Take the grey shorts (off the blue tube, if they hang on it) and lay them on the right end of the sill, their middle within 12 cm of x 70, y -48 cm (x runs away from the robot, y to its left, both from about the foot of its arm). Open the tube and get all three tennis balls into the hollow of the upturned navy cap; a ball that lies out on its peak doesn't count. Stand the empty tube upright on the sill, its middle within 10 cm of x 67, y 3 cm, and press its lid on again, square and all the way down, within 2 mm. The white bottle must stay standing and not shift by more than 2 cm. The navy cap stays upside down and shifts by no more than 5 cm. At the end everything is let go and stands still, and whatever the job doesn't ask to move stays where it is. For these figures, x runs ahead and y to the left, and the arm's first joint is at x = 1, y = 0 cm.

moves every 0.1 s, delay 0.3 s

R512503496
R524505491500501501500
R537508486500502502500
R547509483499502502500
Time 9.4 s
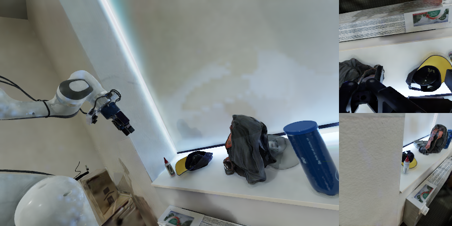C502 R449512412521597508445505583087e374456302

R551510482498502502500
R539508487
R539508488498501501500
R540508487499501501500
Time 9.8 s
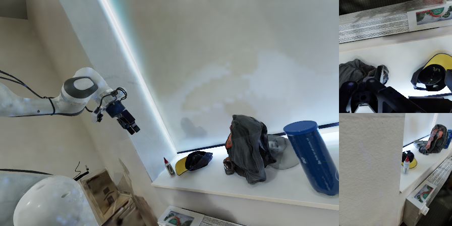C502 R459514408519598508447503585087e375455303

R546508484
R538507487499500501500
R539508486498501501500
R541508486498501501500
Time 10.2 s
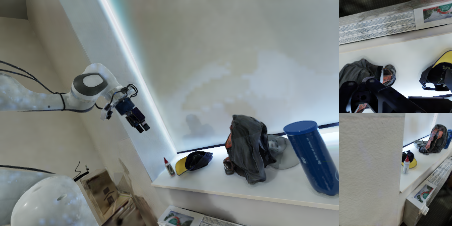C502 R470517404518598508449503586087e378452307

R546508484498501501500
R538505488
R540504488498501502500
R543504488
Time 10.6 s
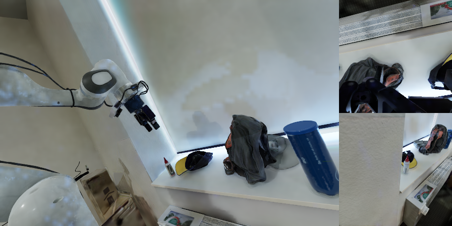C502 R480520400517598507450502587087e381449311

R549505485498501502500
R541504488
R542505488498501502500
R544505488
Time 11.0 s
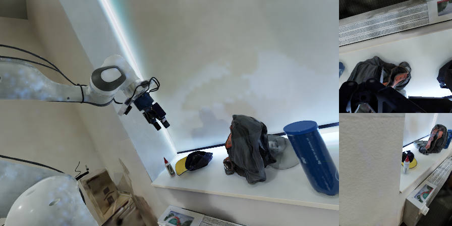C502 R490523395515599506452502588087e386446315

R549505485498501502500
R541504487
R543505487
R545505487498501501500
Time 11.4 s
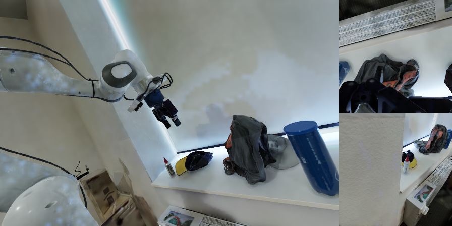C502 R501525391513599506454501589087e393443319

R550506485498501501500
R542504487
R544506486498501502500
R546506486498501502500
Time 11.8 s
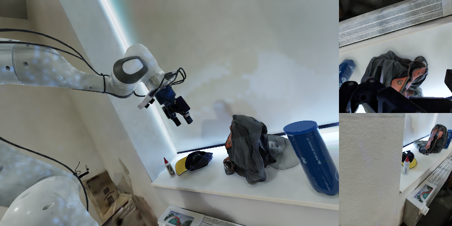C502 R510527388512599506455500589087e399441323

R550507484498501502500
R542505487
R544506487498501502500
R545506487
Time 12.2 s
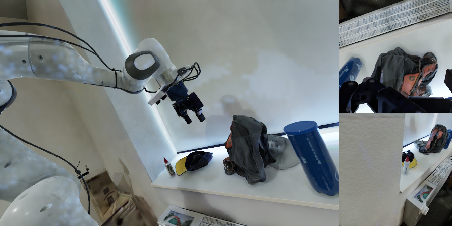C502 R522530383510599505458500591087e409440328

R550506485499501502500
R542505488
R543506489499501502500
R544507489
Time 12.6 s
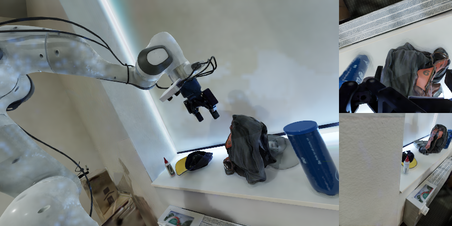C502 R533532379508600503459501591087e418440332

R548507488500501503500
R540505491501501503500
R542506490501501503500
R543507489500501504500
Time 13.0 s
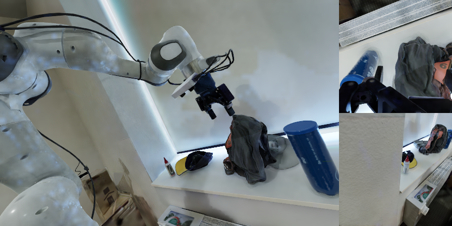C502 R544535374508600501461502592087e427441336

R547507487500502504500
R538505490500501504500
R540506490501501504500
R542506489501501504500
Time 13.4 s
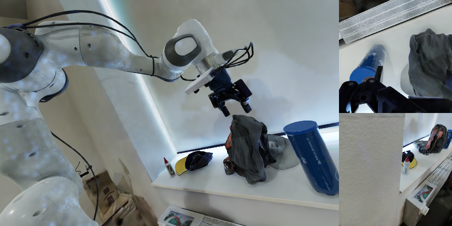C502 R554537371507600501462502593087e435443339

R546506487501501505500
R538504489500501504500
R540509489500501504500
R541512490501501504500
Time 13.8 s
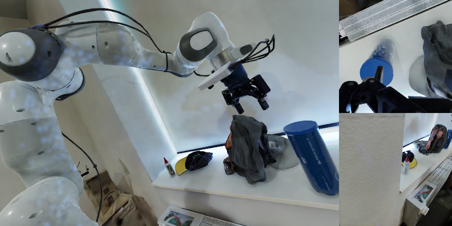C502 R566540366505600501465501594087e446447342

R542514490501501504500
R534510492501501503500
R527514494
R520515497
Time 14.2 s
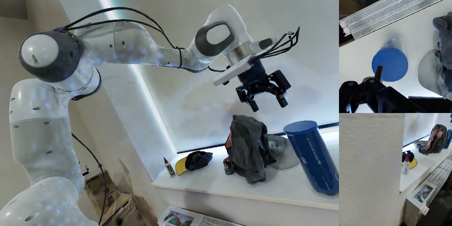C502 R576544362503600500467501594087e456453344

R516515498
R514513498
R512511499
R510510500502500501500
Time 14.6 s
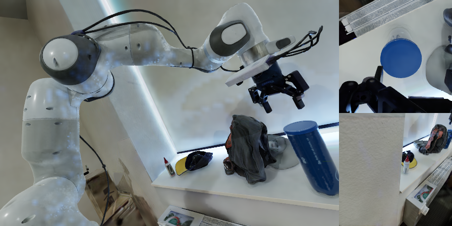C502 R582549360501600499468501595087e463458345

R509508501
R508508501
R508508501
R508508501
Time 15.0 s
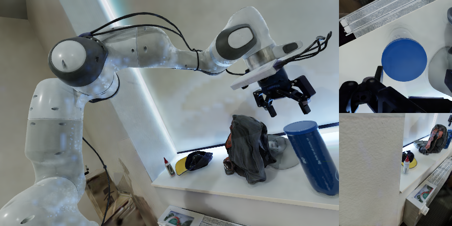C502 R583553360500600499468501595087e465460346

R508506501
R507503501
R506501501
R506499501
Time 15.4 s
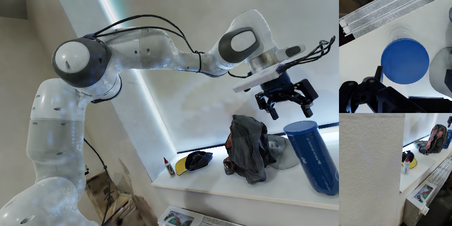C502 R584556360499600499468501595087e466461346

R506498501
R506498501
R506499500
R504500500
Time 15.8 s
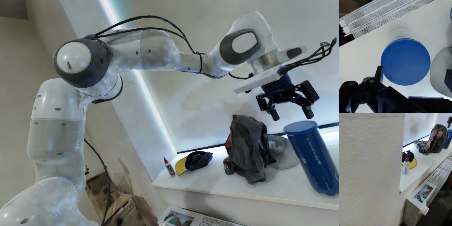C502 R584556360500600499468500595087e467461346

R503500500
R501501501
hold
hold
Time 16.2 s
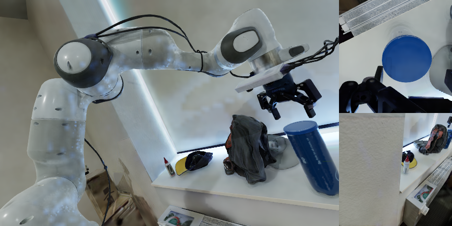C502 R585556359500600501468499595087e467462346

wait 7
R496501494
R493503488
R492506488
R492509491
R493510496
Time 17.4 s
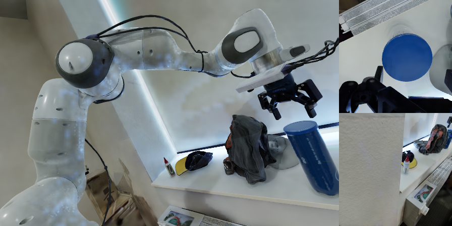C502 R586556359500600501468499595087e468462346

R495511499
R496508500
R497509500
R498510500
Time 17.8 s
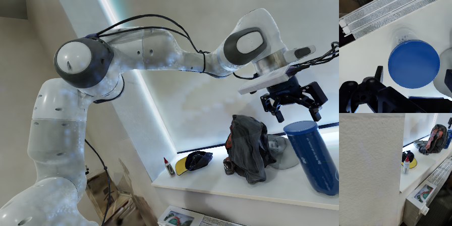C502 R584559357499600501468499595087e468462345

R498509500
R498511500
R499511500
R499510500
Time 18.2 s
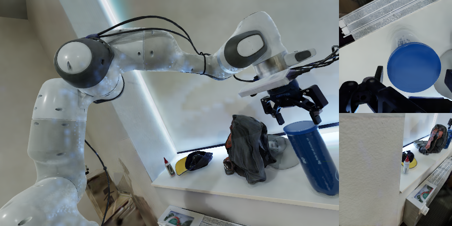C502 R584561357499600501468499595087e468462345

R499508500
R499506500
R499504500
R499503500
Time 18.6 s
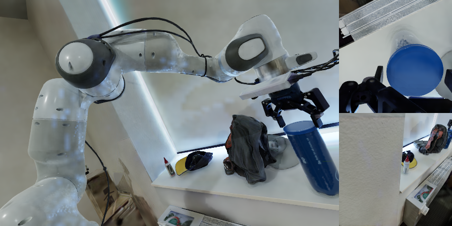C502 R584563357499600501468499595087e468463346

R498502500
R498501500
R498499500
R498498501
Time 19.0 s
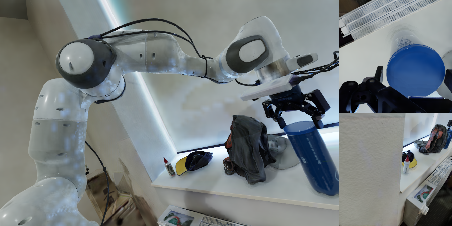C502 R584564357500600501468499595087e469463346

R498498501
R498497501
R498498500
R498498500
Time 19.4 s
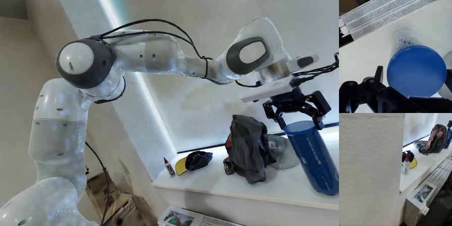C502 R584565357500600501468499595087e469463346

R498499500
hold
hold
hold
hold
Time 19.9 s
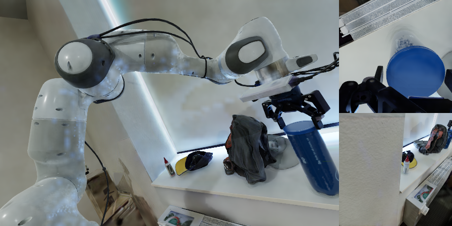C502 R584564357500600501468499595087e468462345

hold
R501500500499500500460
R501500500499500500460
R501500499499500500460
R501500499499500500460
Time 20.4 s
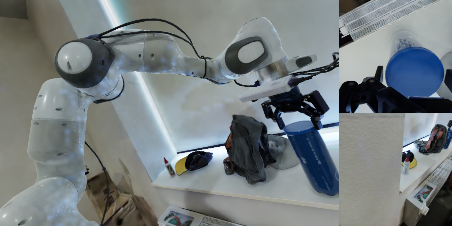C502 R583564357500600501468499595086e468462345

R501500498499500500460
R501500498499500500460
hold
hold
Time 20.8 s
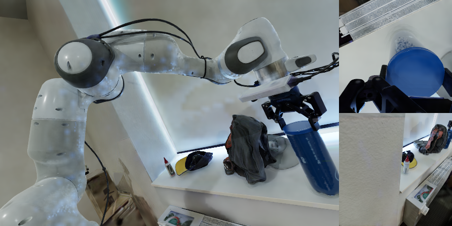C502 R583564357500600501467499595077e468462346

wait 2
R499504498
R497509498
R497511498497500499490
R496513497494500498490
R496513496491500497490
R496513496488501497490
R496513495487501496490
R497513493486501496490
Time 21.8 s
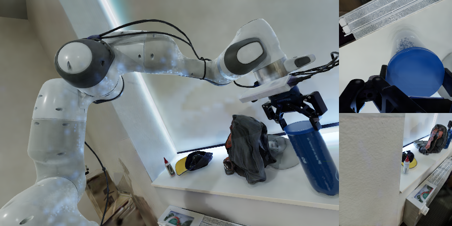C502 R584564357502600497466503594077e467462347

R497513492486502496490
R497514491486502496490
R497514491487502496490
R496516494489502497490
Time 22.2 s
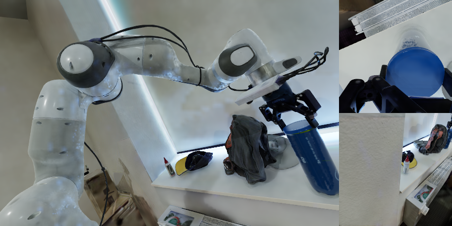C502 R584563357506599485466517593077e465461350

R496517494492502498490
R496517494495502499490
R496517494497502500490
R496517495
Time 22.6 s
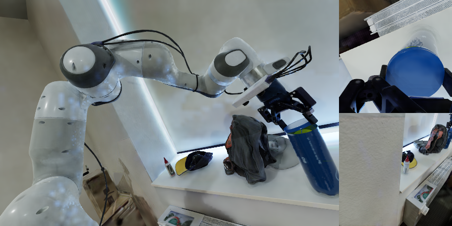C502 R584562356511596473467529590077e464461353

R498511496501502501490
R499506498502502502490
R500498500505501503490
R501491501509501504490
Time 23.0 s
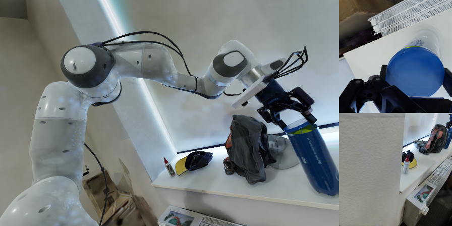C502 R584562356511595472468530590077e464461353

R503482503512501506490
R505474504514501507490
R504478504511500505490
R502485505508500504490
R499494506505499503490
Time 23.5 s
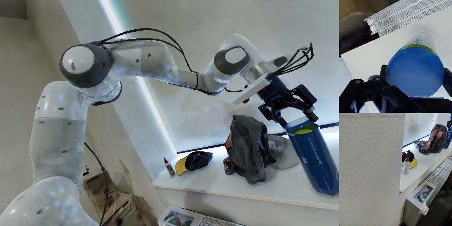C502 R585559355508597479469523592077e464461352

R497500508504499503490
R497501508504499503490
R497501506504500503490
R499500503503500502490
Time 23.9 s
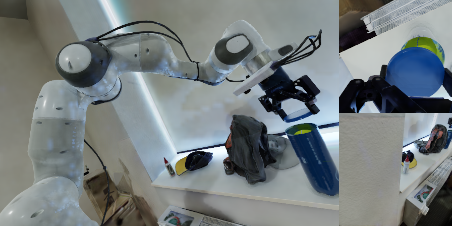C502 R587555355507598483468519593077e465461350

hold
hold
hold
hold
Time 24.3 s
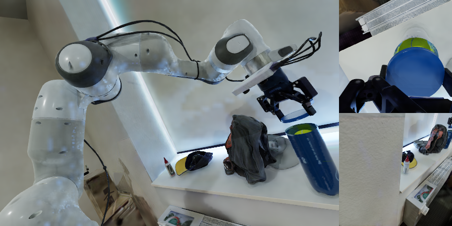C502 R586555356505599486468515593077e465461349

hold
hold
hold
hold
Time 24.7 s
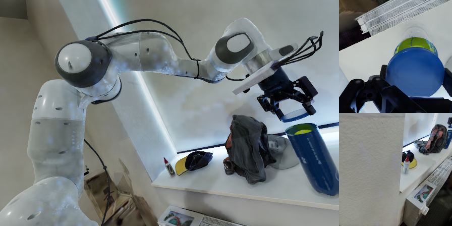C502 R586555357505599486467515593077e465461349

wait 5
R487499497501499500490
R473499495502498501490
R459499492503496502490
R447497491505495501490
R441495491506494501490
R447494493505495500490
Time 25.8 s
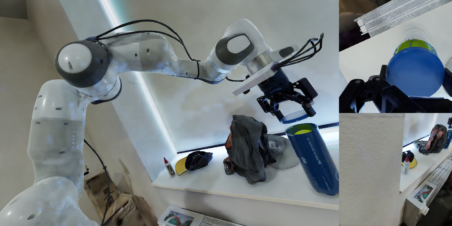C502 R583556356503599486466514593077e463459348

R445496496506495500490
R443498499506495499490
R439501501506494500490
R447501502505494499490
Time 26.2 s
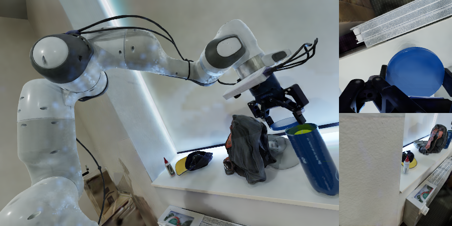C502 R571555353501599490462510592077e455453345

R447502506505494499490
R446504509505494499490
R442506512505493499490
R450505511504494499490
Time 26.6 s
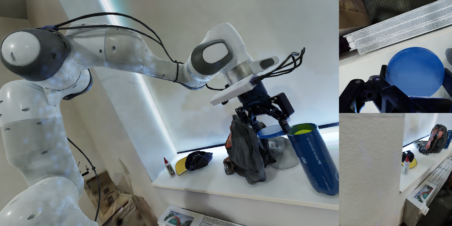C502 R559556353500600494458506591077e446447341

R450506514504494499490
R450508518504493499490
R448511522504493498490
R455510519503494498490
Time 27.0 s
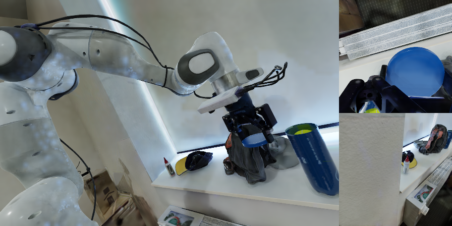C502 R548557355499600496455503589077e439444338

R456511522503494498490
R457513525503494498490
R456515529503494498490
R463513524502495498490
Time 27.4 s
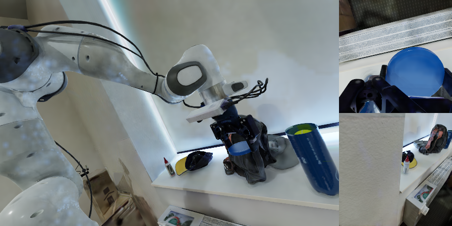C502 R536561361498600498449500586077e432442337

R464514526502496498490
R465515529502496498490
R464517533502496498490
R468514528501497498490
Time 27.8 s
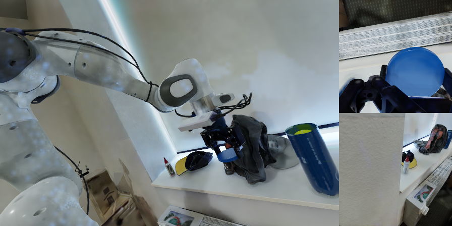C502 R527565369498600499444499583077e429441337

R468514528501497498490
R468516529501497497490
R466518532501496497490
R470516527501497498490
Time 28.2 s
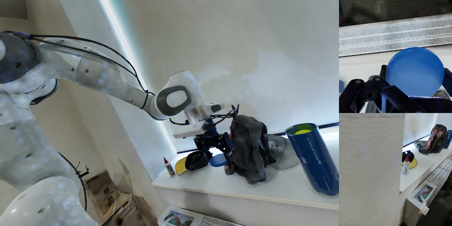C502 R521570377497600499440499580077e428441338

R470517527501497498490
R471519529501497498490
R469522532501496499490
R473520527501497499490
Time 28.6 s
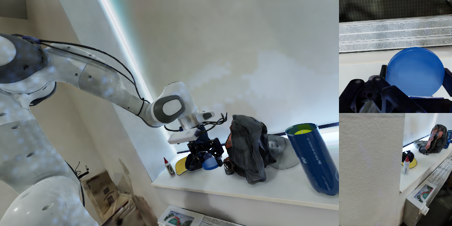C502 R513574387498600499436499577077e428441340

R476522528501497499490
R479523530501497499490
R479526535501497499490
R482522529
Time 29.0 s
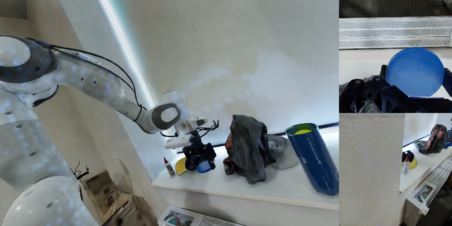C502 R507579395498600500433499574077e429442343

R489523532501497499490
R496524535501497499490
R500527540501497499490
R500524533
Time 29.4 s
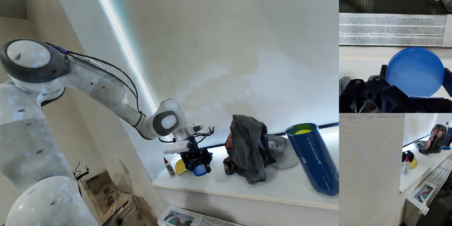C502 R502585405499600500429499571077e433444348

R504526534500498499490
R508527535500497499490
R511529539500497499490
R509525532500497498490
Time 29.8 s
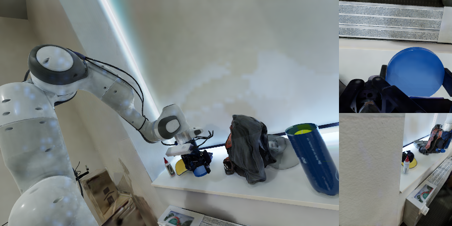C502 R502592415498600500427498568077e439447355

R507530525
R505533517
R503533512
R502530510
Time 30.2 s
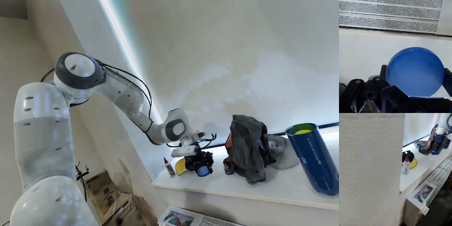C502 R505599424498600501425498567077e446453363

R501522508
R500517506
R500514504
R499512502
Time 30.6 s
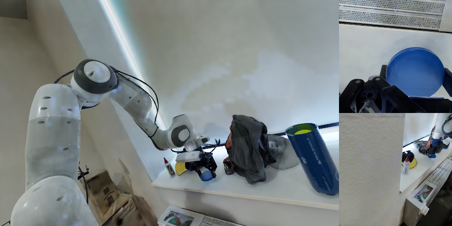C502 R506608427497600501425498566077e451458368

R499511501
R498510500
R498510500
R498508500
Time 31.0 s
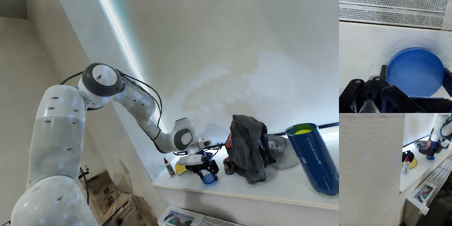C502 R506612428497600501425498566077e453461370

R498507500
R499504500
R499503500
R499503500
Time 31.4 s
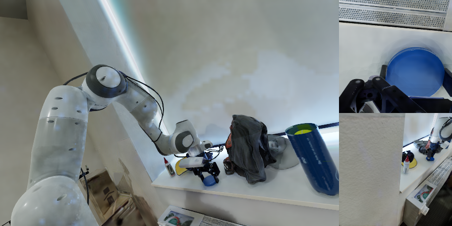C502 R506615428497600501425498566077e455462371

R498503500
R498503500
R498503500
R497503499
R497502498
R497502498
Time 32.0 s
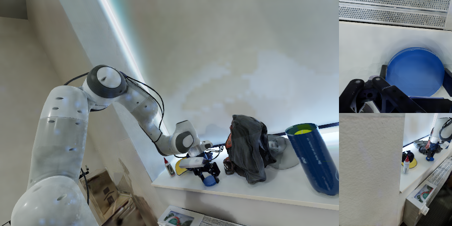C502 R507615428499600501425499566077e455463371

R497502498
R497502498
R497502498
R497502498
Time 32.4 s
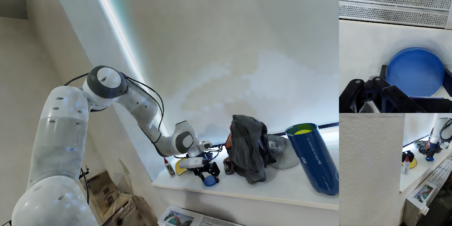C502 R507615428500600500425500566077e454463372

R497499498500499500514
R497497498500499500511
R496485497500499500511
R496472497500499500506
R498454485501497500500
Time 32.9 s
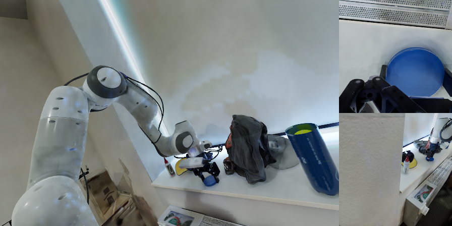C502 R507615428500600500425500566082e454463371

R498437472502495499500
R498439457503492500500
R497446447504491500500
R494457443504491500500
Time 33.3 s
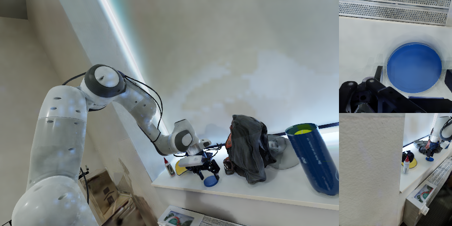C502 R508609428502600502424500565088e452459368

R491470457503493501500
R490474460504493500500
R492474462505492499500
R494473457506491499500
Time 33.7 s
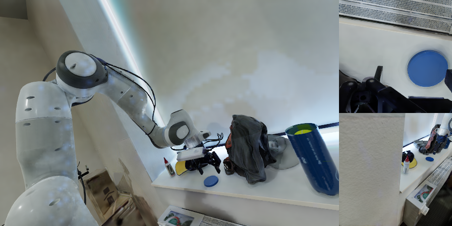C502 R511598414503600504420500559088e446451358

R495476465505493499500
R496474463505492498500
R496473461506492498500
R496472457506491498500
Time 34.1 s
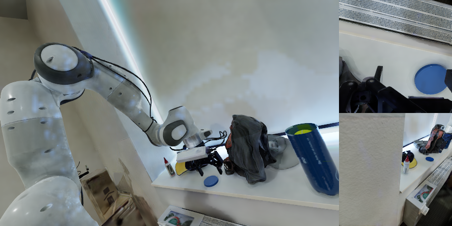C502 R511594404503600508416498554088e442447351

R495476465505493498500
R495475464505492498500
R495475462506491498500
R497473456506491498500
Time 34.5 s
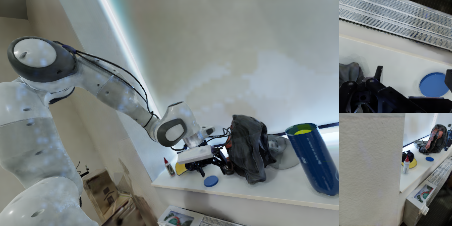C502 R513589394504599513412498548088e437444346

R495477464505493499500
R497476464506493499500
R499476465508492498500
R502475460509491498500
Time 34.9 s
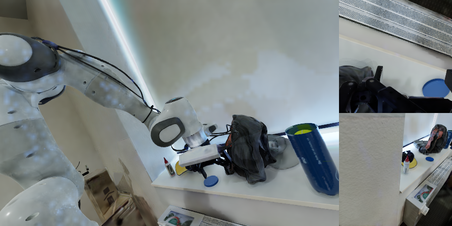C502 R514584383506598517409498542088e432442341

R500478469507493498500
R504479470509493498500
R507479472511492497500
R512479468513492497500
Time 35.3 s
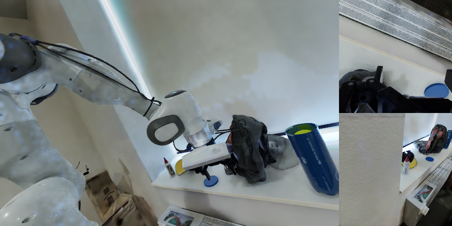C502 R517580371507597522407498537088e428441337

R510481476510493497500
R517481478512494497500
R522482481514494496500
R529482479516493495500
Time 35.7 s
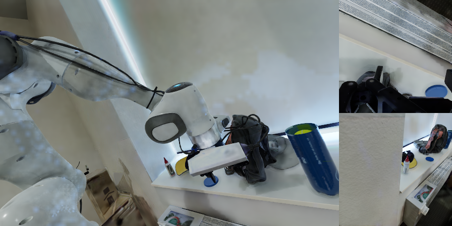C502 R521577361508595529405498532088e426441334

R525487483513495496500
R530491485513495496500
R535494488515495496500
R542494487517495495500
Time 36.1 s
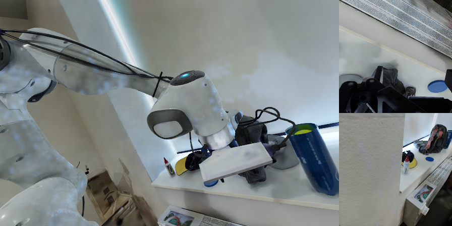C502 R527573353510592539404499528088e429441332

R536495490514496496500
R540497491514497495500
R544497495516497495500
R550497496518498494500
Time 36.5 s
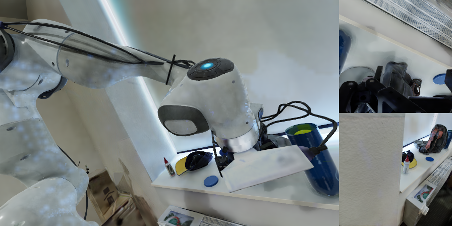C502 R535573348512586549403498526088e437443331

R541497497515498494500
R543499497515498494500
R546499500517499494500
R553498501519499493500
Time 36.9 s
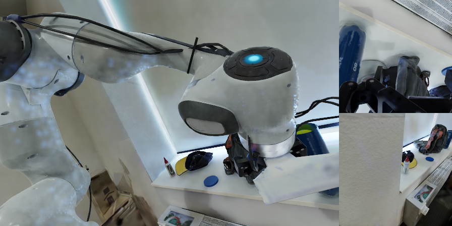C502 R544573345513580558403498525088e446447331

R544497501515499494500
R545498501515499493500
R544497504515500493500
R545494505516500493500
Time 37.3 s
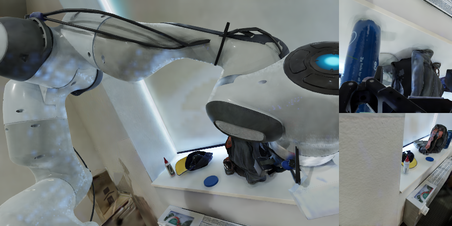C502 R556575343516571568403497526088e459454330

R542494504515500493500
R535492503513499493500
R531491503512499493500
R527489503511500493500
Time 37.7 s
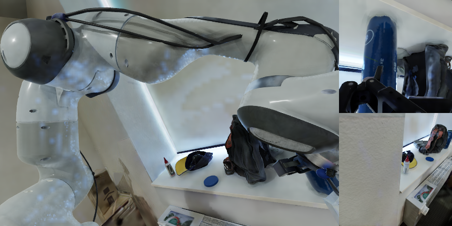C502 R565577342518565574404496527088e467460328

R525488504510500493500
R522487504509500494500
R521486504509500494500
R520486504509500494500
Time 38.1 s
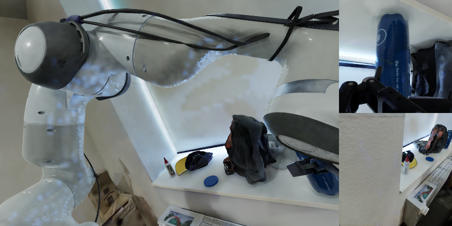C502 R572579342519559579404496527088e473466326

R520485503509500494500
R518485503508500494500
R515485503507500494500
R512484503506500494500
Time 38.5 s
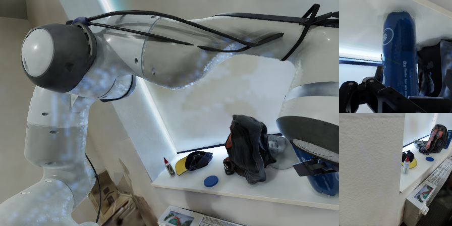C502 R575580342520556580404496527088e475468325

R510484504506500494500
R509483504506500494500
R509483504506500494500
R507486502505500496500
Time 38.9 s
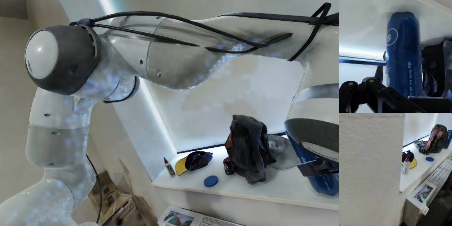C502 R576580342520555581404496527088e476470324

R504490500503500497500
R502495500
hold
R499500502
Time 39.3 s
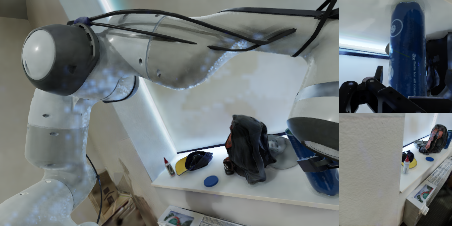C502 R579576342523550583404499527088e476470323

R499501502
hold
hold
hold
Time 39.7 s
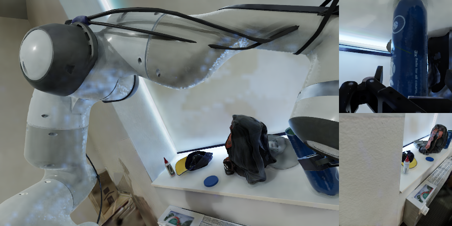C502 R579576342523549584404500527088e476470322

R502506508
R505511517
R509517526
R512522530
R514522529
R512518520
R511515515
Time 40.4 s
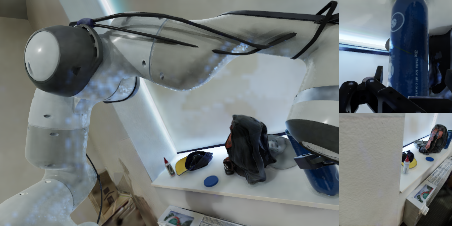C502 R580578349523548585404499526088e477472324

R510513511
R509511509
R508510507
R506510507
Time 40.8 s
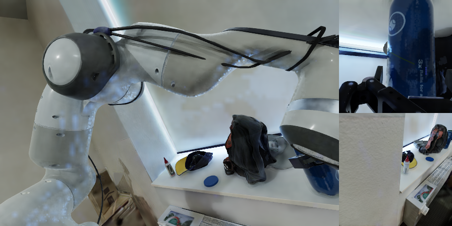C502 R582582355522548585403498526088e479474326

R506509507
R505510507
R505510508
R505510507
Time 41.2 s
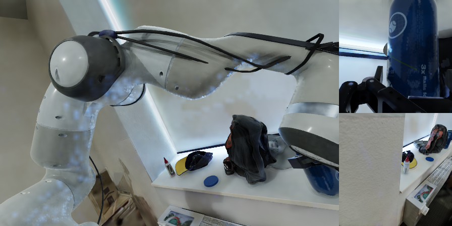C502 R582584358522548585404498526088e480475327

R505508505
R505506502
R505505500
R505504499
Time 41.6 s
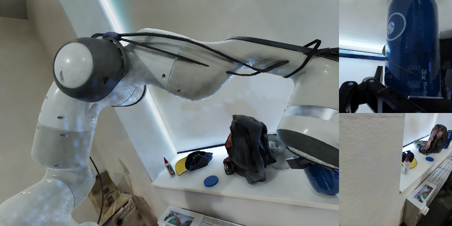C502 R582585360522548585403498526088e481476327

R504504500
R503503501
R501502501
hold
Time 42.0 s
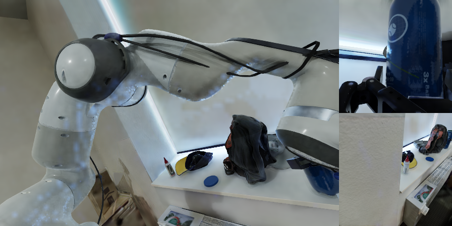C502 R583586360523549584404499527088e481476328

hold
hold
hold
R500500499500500500460
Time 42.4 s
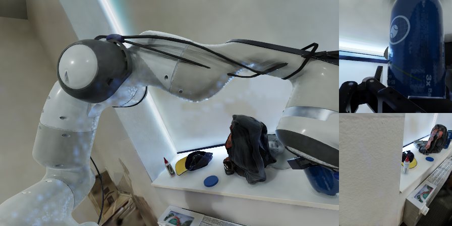C502 R584587361523550584404499527088e481476328

R500500499500500500460
R500500499500500500460
R500500499500500500460
R499500499500500500460
R499500499500500500460
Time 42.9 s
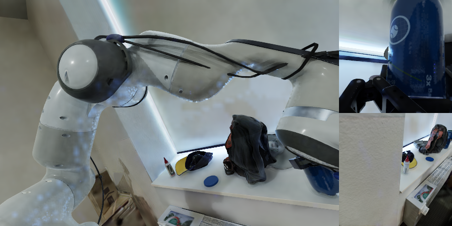C502 R584587360523550583404499527073e481476328

R499500499500500500460
hold
hold
hold
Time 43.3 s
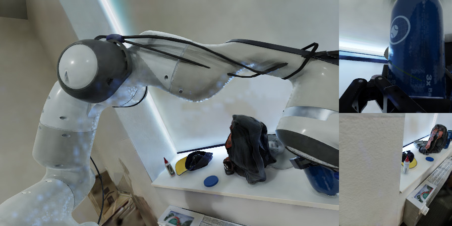C502 R584587360523550583404499527073e481476328

hold
R499487499
R498474499
R485456497499499502490
R472438497498498505490
R455443497497498508490
R443454496496498510490
R435469496496498511490
R444481499497498509490
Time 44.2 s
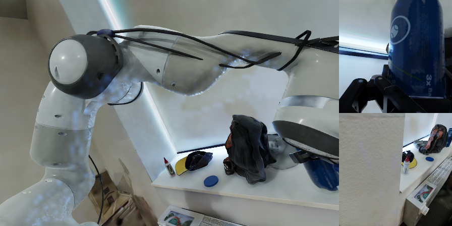C502 R582577357523552582404499527073e477470328

R445488499497498509490
R444492498496498510490
R441494497496498511490
R451492498496499509490
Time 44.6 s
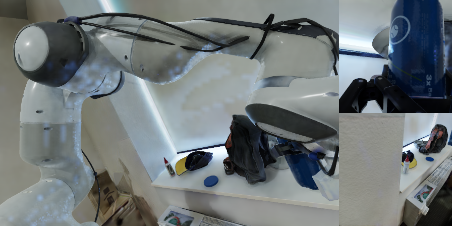C502 R569572355518556581404494526073e468461329

R450491500496499509490
R448491502495499509490
R443492503494499510490
R452492504495499508490
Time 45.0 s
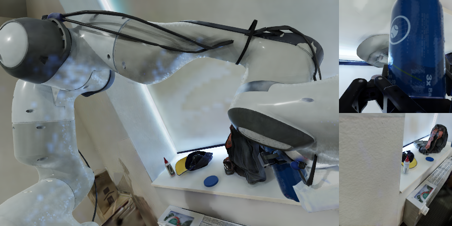C502 R557573353512560579404487525073e462456329

R451491508494499508490
R449492512494499509490
R444494516493499510490
R453493514494499508490
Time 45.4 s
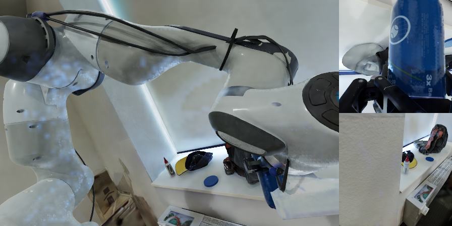C502 R545574353507563577405481524073e456452329

R455493519494499508490
R456493524494499508490
R453494529494499509490
R461494525495499507490
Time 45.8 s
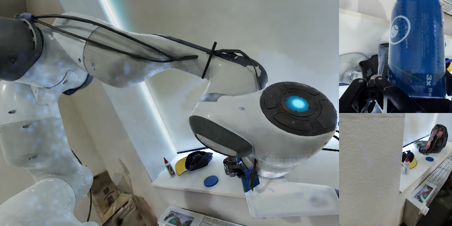C502 R533576357501567574406475524073e450448331

R463494528495499507490
R465494531494499507490
R464495536494499507490
R470494530494499506490
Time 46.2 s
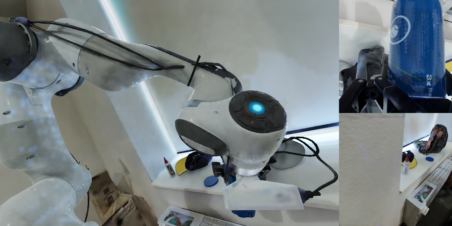C502 R524577364496569572408470524073e445446332

R470494531494499505490
R471495533495499506490
R469496537495500506490
R474495531495500505490
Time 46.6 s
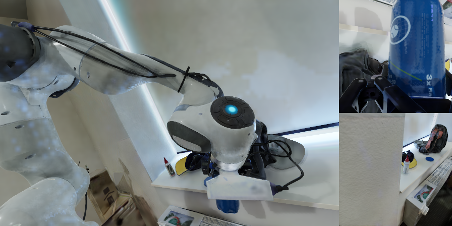C502 R516578375490572569410465524073e441445335

R475495533495500505490
R475494535496501505490
R473495539496501505490
R477495532496501504490
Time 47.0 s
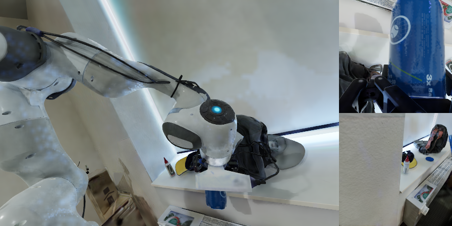C502 R509579385485574566411460524073e439444337

R476495533496501504490
R475495535496502505490
R473495539496502506490
R477495532496502504490
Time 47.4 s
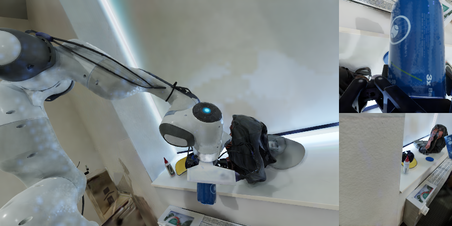C502 R503580395480575563413457524073e438444340

R477496533496501504490
R476497534496501505490
R474499538496501506490
R479499531496501505490
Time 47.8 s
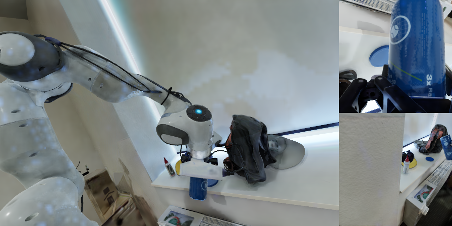C502 R497581406476576561415453525073e437444343

R480500534496501505490
R481501537496501505490
R480502542496501506490
R484502536496501505490
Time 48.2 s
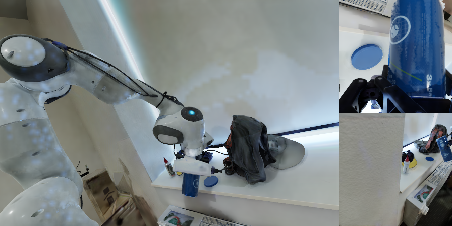C502 R490581415472576558417450526073e436444346

R483503537496501505490
R482503539496501505490
R480503544496501506490
R484502537496501505490
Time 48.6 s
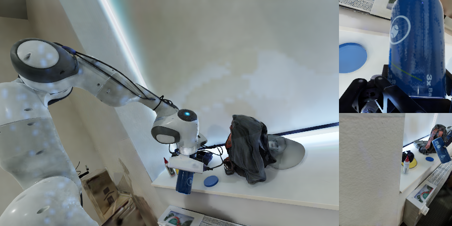C502 R484582425467577555420447527073e437445349

R483502538496501505490
R482502540496501505490
R480502544496501506490
R483502537496501505490
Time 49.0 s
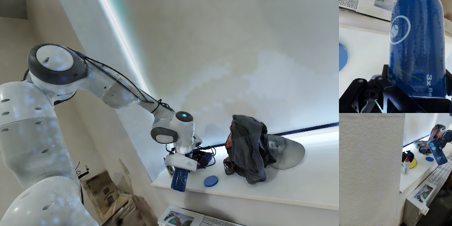C502 R478584436463577553422443528073e439447353

R482502538496501505490
R482503539496500505490
R479503543495500506490
R483502536496500505490
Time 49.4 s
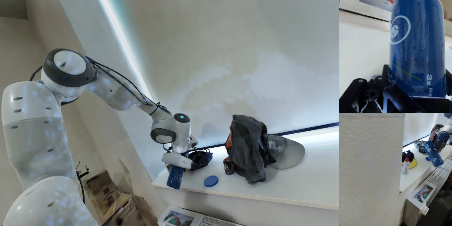C502 R472585446459576550426440530073e441449358

R483504537494500505490
R482505538493499507490
R481506541492499508490
R483504536494499507490
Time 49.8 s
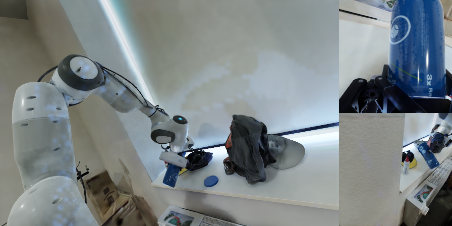C502 R466586457455575549429437531073e443452363

R485506533492499510490
R488506528491499512490
R491506526491499513490
R494505522492499511490
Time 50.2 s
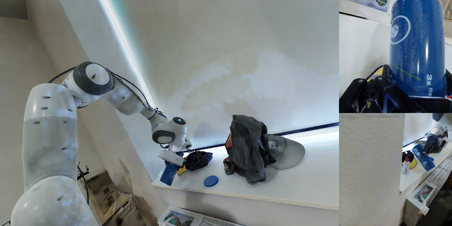C502 R462589466450574544433434535073e446456369

R497506517491499512490
R498506513490499512490
R499505510490498512490
R500505509490498512490
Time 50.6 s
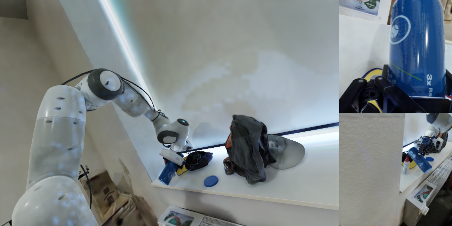C502 R460592472442571540441430539073e451462374

R500504508490498512490
R500504508490499512490
R500502507491499510490
R500500505493498507490
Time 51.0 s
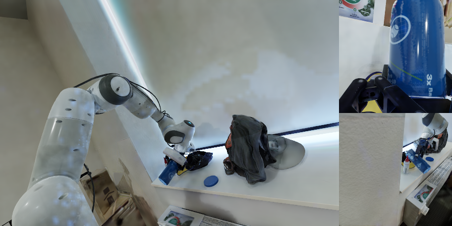C502 R460595474434567534449426544073e455468378

R499497503495498504490
R498494502496498502490
R497492501496498502490
R497491500496498501490
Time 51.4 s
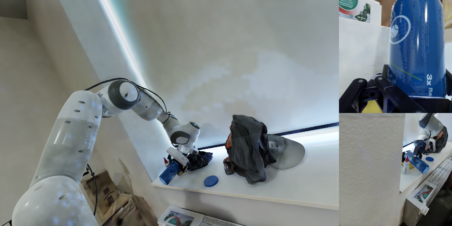C502 R461597476429563531454425548073e458473380

R498493500497499501490
R498495500
R498498499
R498499499
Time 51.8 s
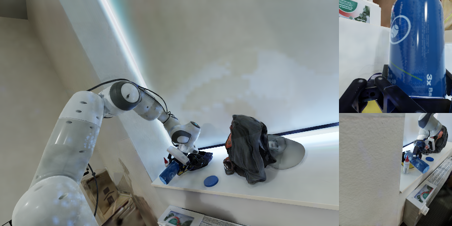C502 R461596476428563529455426549073e459474381

hold
hold
hold
R499500499498500503490
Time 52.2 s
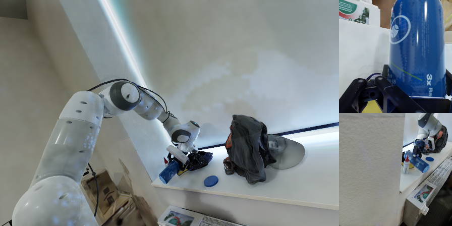C502 R460595476428563528455426550073e458474381

R499500499496500506490
R499502499494500508490
R502504501494500510490
R504505501494500510490
R505505502494501510490
R506503503495501509490
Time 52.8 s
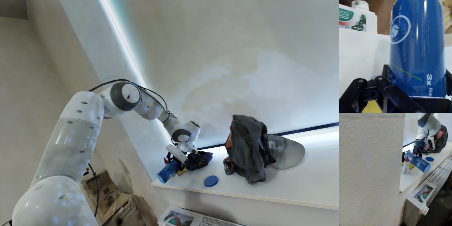C502 R458594475424561525458426553073e459475381

R506501503496501508490
R506499504496500507490
R505498504496500507490
R505496504496500507490
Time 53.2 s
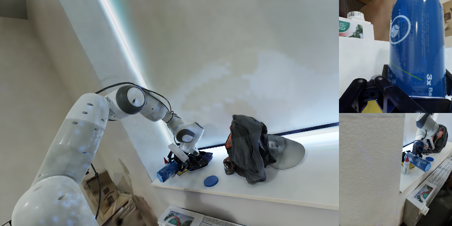C502 R458594475419554521466426558073e462479383

R505495505497501507490
R507492506498501505490
R508490508499501503490
R509488510
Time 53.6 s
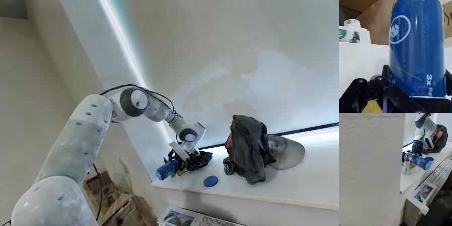C502 R458592475415550519471427562073e463482383

R509488510
R509490509
R510491509
R510492508
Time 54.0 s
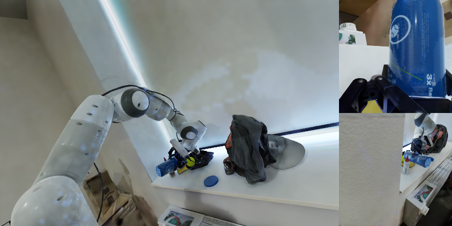C502 R460589476415548519472427563073e464483383

R511492508
R510494507
R509496506
R508499504
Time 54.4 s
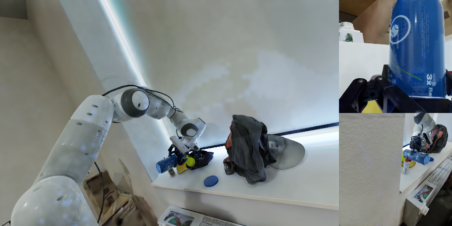C502 R462585478415549519472427563073e464483383

R507501503501502501490
R507503498501503501490
R506504494501504501490
R505504490501505501490
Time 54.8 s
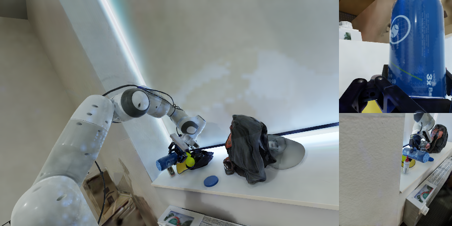C502 R463582480415549519472427563073e464483383

R504503488501505501490
R502502491502505500490
R501500492502505500490
R501499493503505500490
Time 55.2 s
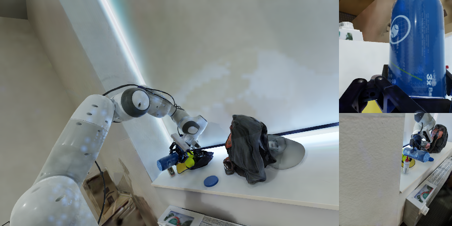C502 R465584477415548520474428564073e465482382

R500499495503505500490
R501499496503506500490
R502499496503506501490
R502499495503506501490
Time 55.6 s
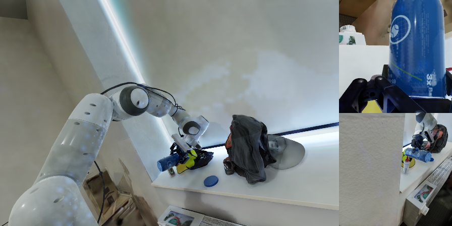C502 R465583474414548520476429566073e465481381

R503499495502506501490
R502500497502506501490
R501500499503505500490
R501500501503504500490
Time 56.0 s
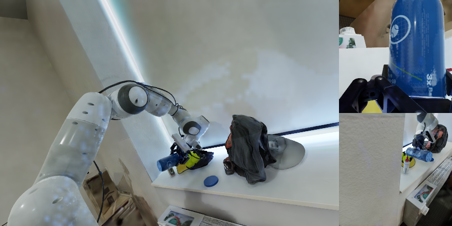C502 R466583473414547522479429567073e465480379

R500501501503504500490
R501501502503504500490
R501501502503504500490
R501501501503503499490
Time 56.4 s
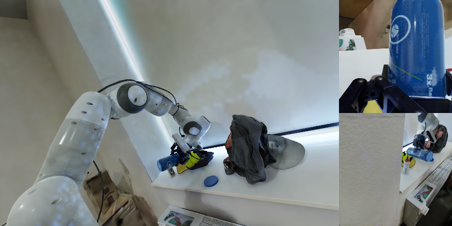C502 R466583472414546523480429567073e465479379

hold
hold
hold
hold
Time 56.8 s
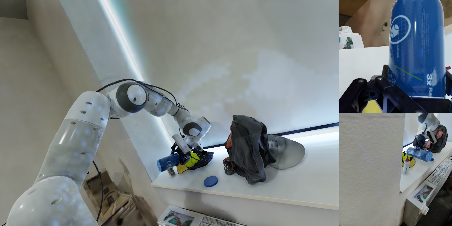C502 R466583473415545526482428567073e465478378

hold
hold
hold
R500499502502500496490
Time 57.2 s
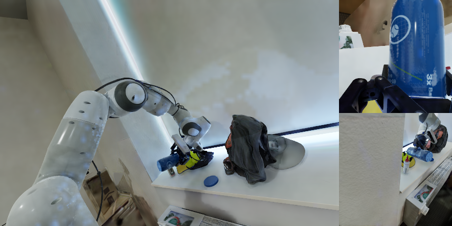C502 R466583472415546527482427566073e465477378

R499497503504501492490
R497492504507502486490
R494487504509503482490
R492483504510503479490
R491480502510503477490
R495476501508505476490
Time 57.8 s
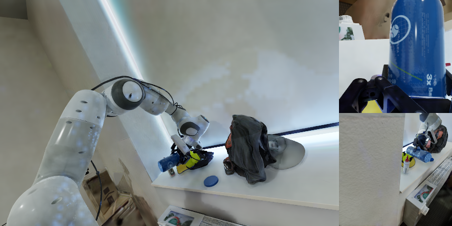C502 R468582474422553533475425562073e461472376

R499473501507506476490
R507466501503509476490
R514461502501511477490
R519456504498513478490
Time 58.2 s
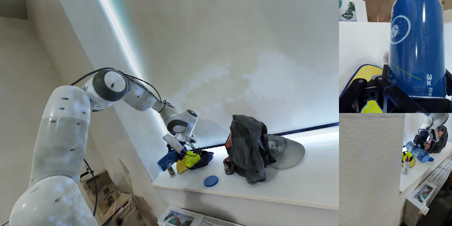C502 R468577477438566542461427557073e451461372

R522454506496515480490
R524454506494516480490
R525455506493516480490
R525457506493516480490
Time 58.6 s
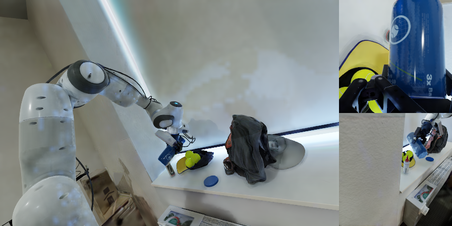C502 R475565479461578550453437561073e440452365

R526458506494516480490
R527463505494516481490
R527468503495516481490
R528475500495516481490
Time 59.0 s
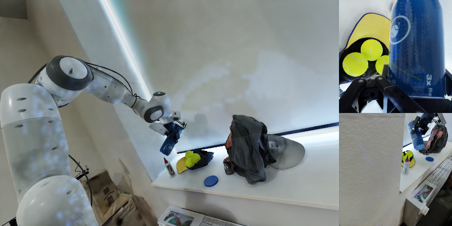C502 R484551481487586549452451573073e432447360

R528480498495516480490
R528487495495517480490
R528491493495517480490
R528498490496516481490
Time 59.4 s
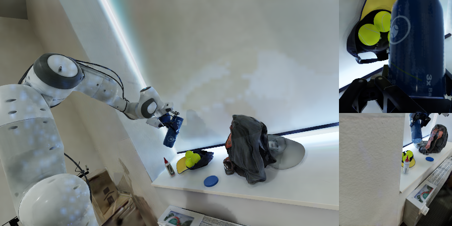C502 R494541481514588545456465583073e428445358

R529502488496516481490
R530508484497516480490
R531513482496516480490
R531520479496516480490
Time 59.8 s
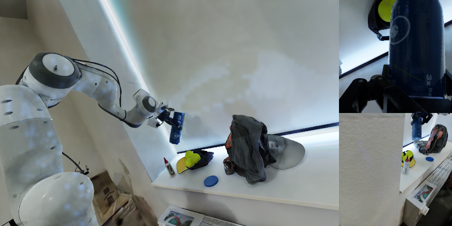C502 R502540477536586536464477590073e427445357

R532524479495516480490
R525520488496512484490
R526520488497512484490
R529521487496513482490
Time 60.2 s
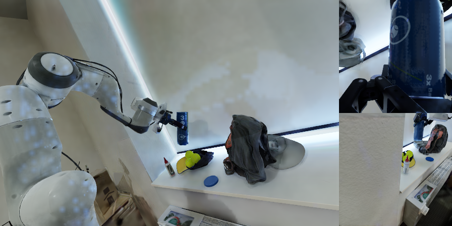C502 R510543469557578526475486596073e427445357

R526516491497510484490
R527519491497510484490
R530520489497511482490
R527516493497509484490
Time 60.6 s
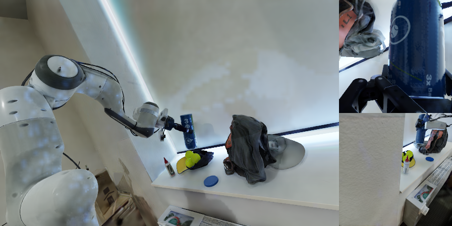C502 R518551460571569513488494599073e428447362

R524524497497508485490
R522530501498506486490
R522536502498506486490
R519528507499504489490
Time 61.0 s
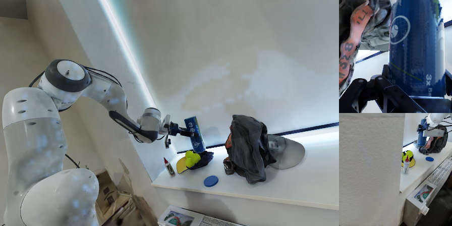C502 R523557453580560502499498600073e430449367

R515531511499502491490
R512532515500500493490
R511533516500499493490
R510532516500498494490
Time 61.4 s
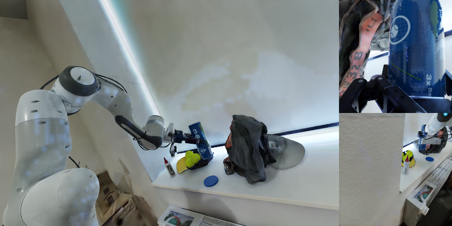C502 R526568449584555496505500600073e431454374

R510528516500498494490
R509523517500498495490
R508519517500498495490
R508515517500497495490
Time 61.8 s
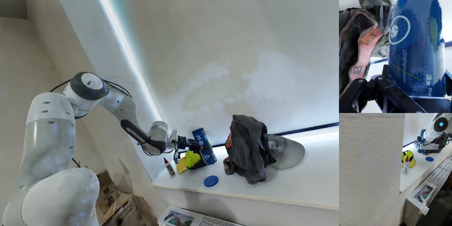C502 R527577449584554495506500600073e433458380

R507513517500497495490
R507511516500497495490
R507511516500497496490
R506511516500497496490
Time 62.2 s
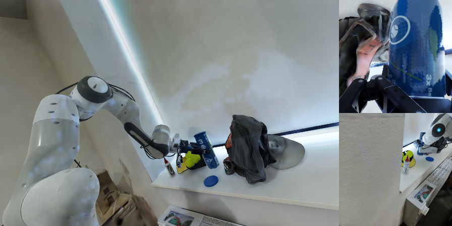C502 R527582449585553494506500600073e434461383

R506511516501497496490
R506509516501497496490
R506506516501497496490
R505504516500497496490
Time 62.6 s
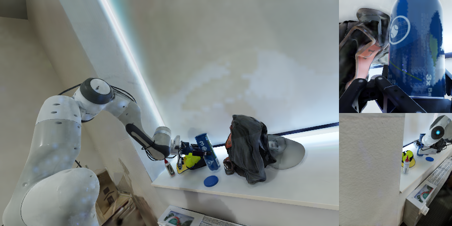C502 R527585449585553494506500600073e434463385

R505503516500497496490
R505502516500497496490
R504503513500498497490
R503503508
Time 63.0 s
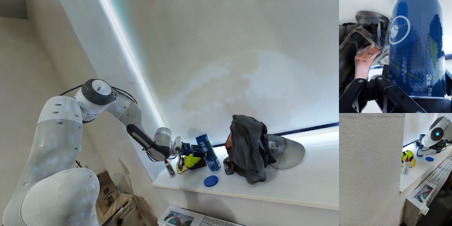C502 R528586450585552495506500600073e435464386

R502502504
hold
hold
R500498498
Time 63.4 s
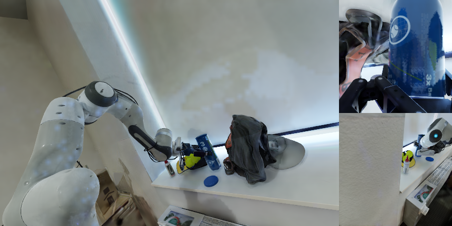C502 R529587453586550497504500600073e435466388

R499499498
R499499498
R499499498
R499499498
R499499498
R499499498
R499499498
R499499498500500500515
R499499498500500500515
R499499498500500500515
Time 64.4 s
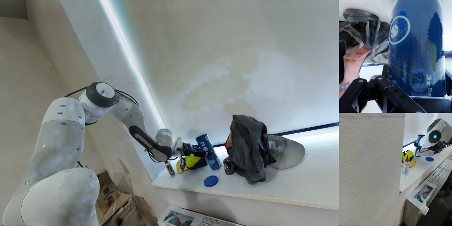C502 R529587454587550497504500600073e435466388

R499499498500500500509
R499499498
R499499499
hold
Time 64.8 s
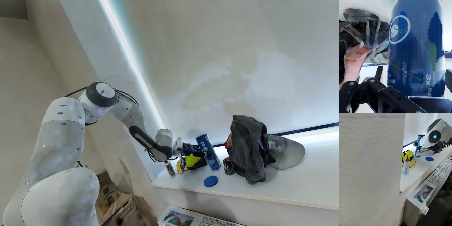C502 R529587454587549497504500600088e435466388

hold
hold
hold
hold
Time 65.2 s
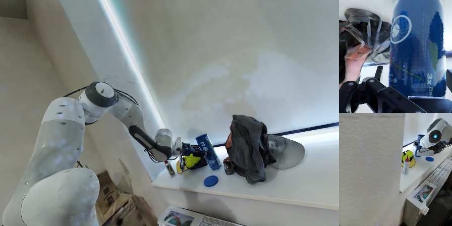C502 R529587453587550497504500600088e435465388

R489493499
R478487499
R459475497
R444466495
R446473489498497507500
R455483482495493513500
R474496476492490518500
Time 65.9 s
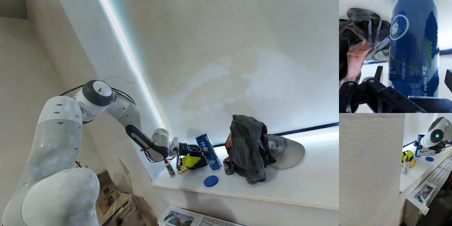C502 R521582454587549498503499600088e432461384

R488507473491488522500
R495513474490486523500
R498515477490486523500
R497515480491485523500
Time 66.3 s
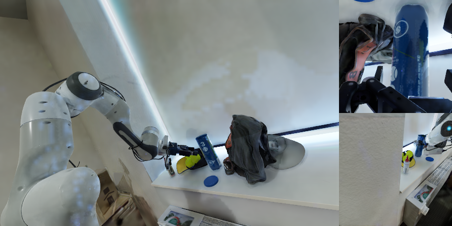C502 R510578451581559504493504600088e430454375

R496515483491485523500
R496514485492484522500
R497514486492484522500
R497513487492484521500
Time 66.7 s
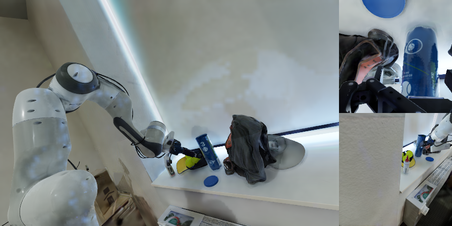C502 R510584444565576508477510597088e434451369

R498513487493484521500
R498513488493483521500
R498513488494483521500
R499513488494483521500
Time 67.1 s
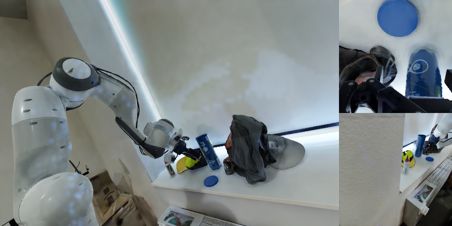C502 R509588438545589508460512591088e438451365

R500513488494483521500
R502516487493483521500
R502519488494484521500
R504525495496487517500
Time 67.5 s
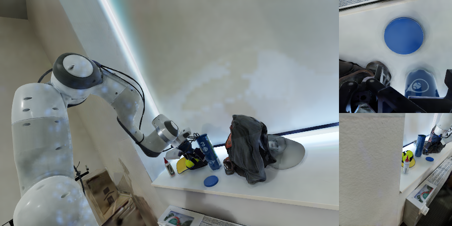C502 R507592433524597506444508583088e443451361

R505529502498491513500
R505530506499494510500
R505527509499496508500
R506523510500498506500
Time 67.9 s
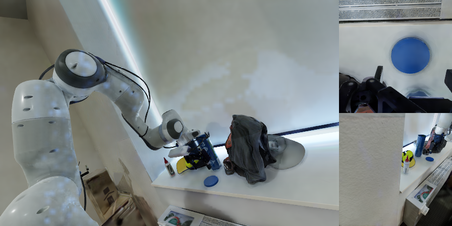C502 R506597427507600501432504573088e449452358

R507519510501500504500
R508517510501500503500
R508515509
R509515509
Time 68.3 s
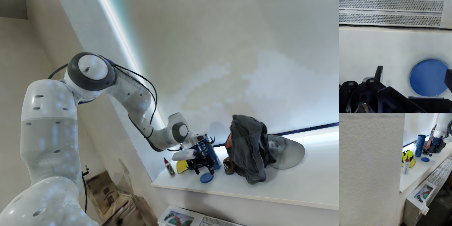C502 R505603426502600499429502570088e454456359

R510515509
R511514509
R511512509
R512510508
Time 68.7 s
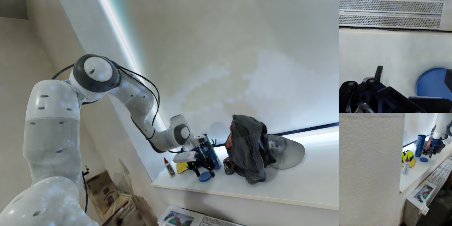C502 R504605426500600499429501570088e455457360

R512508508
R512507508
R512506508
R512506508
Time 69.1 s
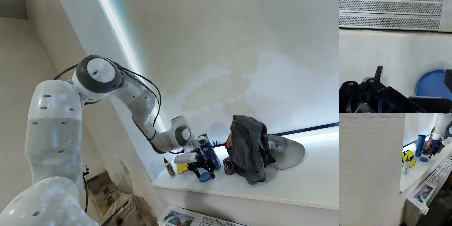C502 R504607427499600499429500570088e456458361

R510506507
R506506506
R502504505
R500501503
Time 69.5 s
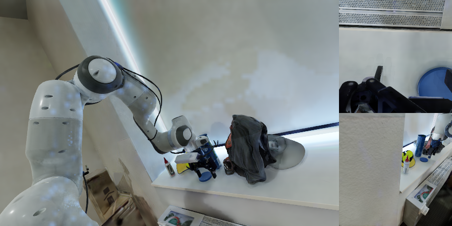C502 R507608427500600500429500570088e457459361

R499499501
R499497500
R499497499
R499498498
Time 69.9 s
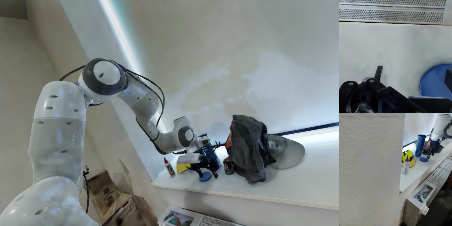C502 R507609429500600500429499570088e459461363

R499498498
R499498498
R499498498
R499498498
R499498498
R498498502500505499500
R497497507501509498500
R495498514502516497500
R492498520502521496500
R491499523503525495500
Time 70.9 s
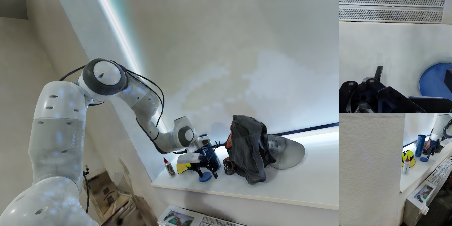C502 R507609429500600501431499572088e458461364

R491499525503527495500
R493499525503527495500
R494499525503527495500
R497499518502520496500
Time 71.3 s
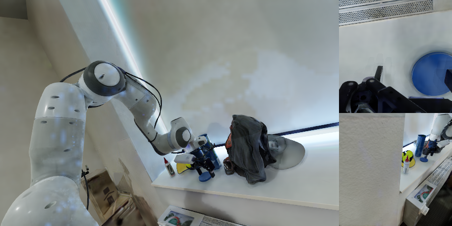C502 R506609435504600503445500583088e455461367

R499501514501516497500
R500503512501515497500
R502507508501511498500
R501512506501507499500
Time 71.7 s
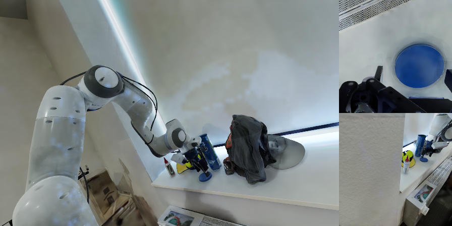C502 R503608442509599504466500594088e451461372

R502516504500504499500
R502518502500503499500
R502518503
R502518503
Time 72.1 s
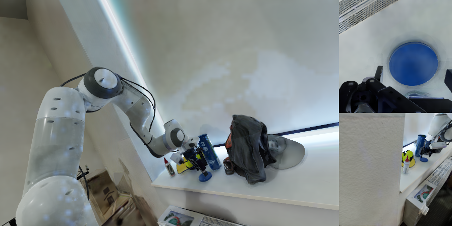C502 R503608443511599504473499596088e449461374

R502518504
R503517504
R503515504
R503512504
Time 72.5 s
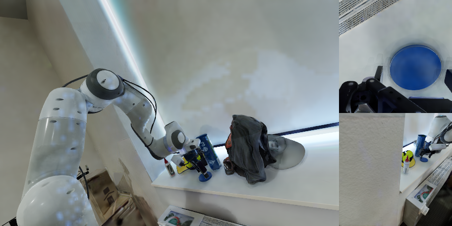C502 R503611443511599504474499597088e450462375

R502510504
R502509504
R502508503
R502507502
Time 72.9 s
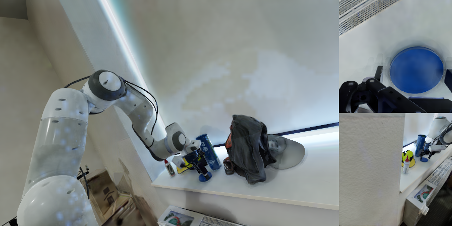C502 R503612443511599504475499597088e450463376

R502504501
hold
hold
R500498500
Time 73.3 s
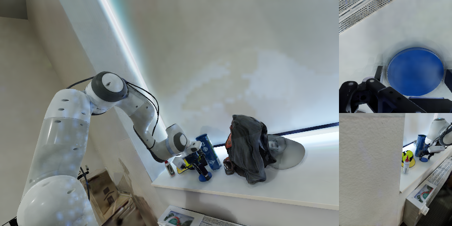C502 R504615444512599504475500597088e451465378

R499498499
R499498499
R499498499
R499498499
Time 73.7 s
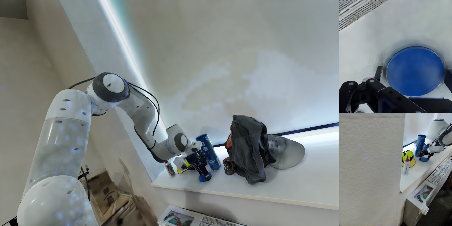C502 R504615444512599504475500597088e452466378

R499498499
R499498499
R499498499
R499498499500500501460
R499498499500500501460
R499498499500500501460
R498500499500500501460
R497501498500500501460
R498501498500500501460
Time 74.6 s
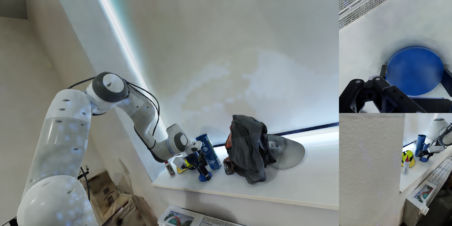C502 R505614444513599504475499597077e452465378

R498501498
R499500498
hold
hold
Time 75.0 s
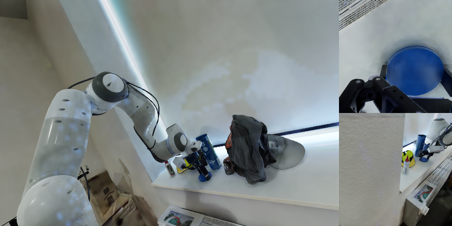C502 R504614444512599504476499597077e452465378

R497487498
R494475497
R491454495500498500490
R488436492499497500490
R488423491499493500490
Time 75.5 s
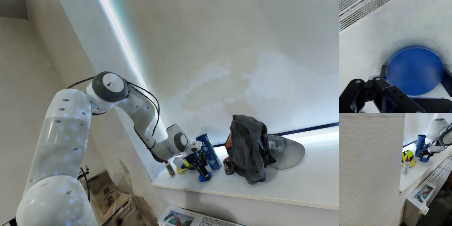C502 R504613444512599504476499597077e450463376

R488417489499490500490
R490416489500485500490
R492419490500481500490
R495421491500478500490
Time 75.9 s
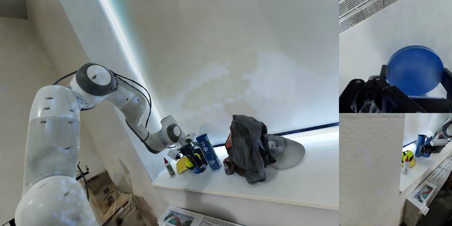C502 R502594444512599504470499595077e444455367

R497423493500476500490
R504425499500475500490
R512427505500475500490
R525446514500481501490
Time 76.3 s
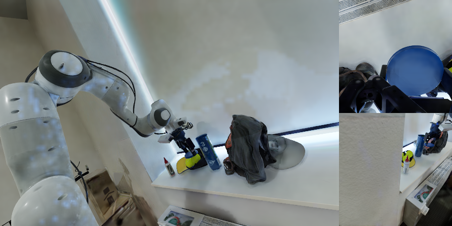C502 R500573442511599506453499589077e434446357

R535464521500487501490
R542481527500492502490
R545496530500495502490
R544504531500497502490
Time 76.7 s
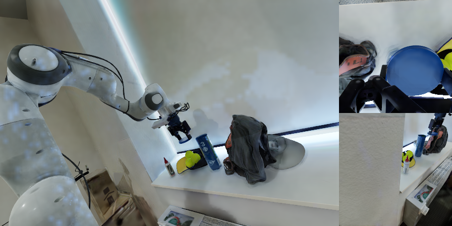C502 R504551443510599508433501575077e428443350

R541508529
R536508526
R532506522
R525504517
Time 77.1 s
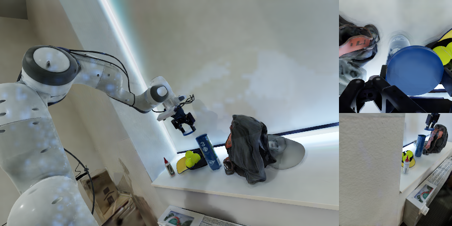C502 R514549448509599509430500572077e434445354

R521506513
R518508510
R517510509
R517510508
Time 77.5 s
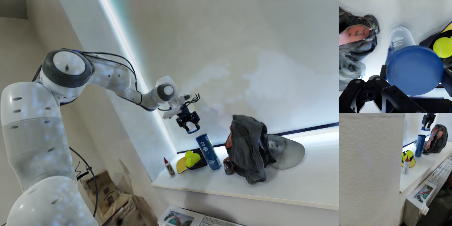C502 R519550452508599510430499572077e439448358

R517511508
R517511508
R517509508
R516507508
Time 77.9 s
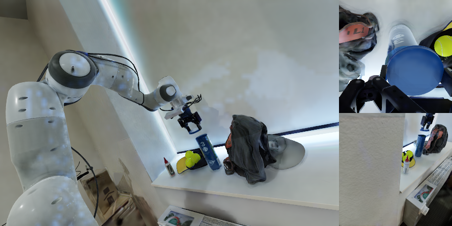C502 R521552453507599510430498572077e441449359

R515505507
R514503506
R513503506
R513503506
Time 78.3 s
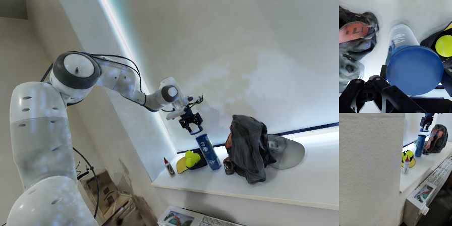C502 R521554454507599509430498572077e443450360

R511503505
R507503505
R504502504
R500500503
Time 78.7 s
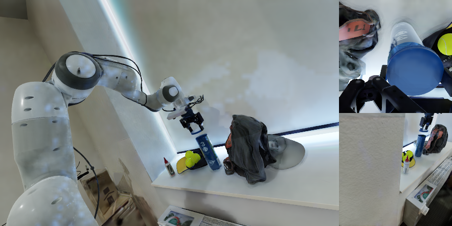C502 R524554454508599509430499571077e444451361

R499499502
R498498500
R499499499
R499499498
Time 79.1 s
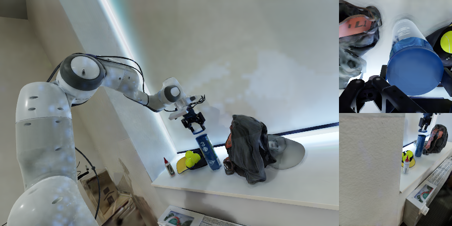C502 R525555456508599509430500571077e445452362

R499499498
R499499498
R499499498
R499499498
R498499498
R497503497
R497507496
R497511496
R497513496
R498513497
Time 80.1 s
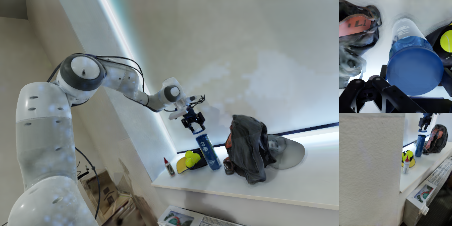C502 R525555456508599509430500571077e445452362

R499512498
R500511499
R500511500
R500511500
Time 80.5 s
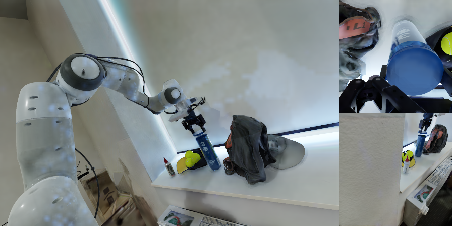C502 R524558455508599509430500571077e445452362

R501512500
R501512501
R501513501
R501514501
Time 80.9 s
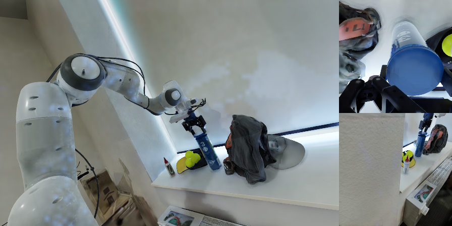C502 R524559454509599509430500571077e445452362

R501514501
R501513501
R500512500
R499512500
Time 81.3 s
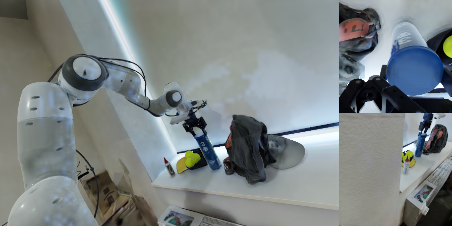C502 R524561455509599509430500571077e446453363

R499512500
R499512499
R499512499
R499512499
R499511499
R499510499
R499508500
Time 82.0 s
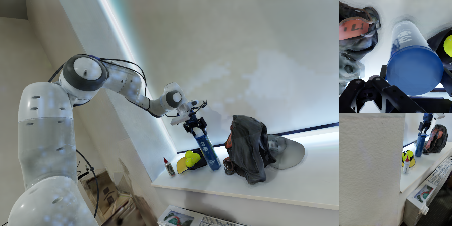C502 R525562455509599510430500571077e446453363

R499505499
R499506499
R499506499
R499506499
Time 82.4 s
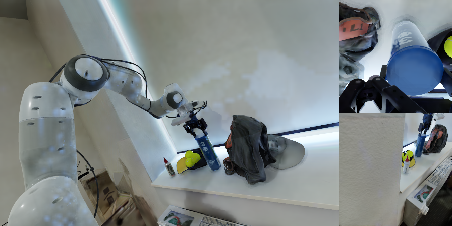C502 R525563455509599509430500571077e446453363

R499506499
R499506499
R499506499
R499506499
R499506499
R499506499
R499504499500500501514
R499503499500500501512
R499489499500500501512
R499473499500500501506
R504445497500504499500
R506424493500508498500
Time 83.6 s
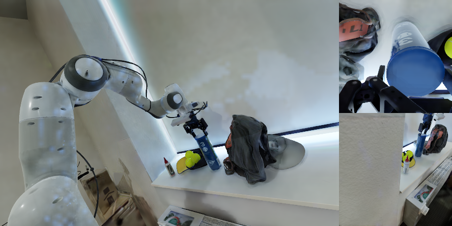C502 R524565454508599509430500571088e446453363

R511426485500515496500
R514438478500521494500
R515455474499524494500
R515468473499526494500
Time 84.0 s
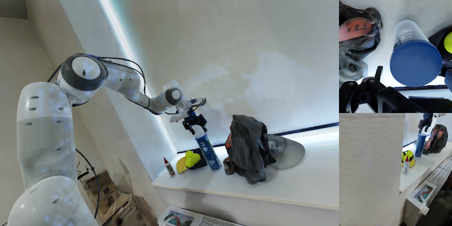C502 R526556454510599509434500575087e445452362

R515474473499526494500
R515475472499526494500
R514474472499526493500
R514472471499527493500
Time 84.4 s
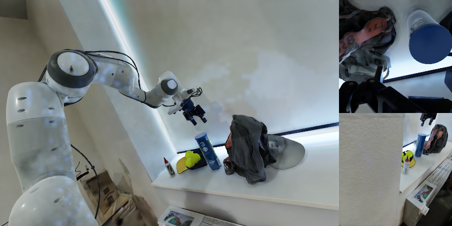C502 R534545447520598504457505590087e441449359

R513471471499527493500
R513470472500527493500
R514470472500527493500
R515470473500527494500
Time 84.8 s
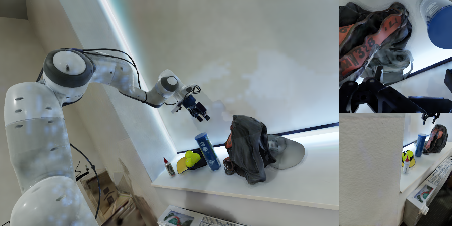C502 R540542441526596498480508598087e440449358

R516470473499527494500
R517470474499527493500
R518473475499527493500
R518476476499527493500
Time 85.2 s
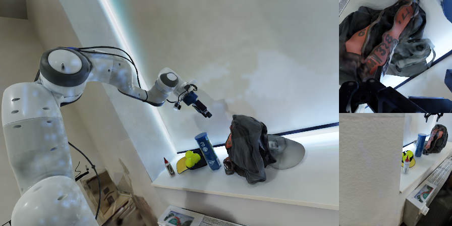C502 R546538431532594489511508599087e440448357

R519481477500527493500
R521486478500527493500
R521490478499527494500
R521492479499526494500
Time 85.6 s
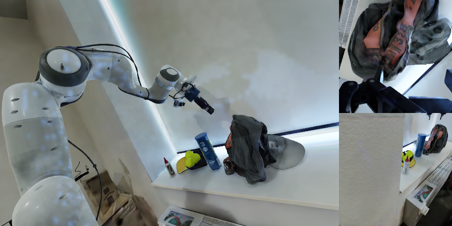C502 R551534423535591479538506592087e441448357

R516492486499519496500
R514492489499517496500
R511491490499515497500
R510490490499514497500
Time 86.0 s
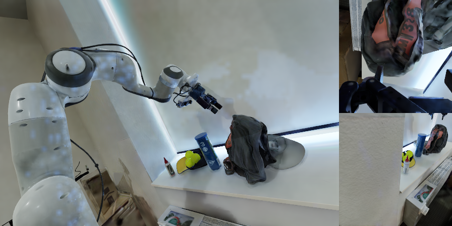C502 R557535416535589471558504581087e443450359

R509489491499512497500
R507488493499510498500
R506488494500509499500
R505488495500509499500
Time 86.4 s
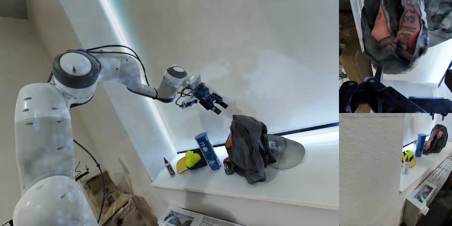C502 R560536412534588466569501572087e445452361

R506489494500509499500
R505489494499509499500
R504489496499506500500
R502488499499504500500
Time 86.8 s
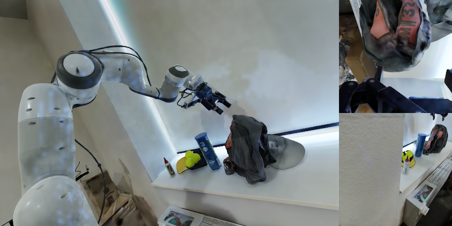C502 R562536410533587463575500566087e447453362

R501488500
R500487500
R499487500
R499486500
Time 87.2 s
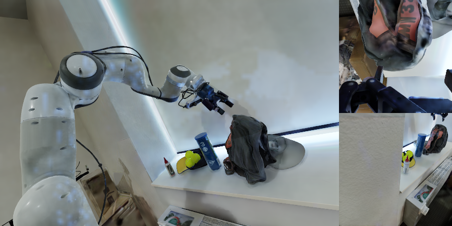C502 R563537408532586461579499562087e448454363

R500488500
R500493501
R499497500
hold
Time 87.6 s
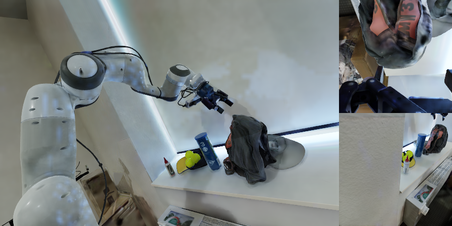C502 R563534408532586460580499561087e448454363

R499502500
R499502501
R499502501
R499502501
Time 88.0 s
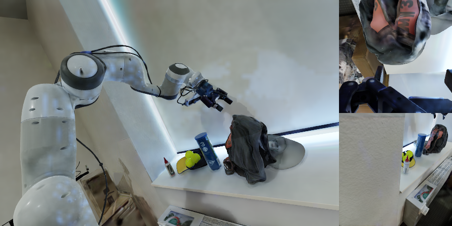C502 R563533408531586460580499560087e448454363

hold
hold
hold
hold
hold
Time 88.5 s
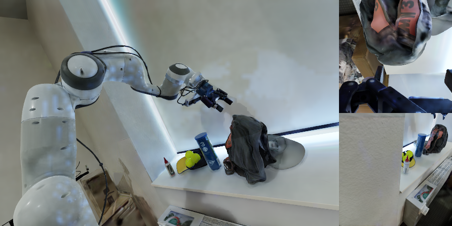C502 R563534408531586460579500561087e448454363

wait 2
R503510496501502500500
R506519492501503500500
R507519492501503500500
R508522491501503499500
R507522492501503498500
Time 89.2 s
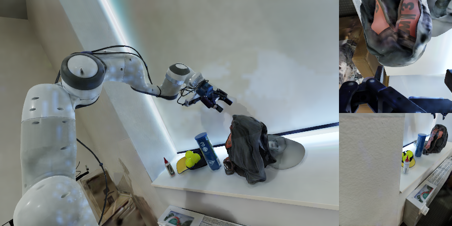C502 R563535408530587460580500560087e449455363

R506521493501503498500
R504518494501503498500
R504516495501503498500
R503513496501502498500
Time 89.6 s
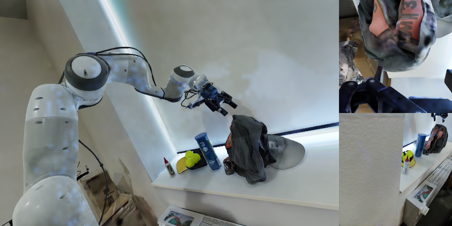C502 R565541405528587459581501559087e451456364

R503512496501502498500
R503512496502502498500
R503512496502502498500
R503512496502501498500
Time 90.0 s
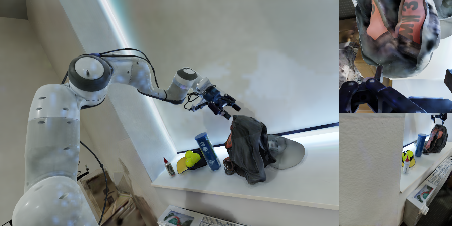C502 R566545404528587458582502558087e452457365

R502509497501501498500
R501507498501501498500
R500504499501501498500
R500503499501501497500
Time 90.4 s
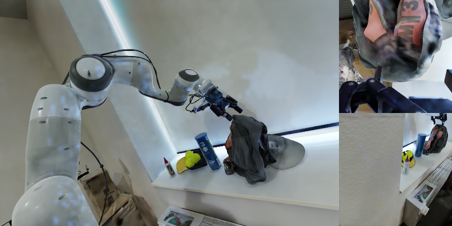C502 R567547403527587458582502558087e453458365

R500503499501501497500
R500503499501501497500
R499502498
R499500498
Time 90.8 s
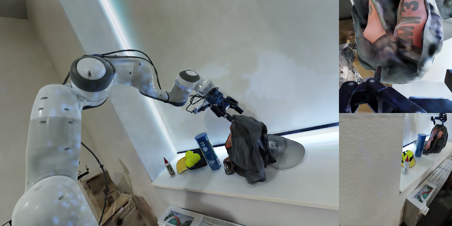C502 R567548403528587459582501557087e453458365

R499498497
R499496498
R499496498
R499496499
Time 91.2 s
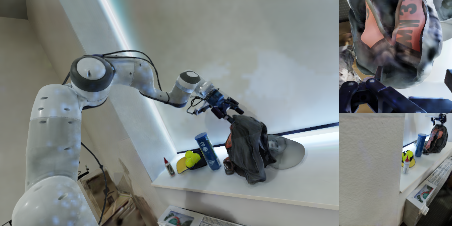C502 R567549403528587459583500557087e453458365

R499497500
R499499500
hold
hold
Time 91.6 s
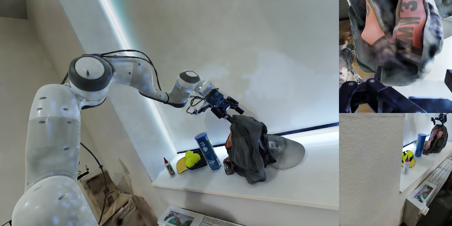C502 R567548403529586459582499557087e452457364

hold
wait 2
R501500500500501500460
R501500500500501500460
R500500501500500500460
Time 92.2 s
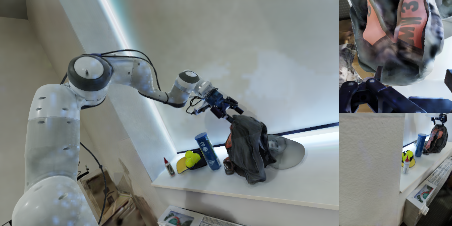C502 R567548403529586459582499557087e452457364

R500500501500500501460
R500500501500500501460
R501500501500500501460
R501500501500500501460
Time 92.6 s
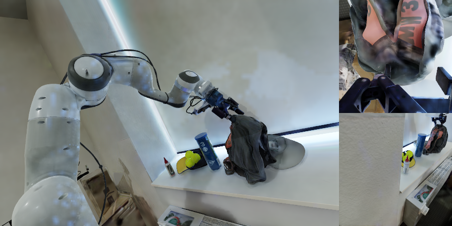C502 R567548403529586459582499557063e452457364

R501500501500500501460
R501500501500500501469
R500501500500500501478
R500501500500500501485
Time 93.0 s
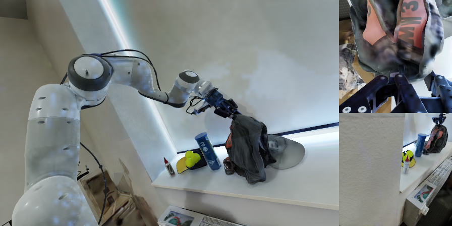C502 R567548403529586459582499557023e452457364

R500501500500500501486
R500501500500500501486
hold
hold
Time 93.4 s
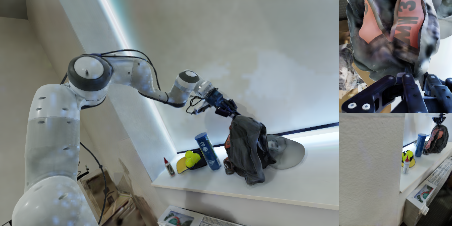C502 R567548403529586459582499557015e452457364

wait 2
R506492495500495500490
R511484489500491500490
R520471480501483500490
R528459474502478499490
R533455467502474498490
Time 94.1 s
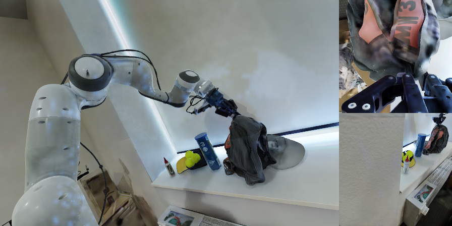C502 R568548402529586459581501559015e452457363

R533456464501472498490
R530466465501473498490
R528476469501474498490
R522485477502479499490
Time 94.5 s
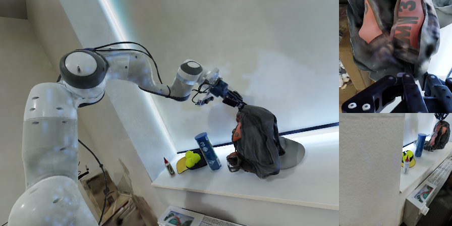C502 R580537394537587467565501576015e452455358

R523491479502480499490
R526494480502480499490
R528495481501480498490
R533498480501480498490
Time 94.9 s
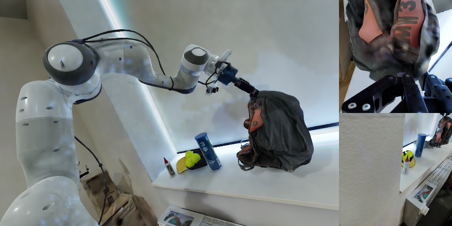C502 R590531384543587476547501588015e453453352

R536500480501480498490
R539500482501480498490
R542499482501480498490
R545498482501480497490
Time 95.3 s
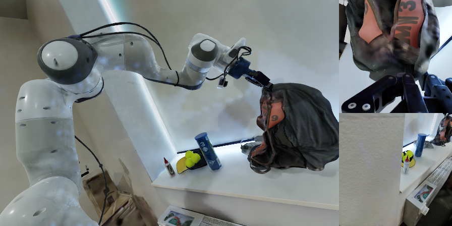C502 R598531376546587485529501596015e456454349

R545497483502481497490
R547496482502481497490
R548496482501481496490
R548495482501481496490
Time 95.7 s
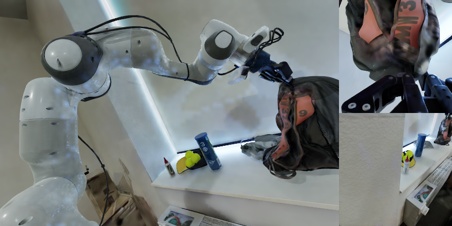C502 R607532370547588493513501599015e462457345

R549497482501481496490
R549498482501481497490
R549499481501482498490
R543509487501486498490
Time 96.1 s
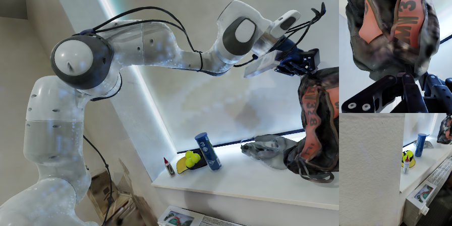C502 R618533362548588503493500600015e470463340

R536516493501491497490
R529521499501494497490
R522520503501496497490
R517511504502497497490
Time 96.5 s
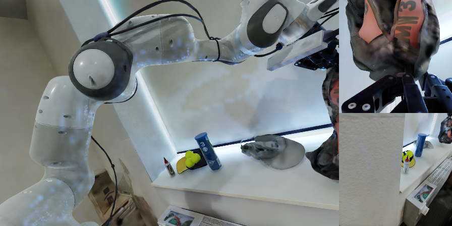C502 R630537355546588512476500597015e480474335

R514505503502499497490
R512501502501500497490
R510500502501500497490
R509501502501500497490
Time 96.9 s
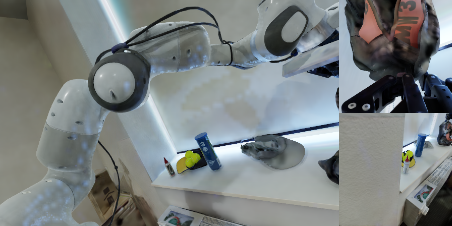C502 R634545355545588514472499596015e484482334

R507501502501500497490
R507501502501500496490
R506504503501501497490
R506504503501501497490
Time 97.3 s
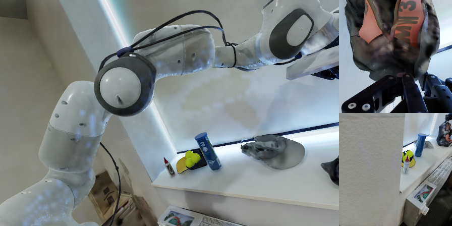C502 R635548355545588514472499596015e486484334

R505503504501501497490
R504503504
R504503504
R504503504
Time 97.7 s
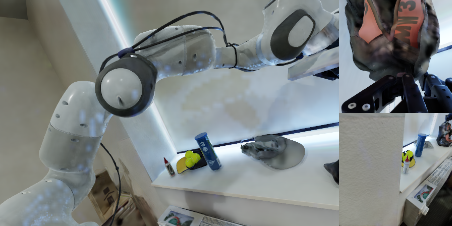C502 R635548354546588514472500596015e486484334

R504503504
R502503503
R501503502
R499503501
R498503500
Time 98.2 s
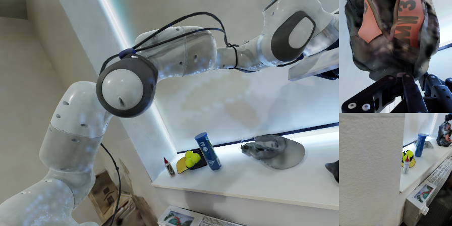C502 R636548355547587514472500596015e486485334

R498502499
R497502499
R497502498
R497502498
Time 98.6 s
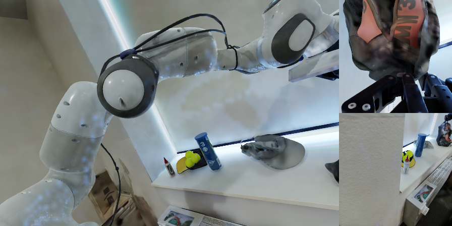C502 R637548356549586515472500596015e486485334

R497502499
R497502499
R497502499
R497502499499500501534
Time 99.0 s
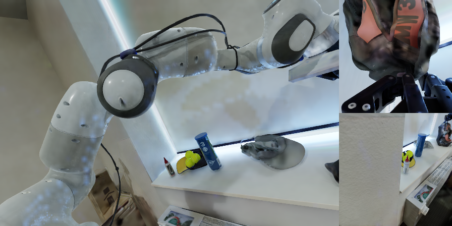C502 R637548356549586515472499596015e486485334

R497502499500500501534
R497502499500500501533
R499497498499499501524
R499497496499499500516
R500496497499499500507
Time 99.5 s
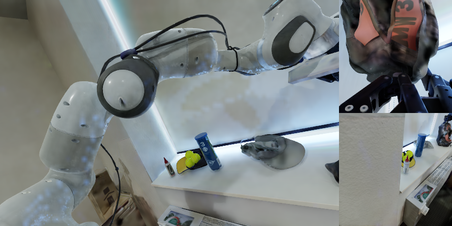C502 R637549356548586515473498596033e486485334

R500496497
R500496498
R500496499
R501496500
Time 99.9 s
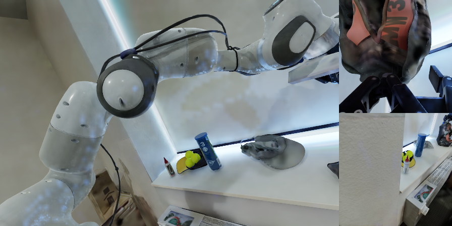C502 R636550355548587515473499596048e486485334

R501496501
R501496502
R501496502
R497484500500500500540
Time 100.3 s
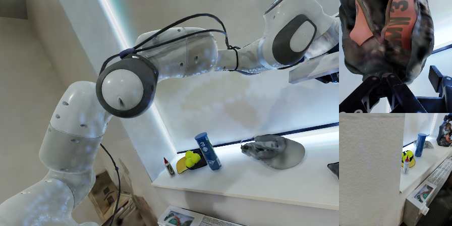C502 R636550355547587515472499596048e486484334

R493474499500500500540
R484456497500500500537
R475443495500501500529
R460441493501501501520
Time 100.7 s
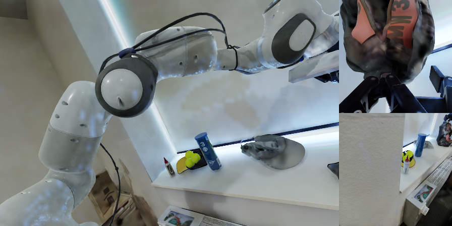C502 R636548355548587515472499596055e485483334

R447444493501501501512
R443459495
R444473497
R452484499503501501500
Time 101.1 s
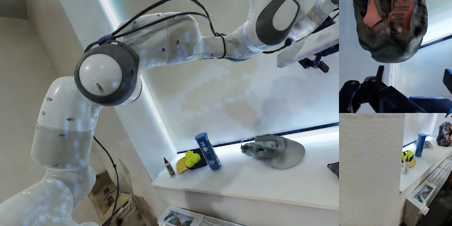C502 R630529353549586513472501596088e478472333

R461490500
R472494501
R480494501503500499500
R485494501503500498500
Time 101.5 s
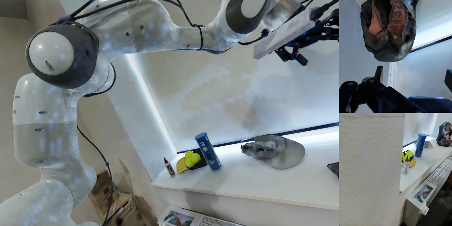C502 R615521351547587513472501596088e466459332

R489493502503500498500
R492493502503500498500
R494493503503500498500
R495493503503500497500
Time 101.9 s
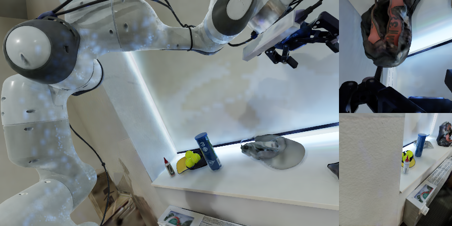C502 R609520351546588512472501596088e460454332

R495493503504500497500
R497494503504501497500
R499494503504501497500
R502495503503501497500
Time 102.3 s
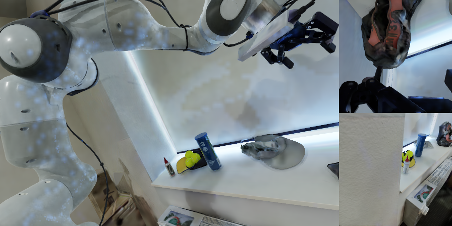C502 R606519350546588512472501596088e457452332

R504496504503500498500
R505497504503500498500
R506497504503500498500
R506497503503501498500
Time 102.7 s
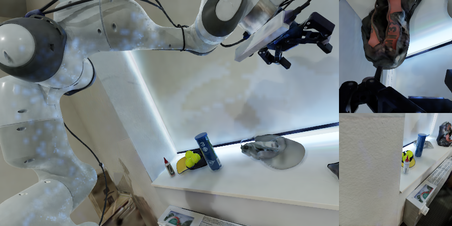C502 R604518350546588512472501596088e455451332

R505498502
R504500501
R503501501
R502501500
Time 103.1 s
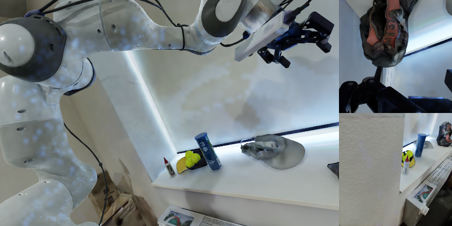C502 R605517351547587514472500596088e455451332

R502501500
R502502500
R502501500
R502501500
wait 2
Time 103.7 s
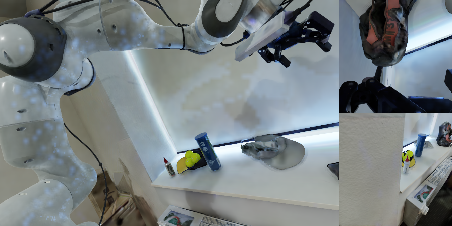C502 R605517351548587514473499596088e455451332

hold
hold
hold
hold
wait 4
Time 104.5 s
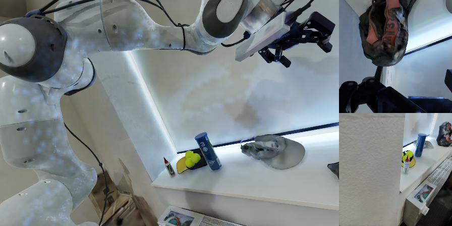C502 R606517351548587514473499596088e456451332

hold
hold
hold
hold
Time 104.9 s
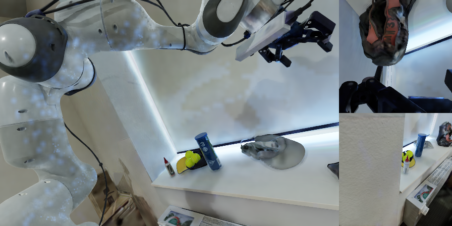C502 R606517351548587515473499596088e456451332

hold
hold
hold
hold
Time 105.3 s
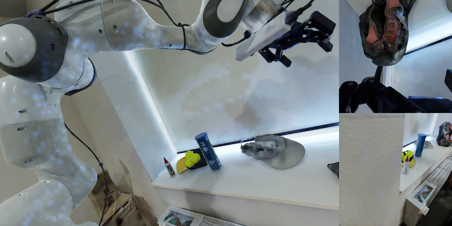C502 R606517351548587515473499596088e456452332

done
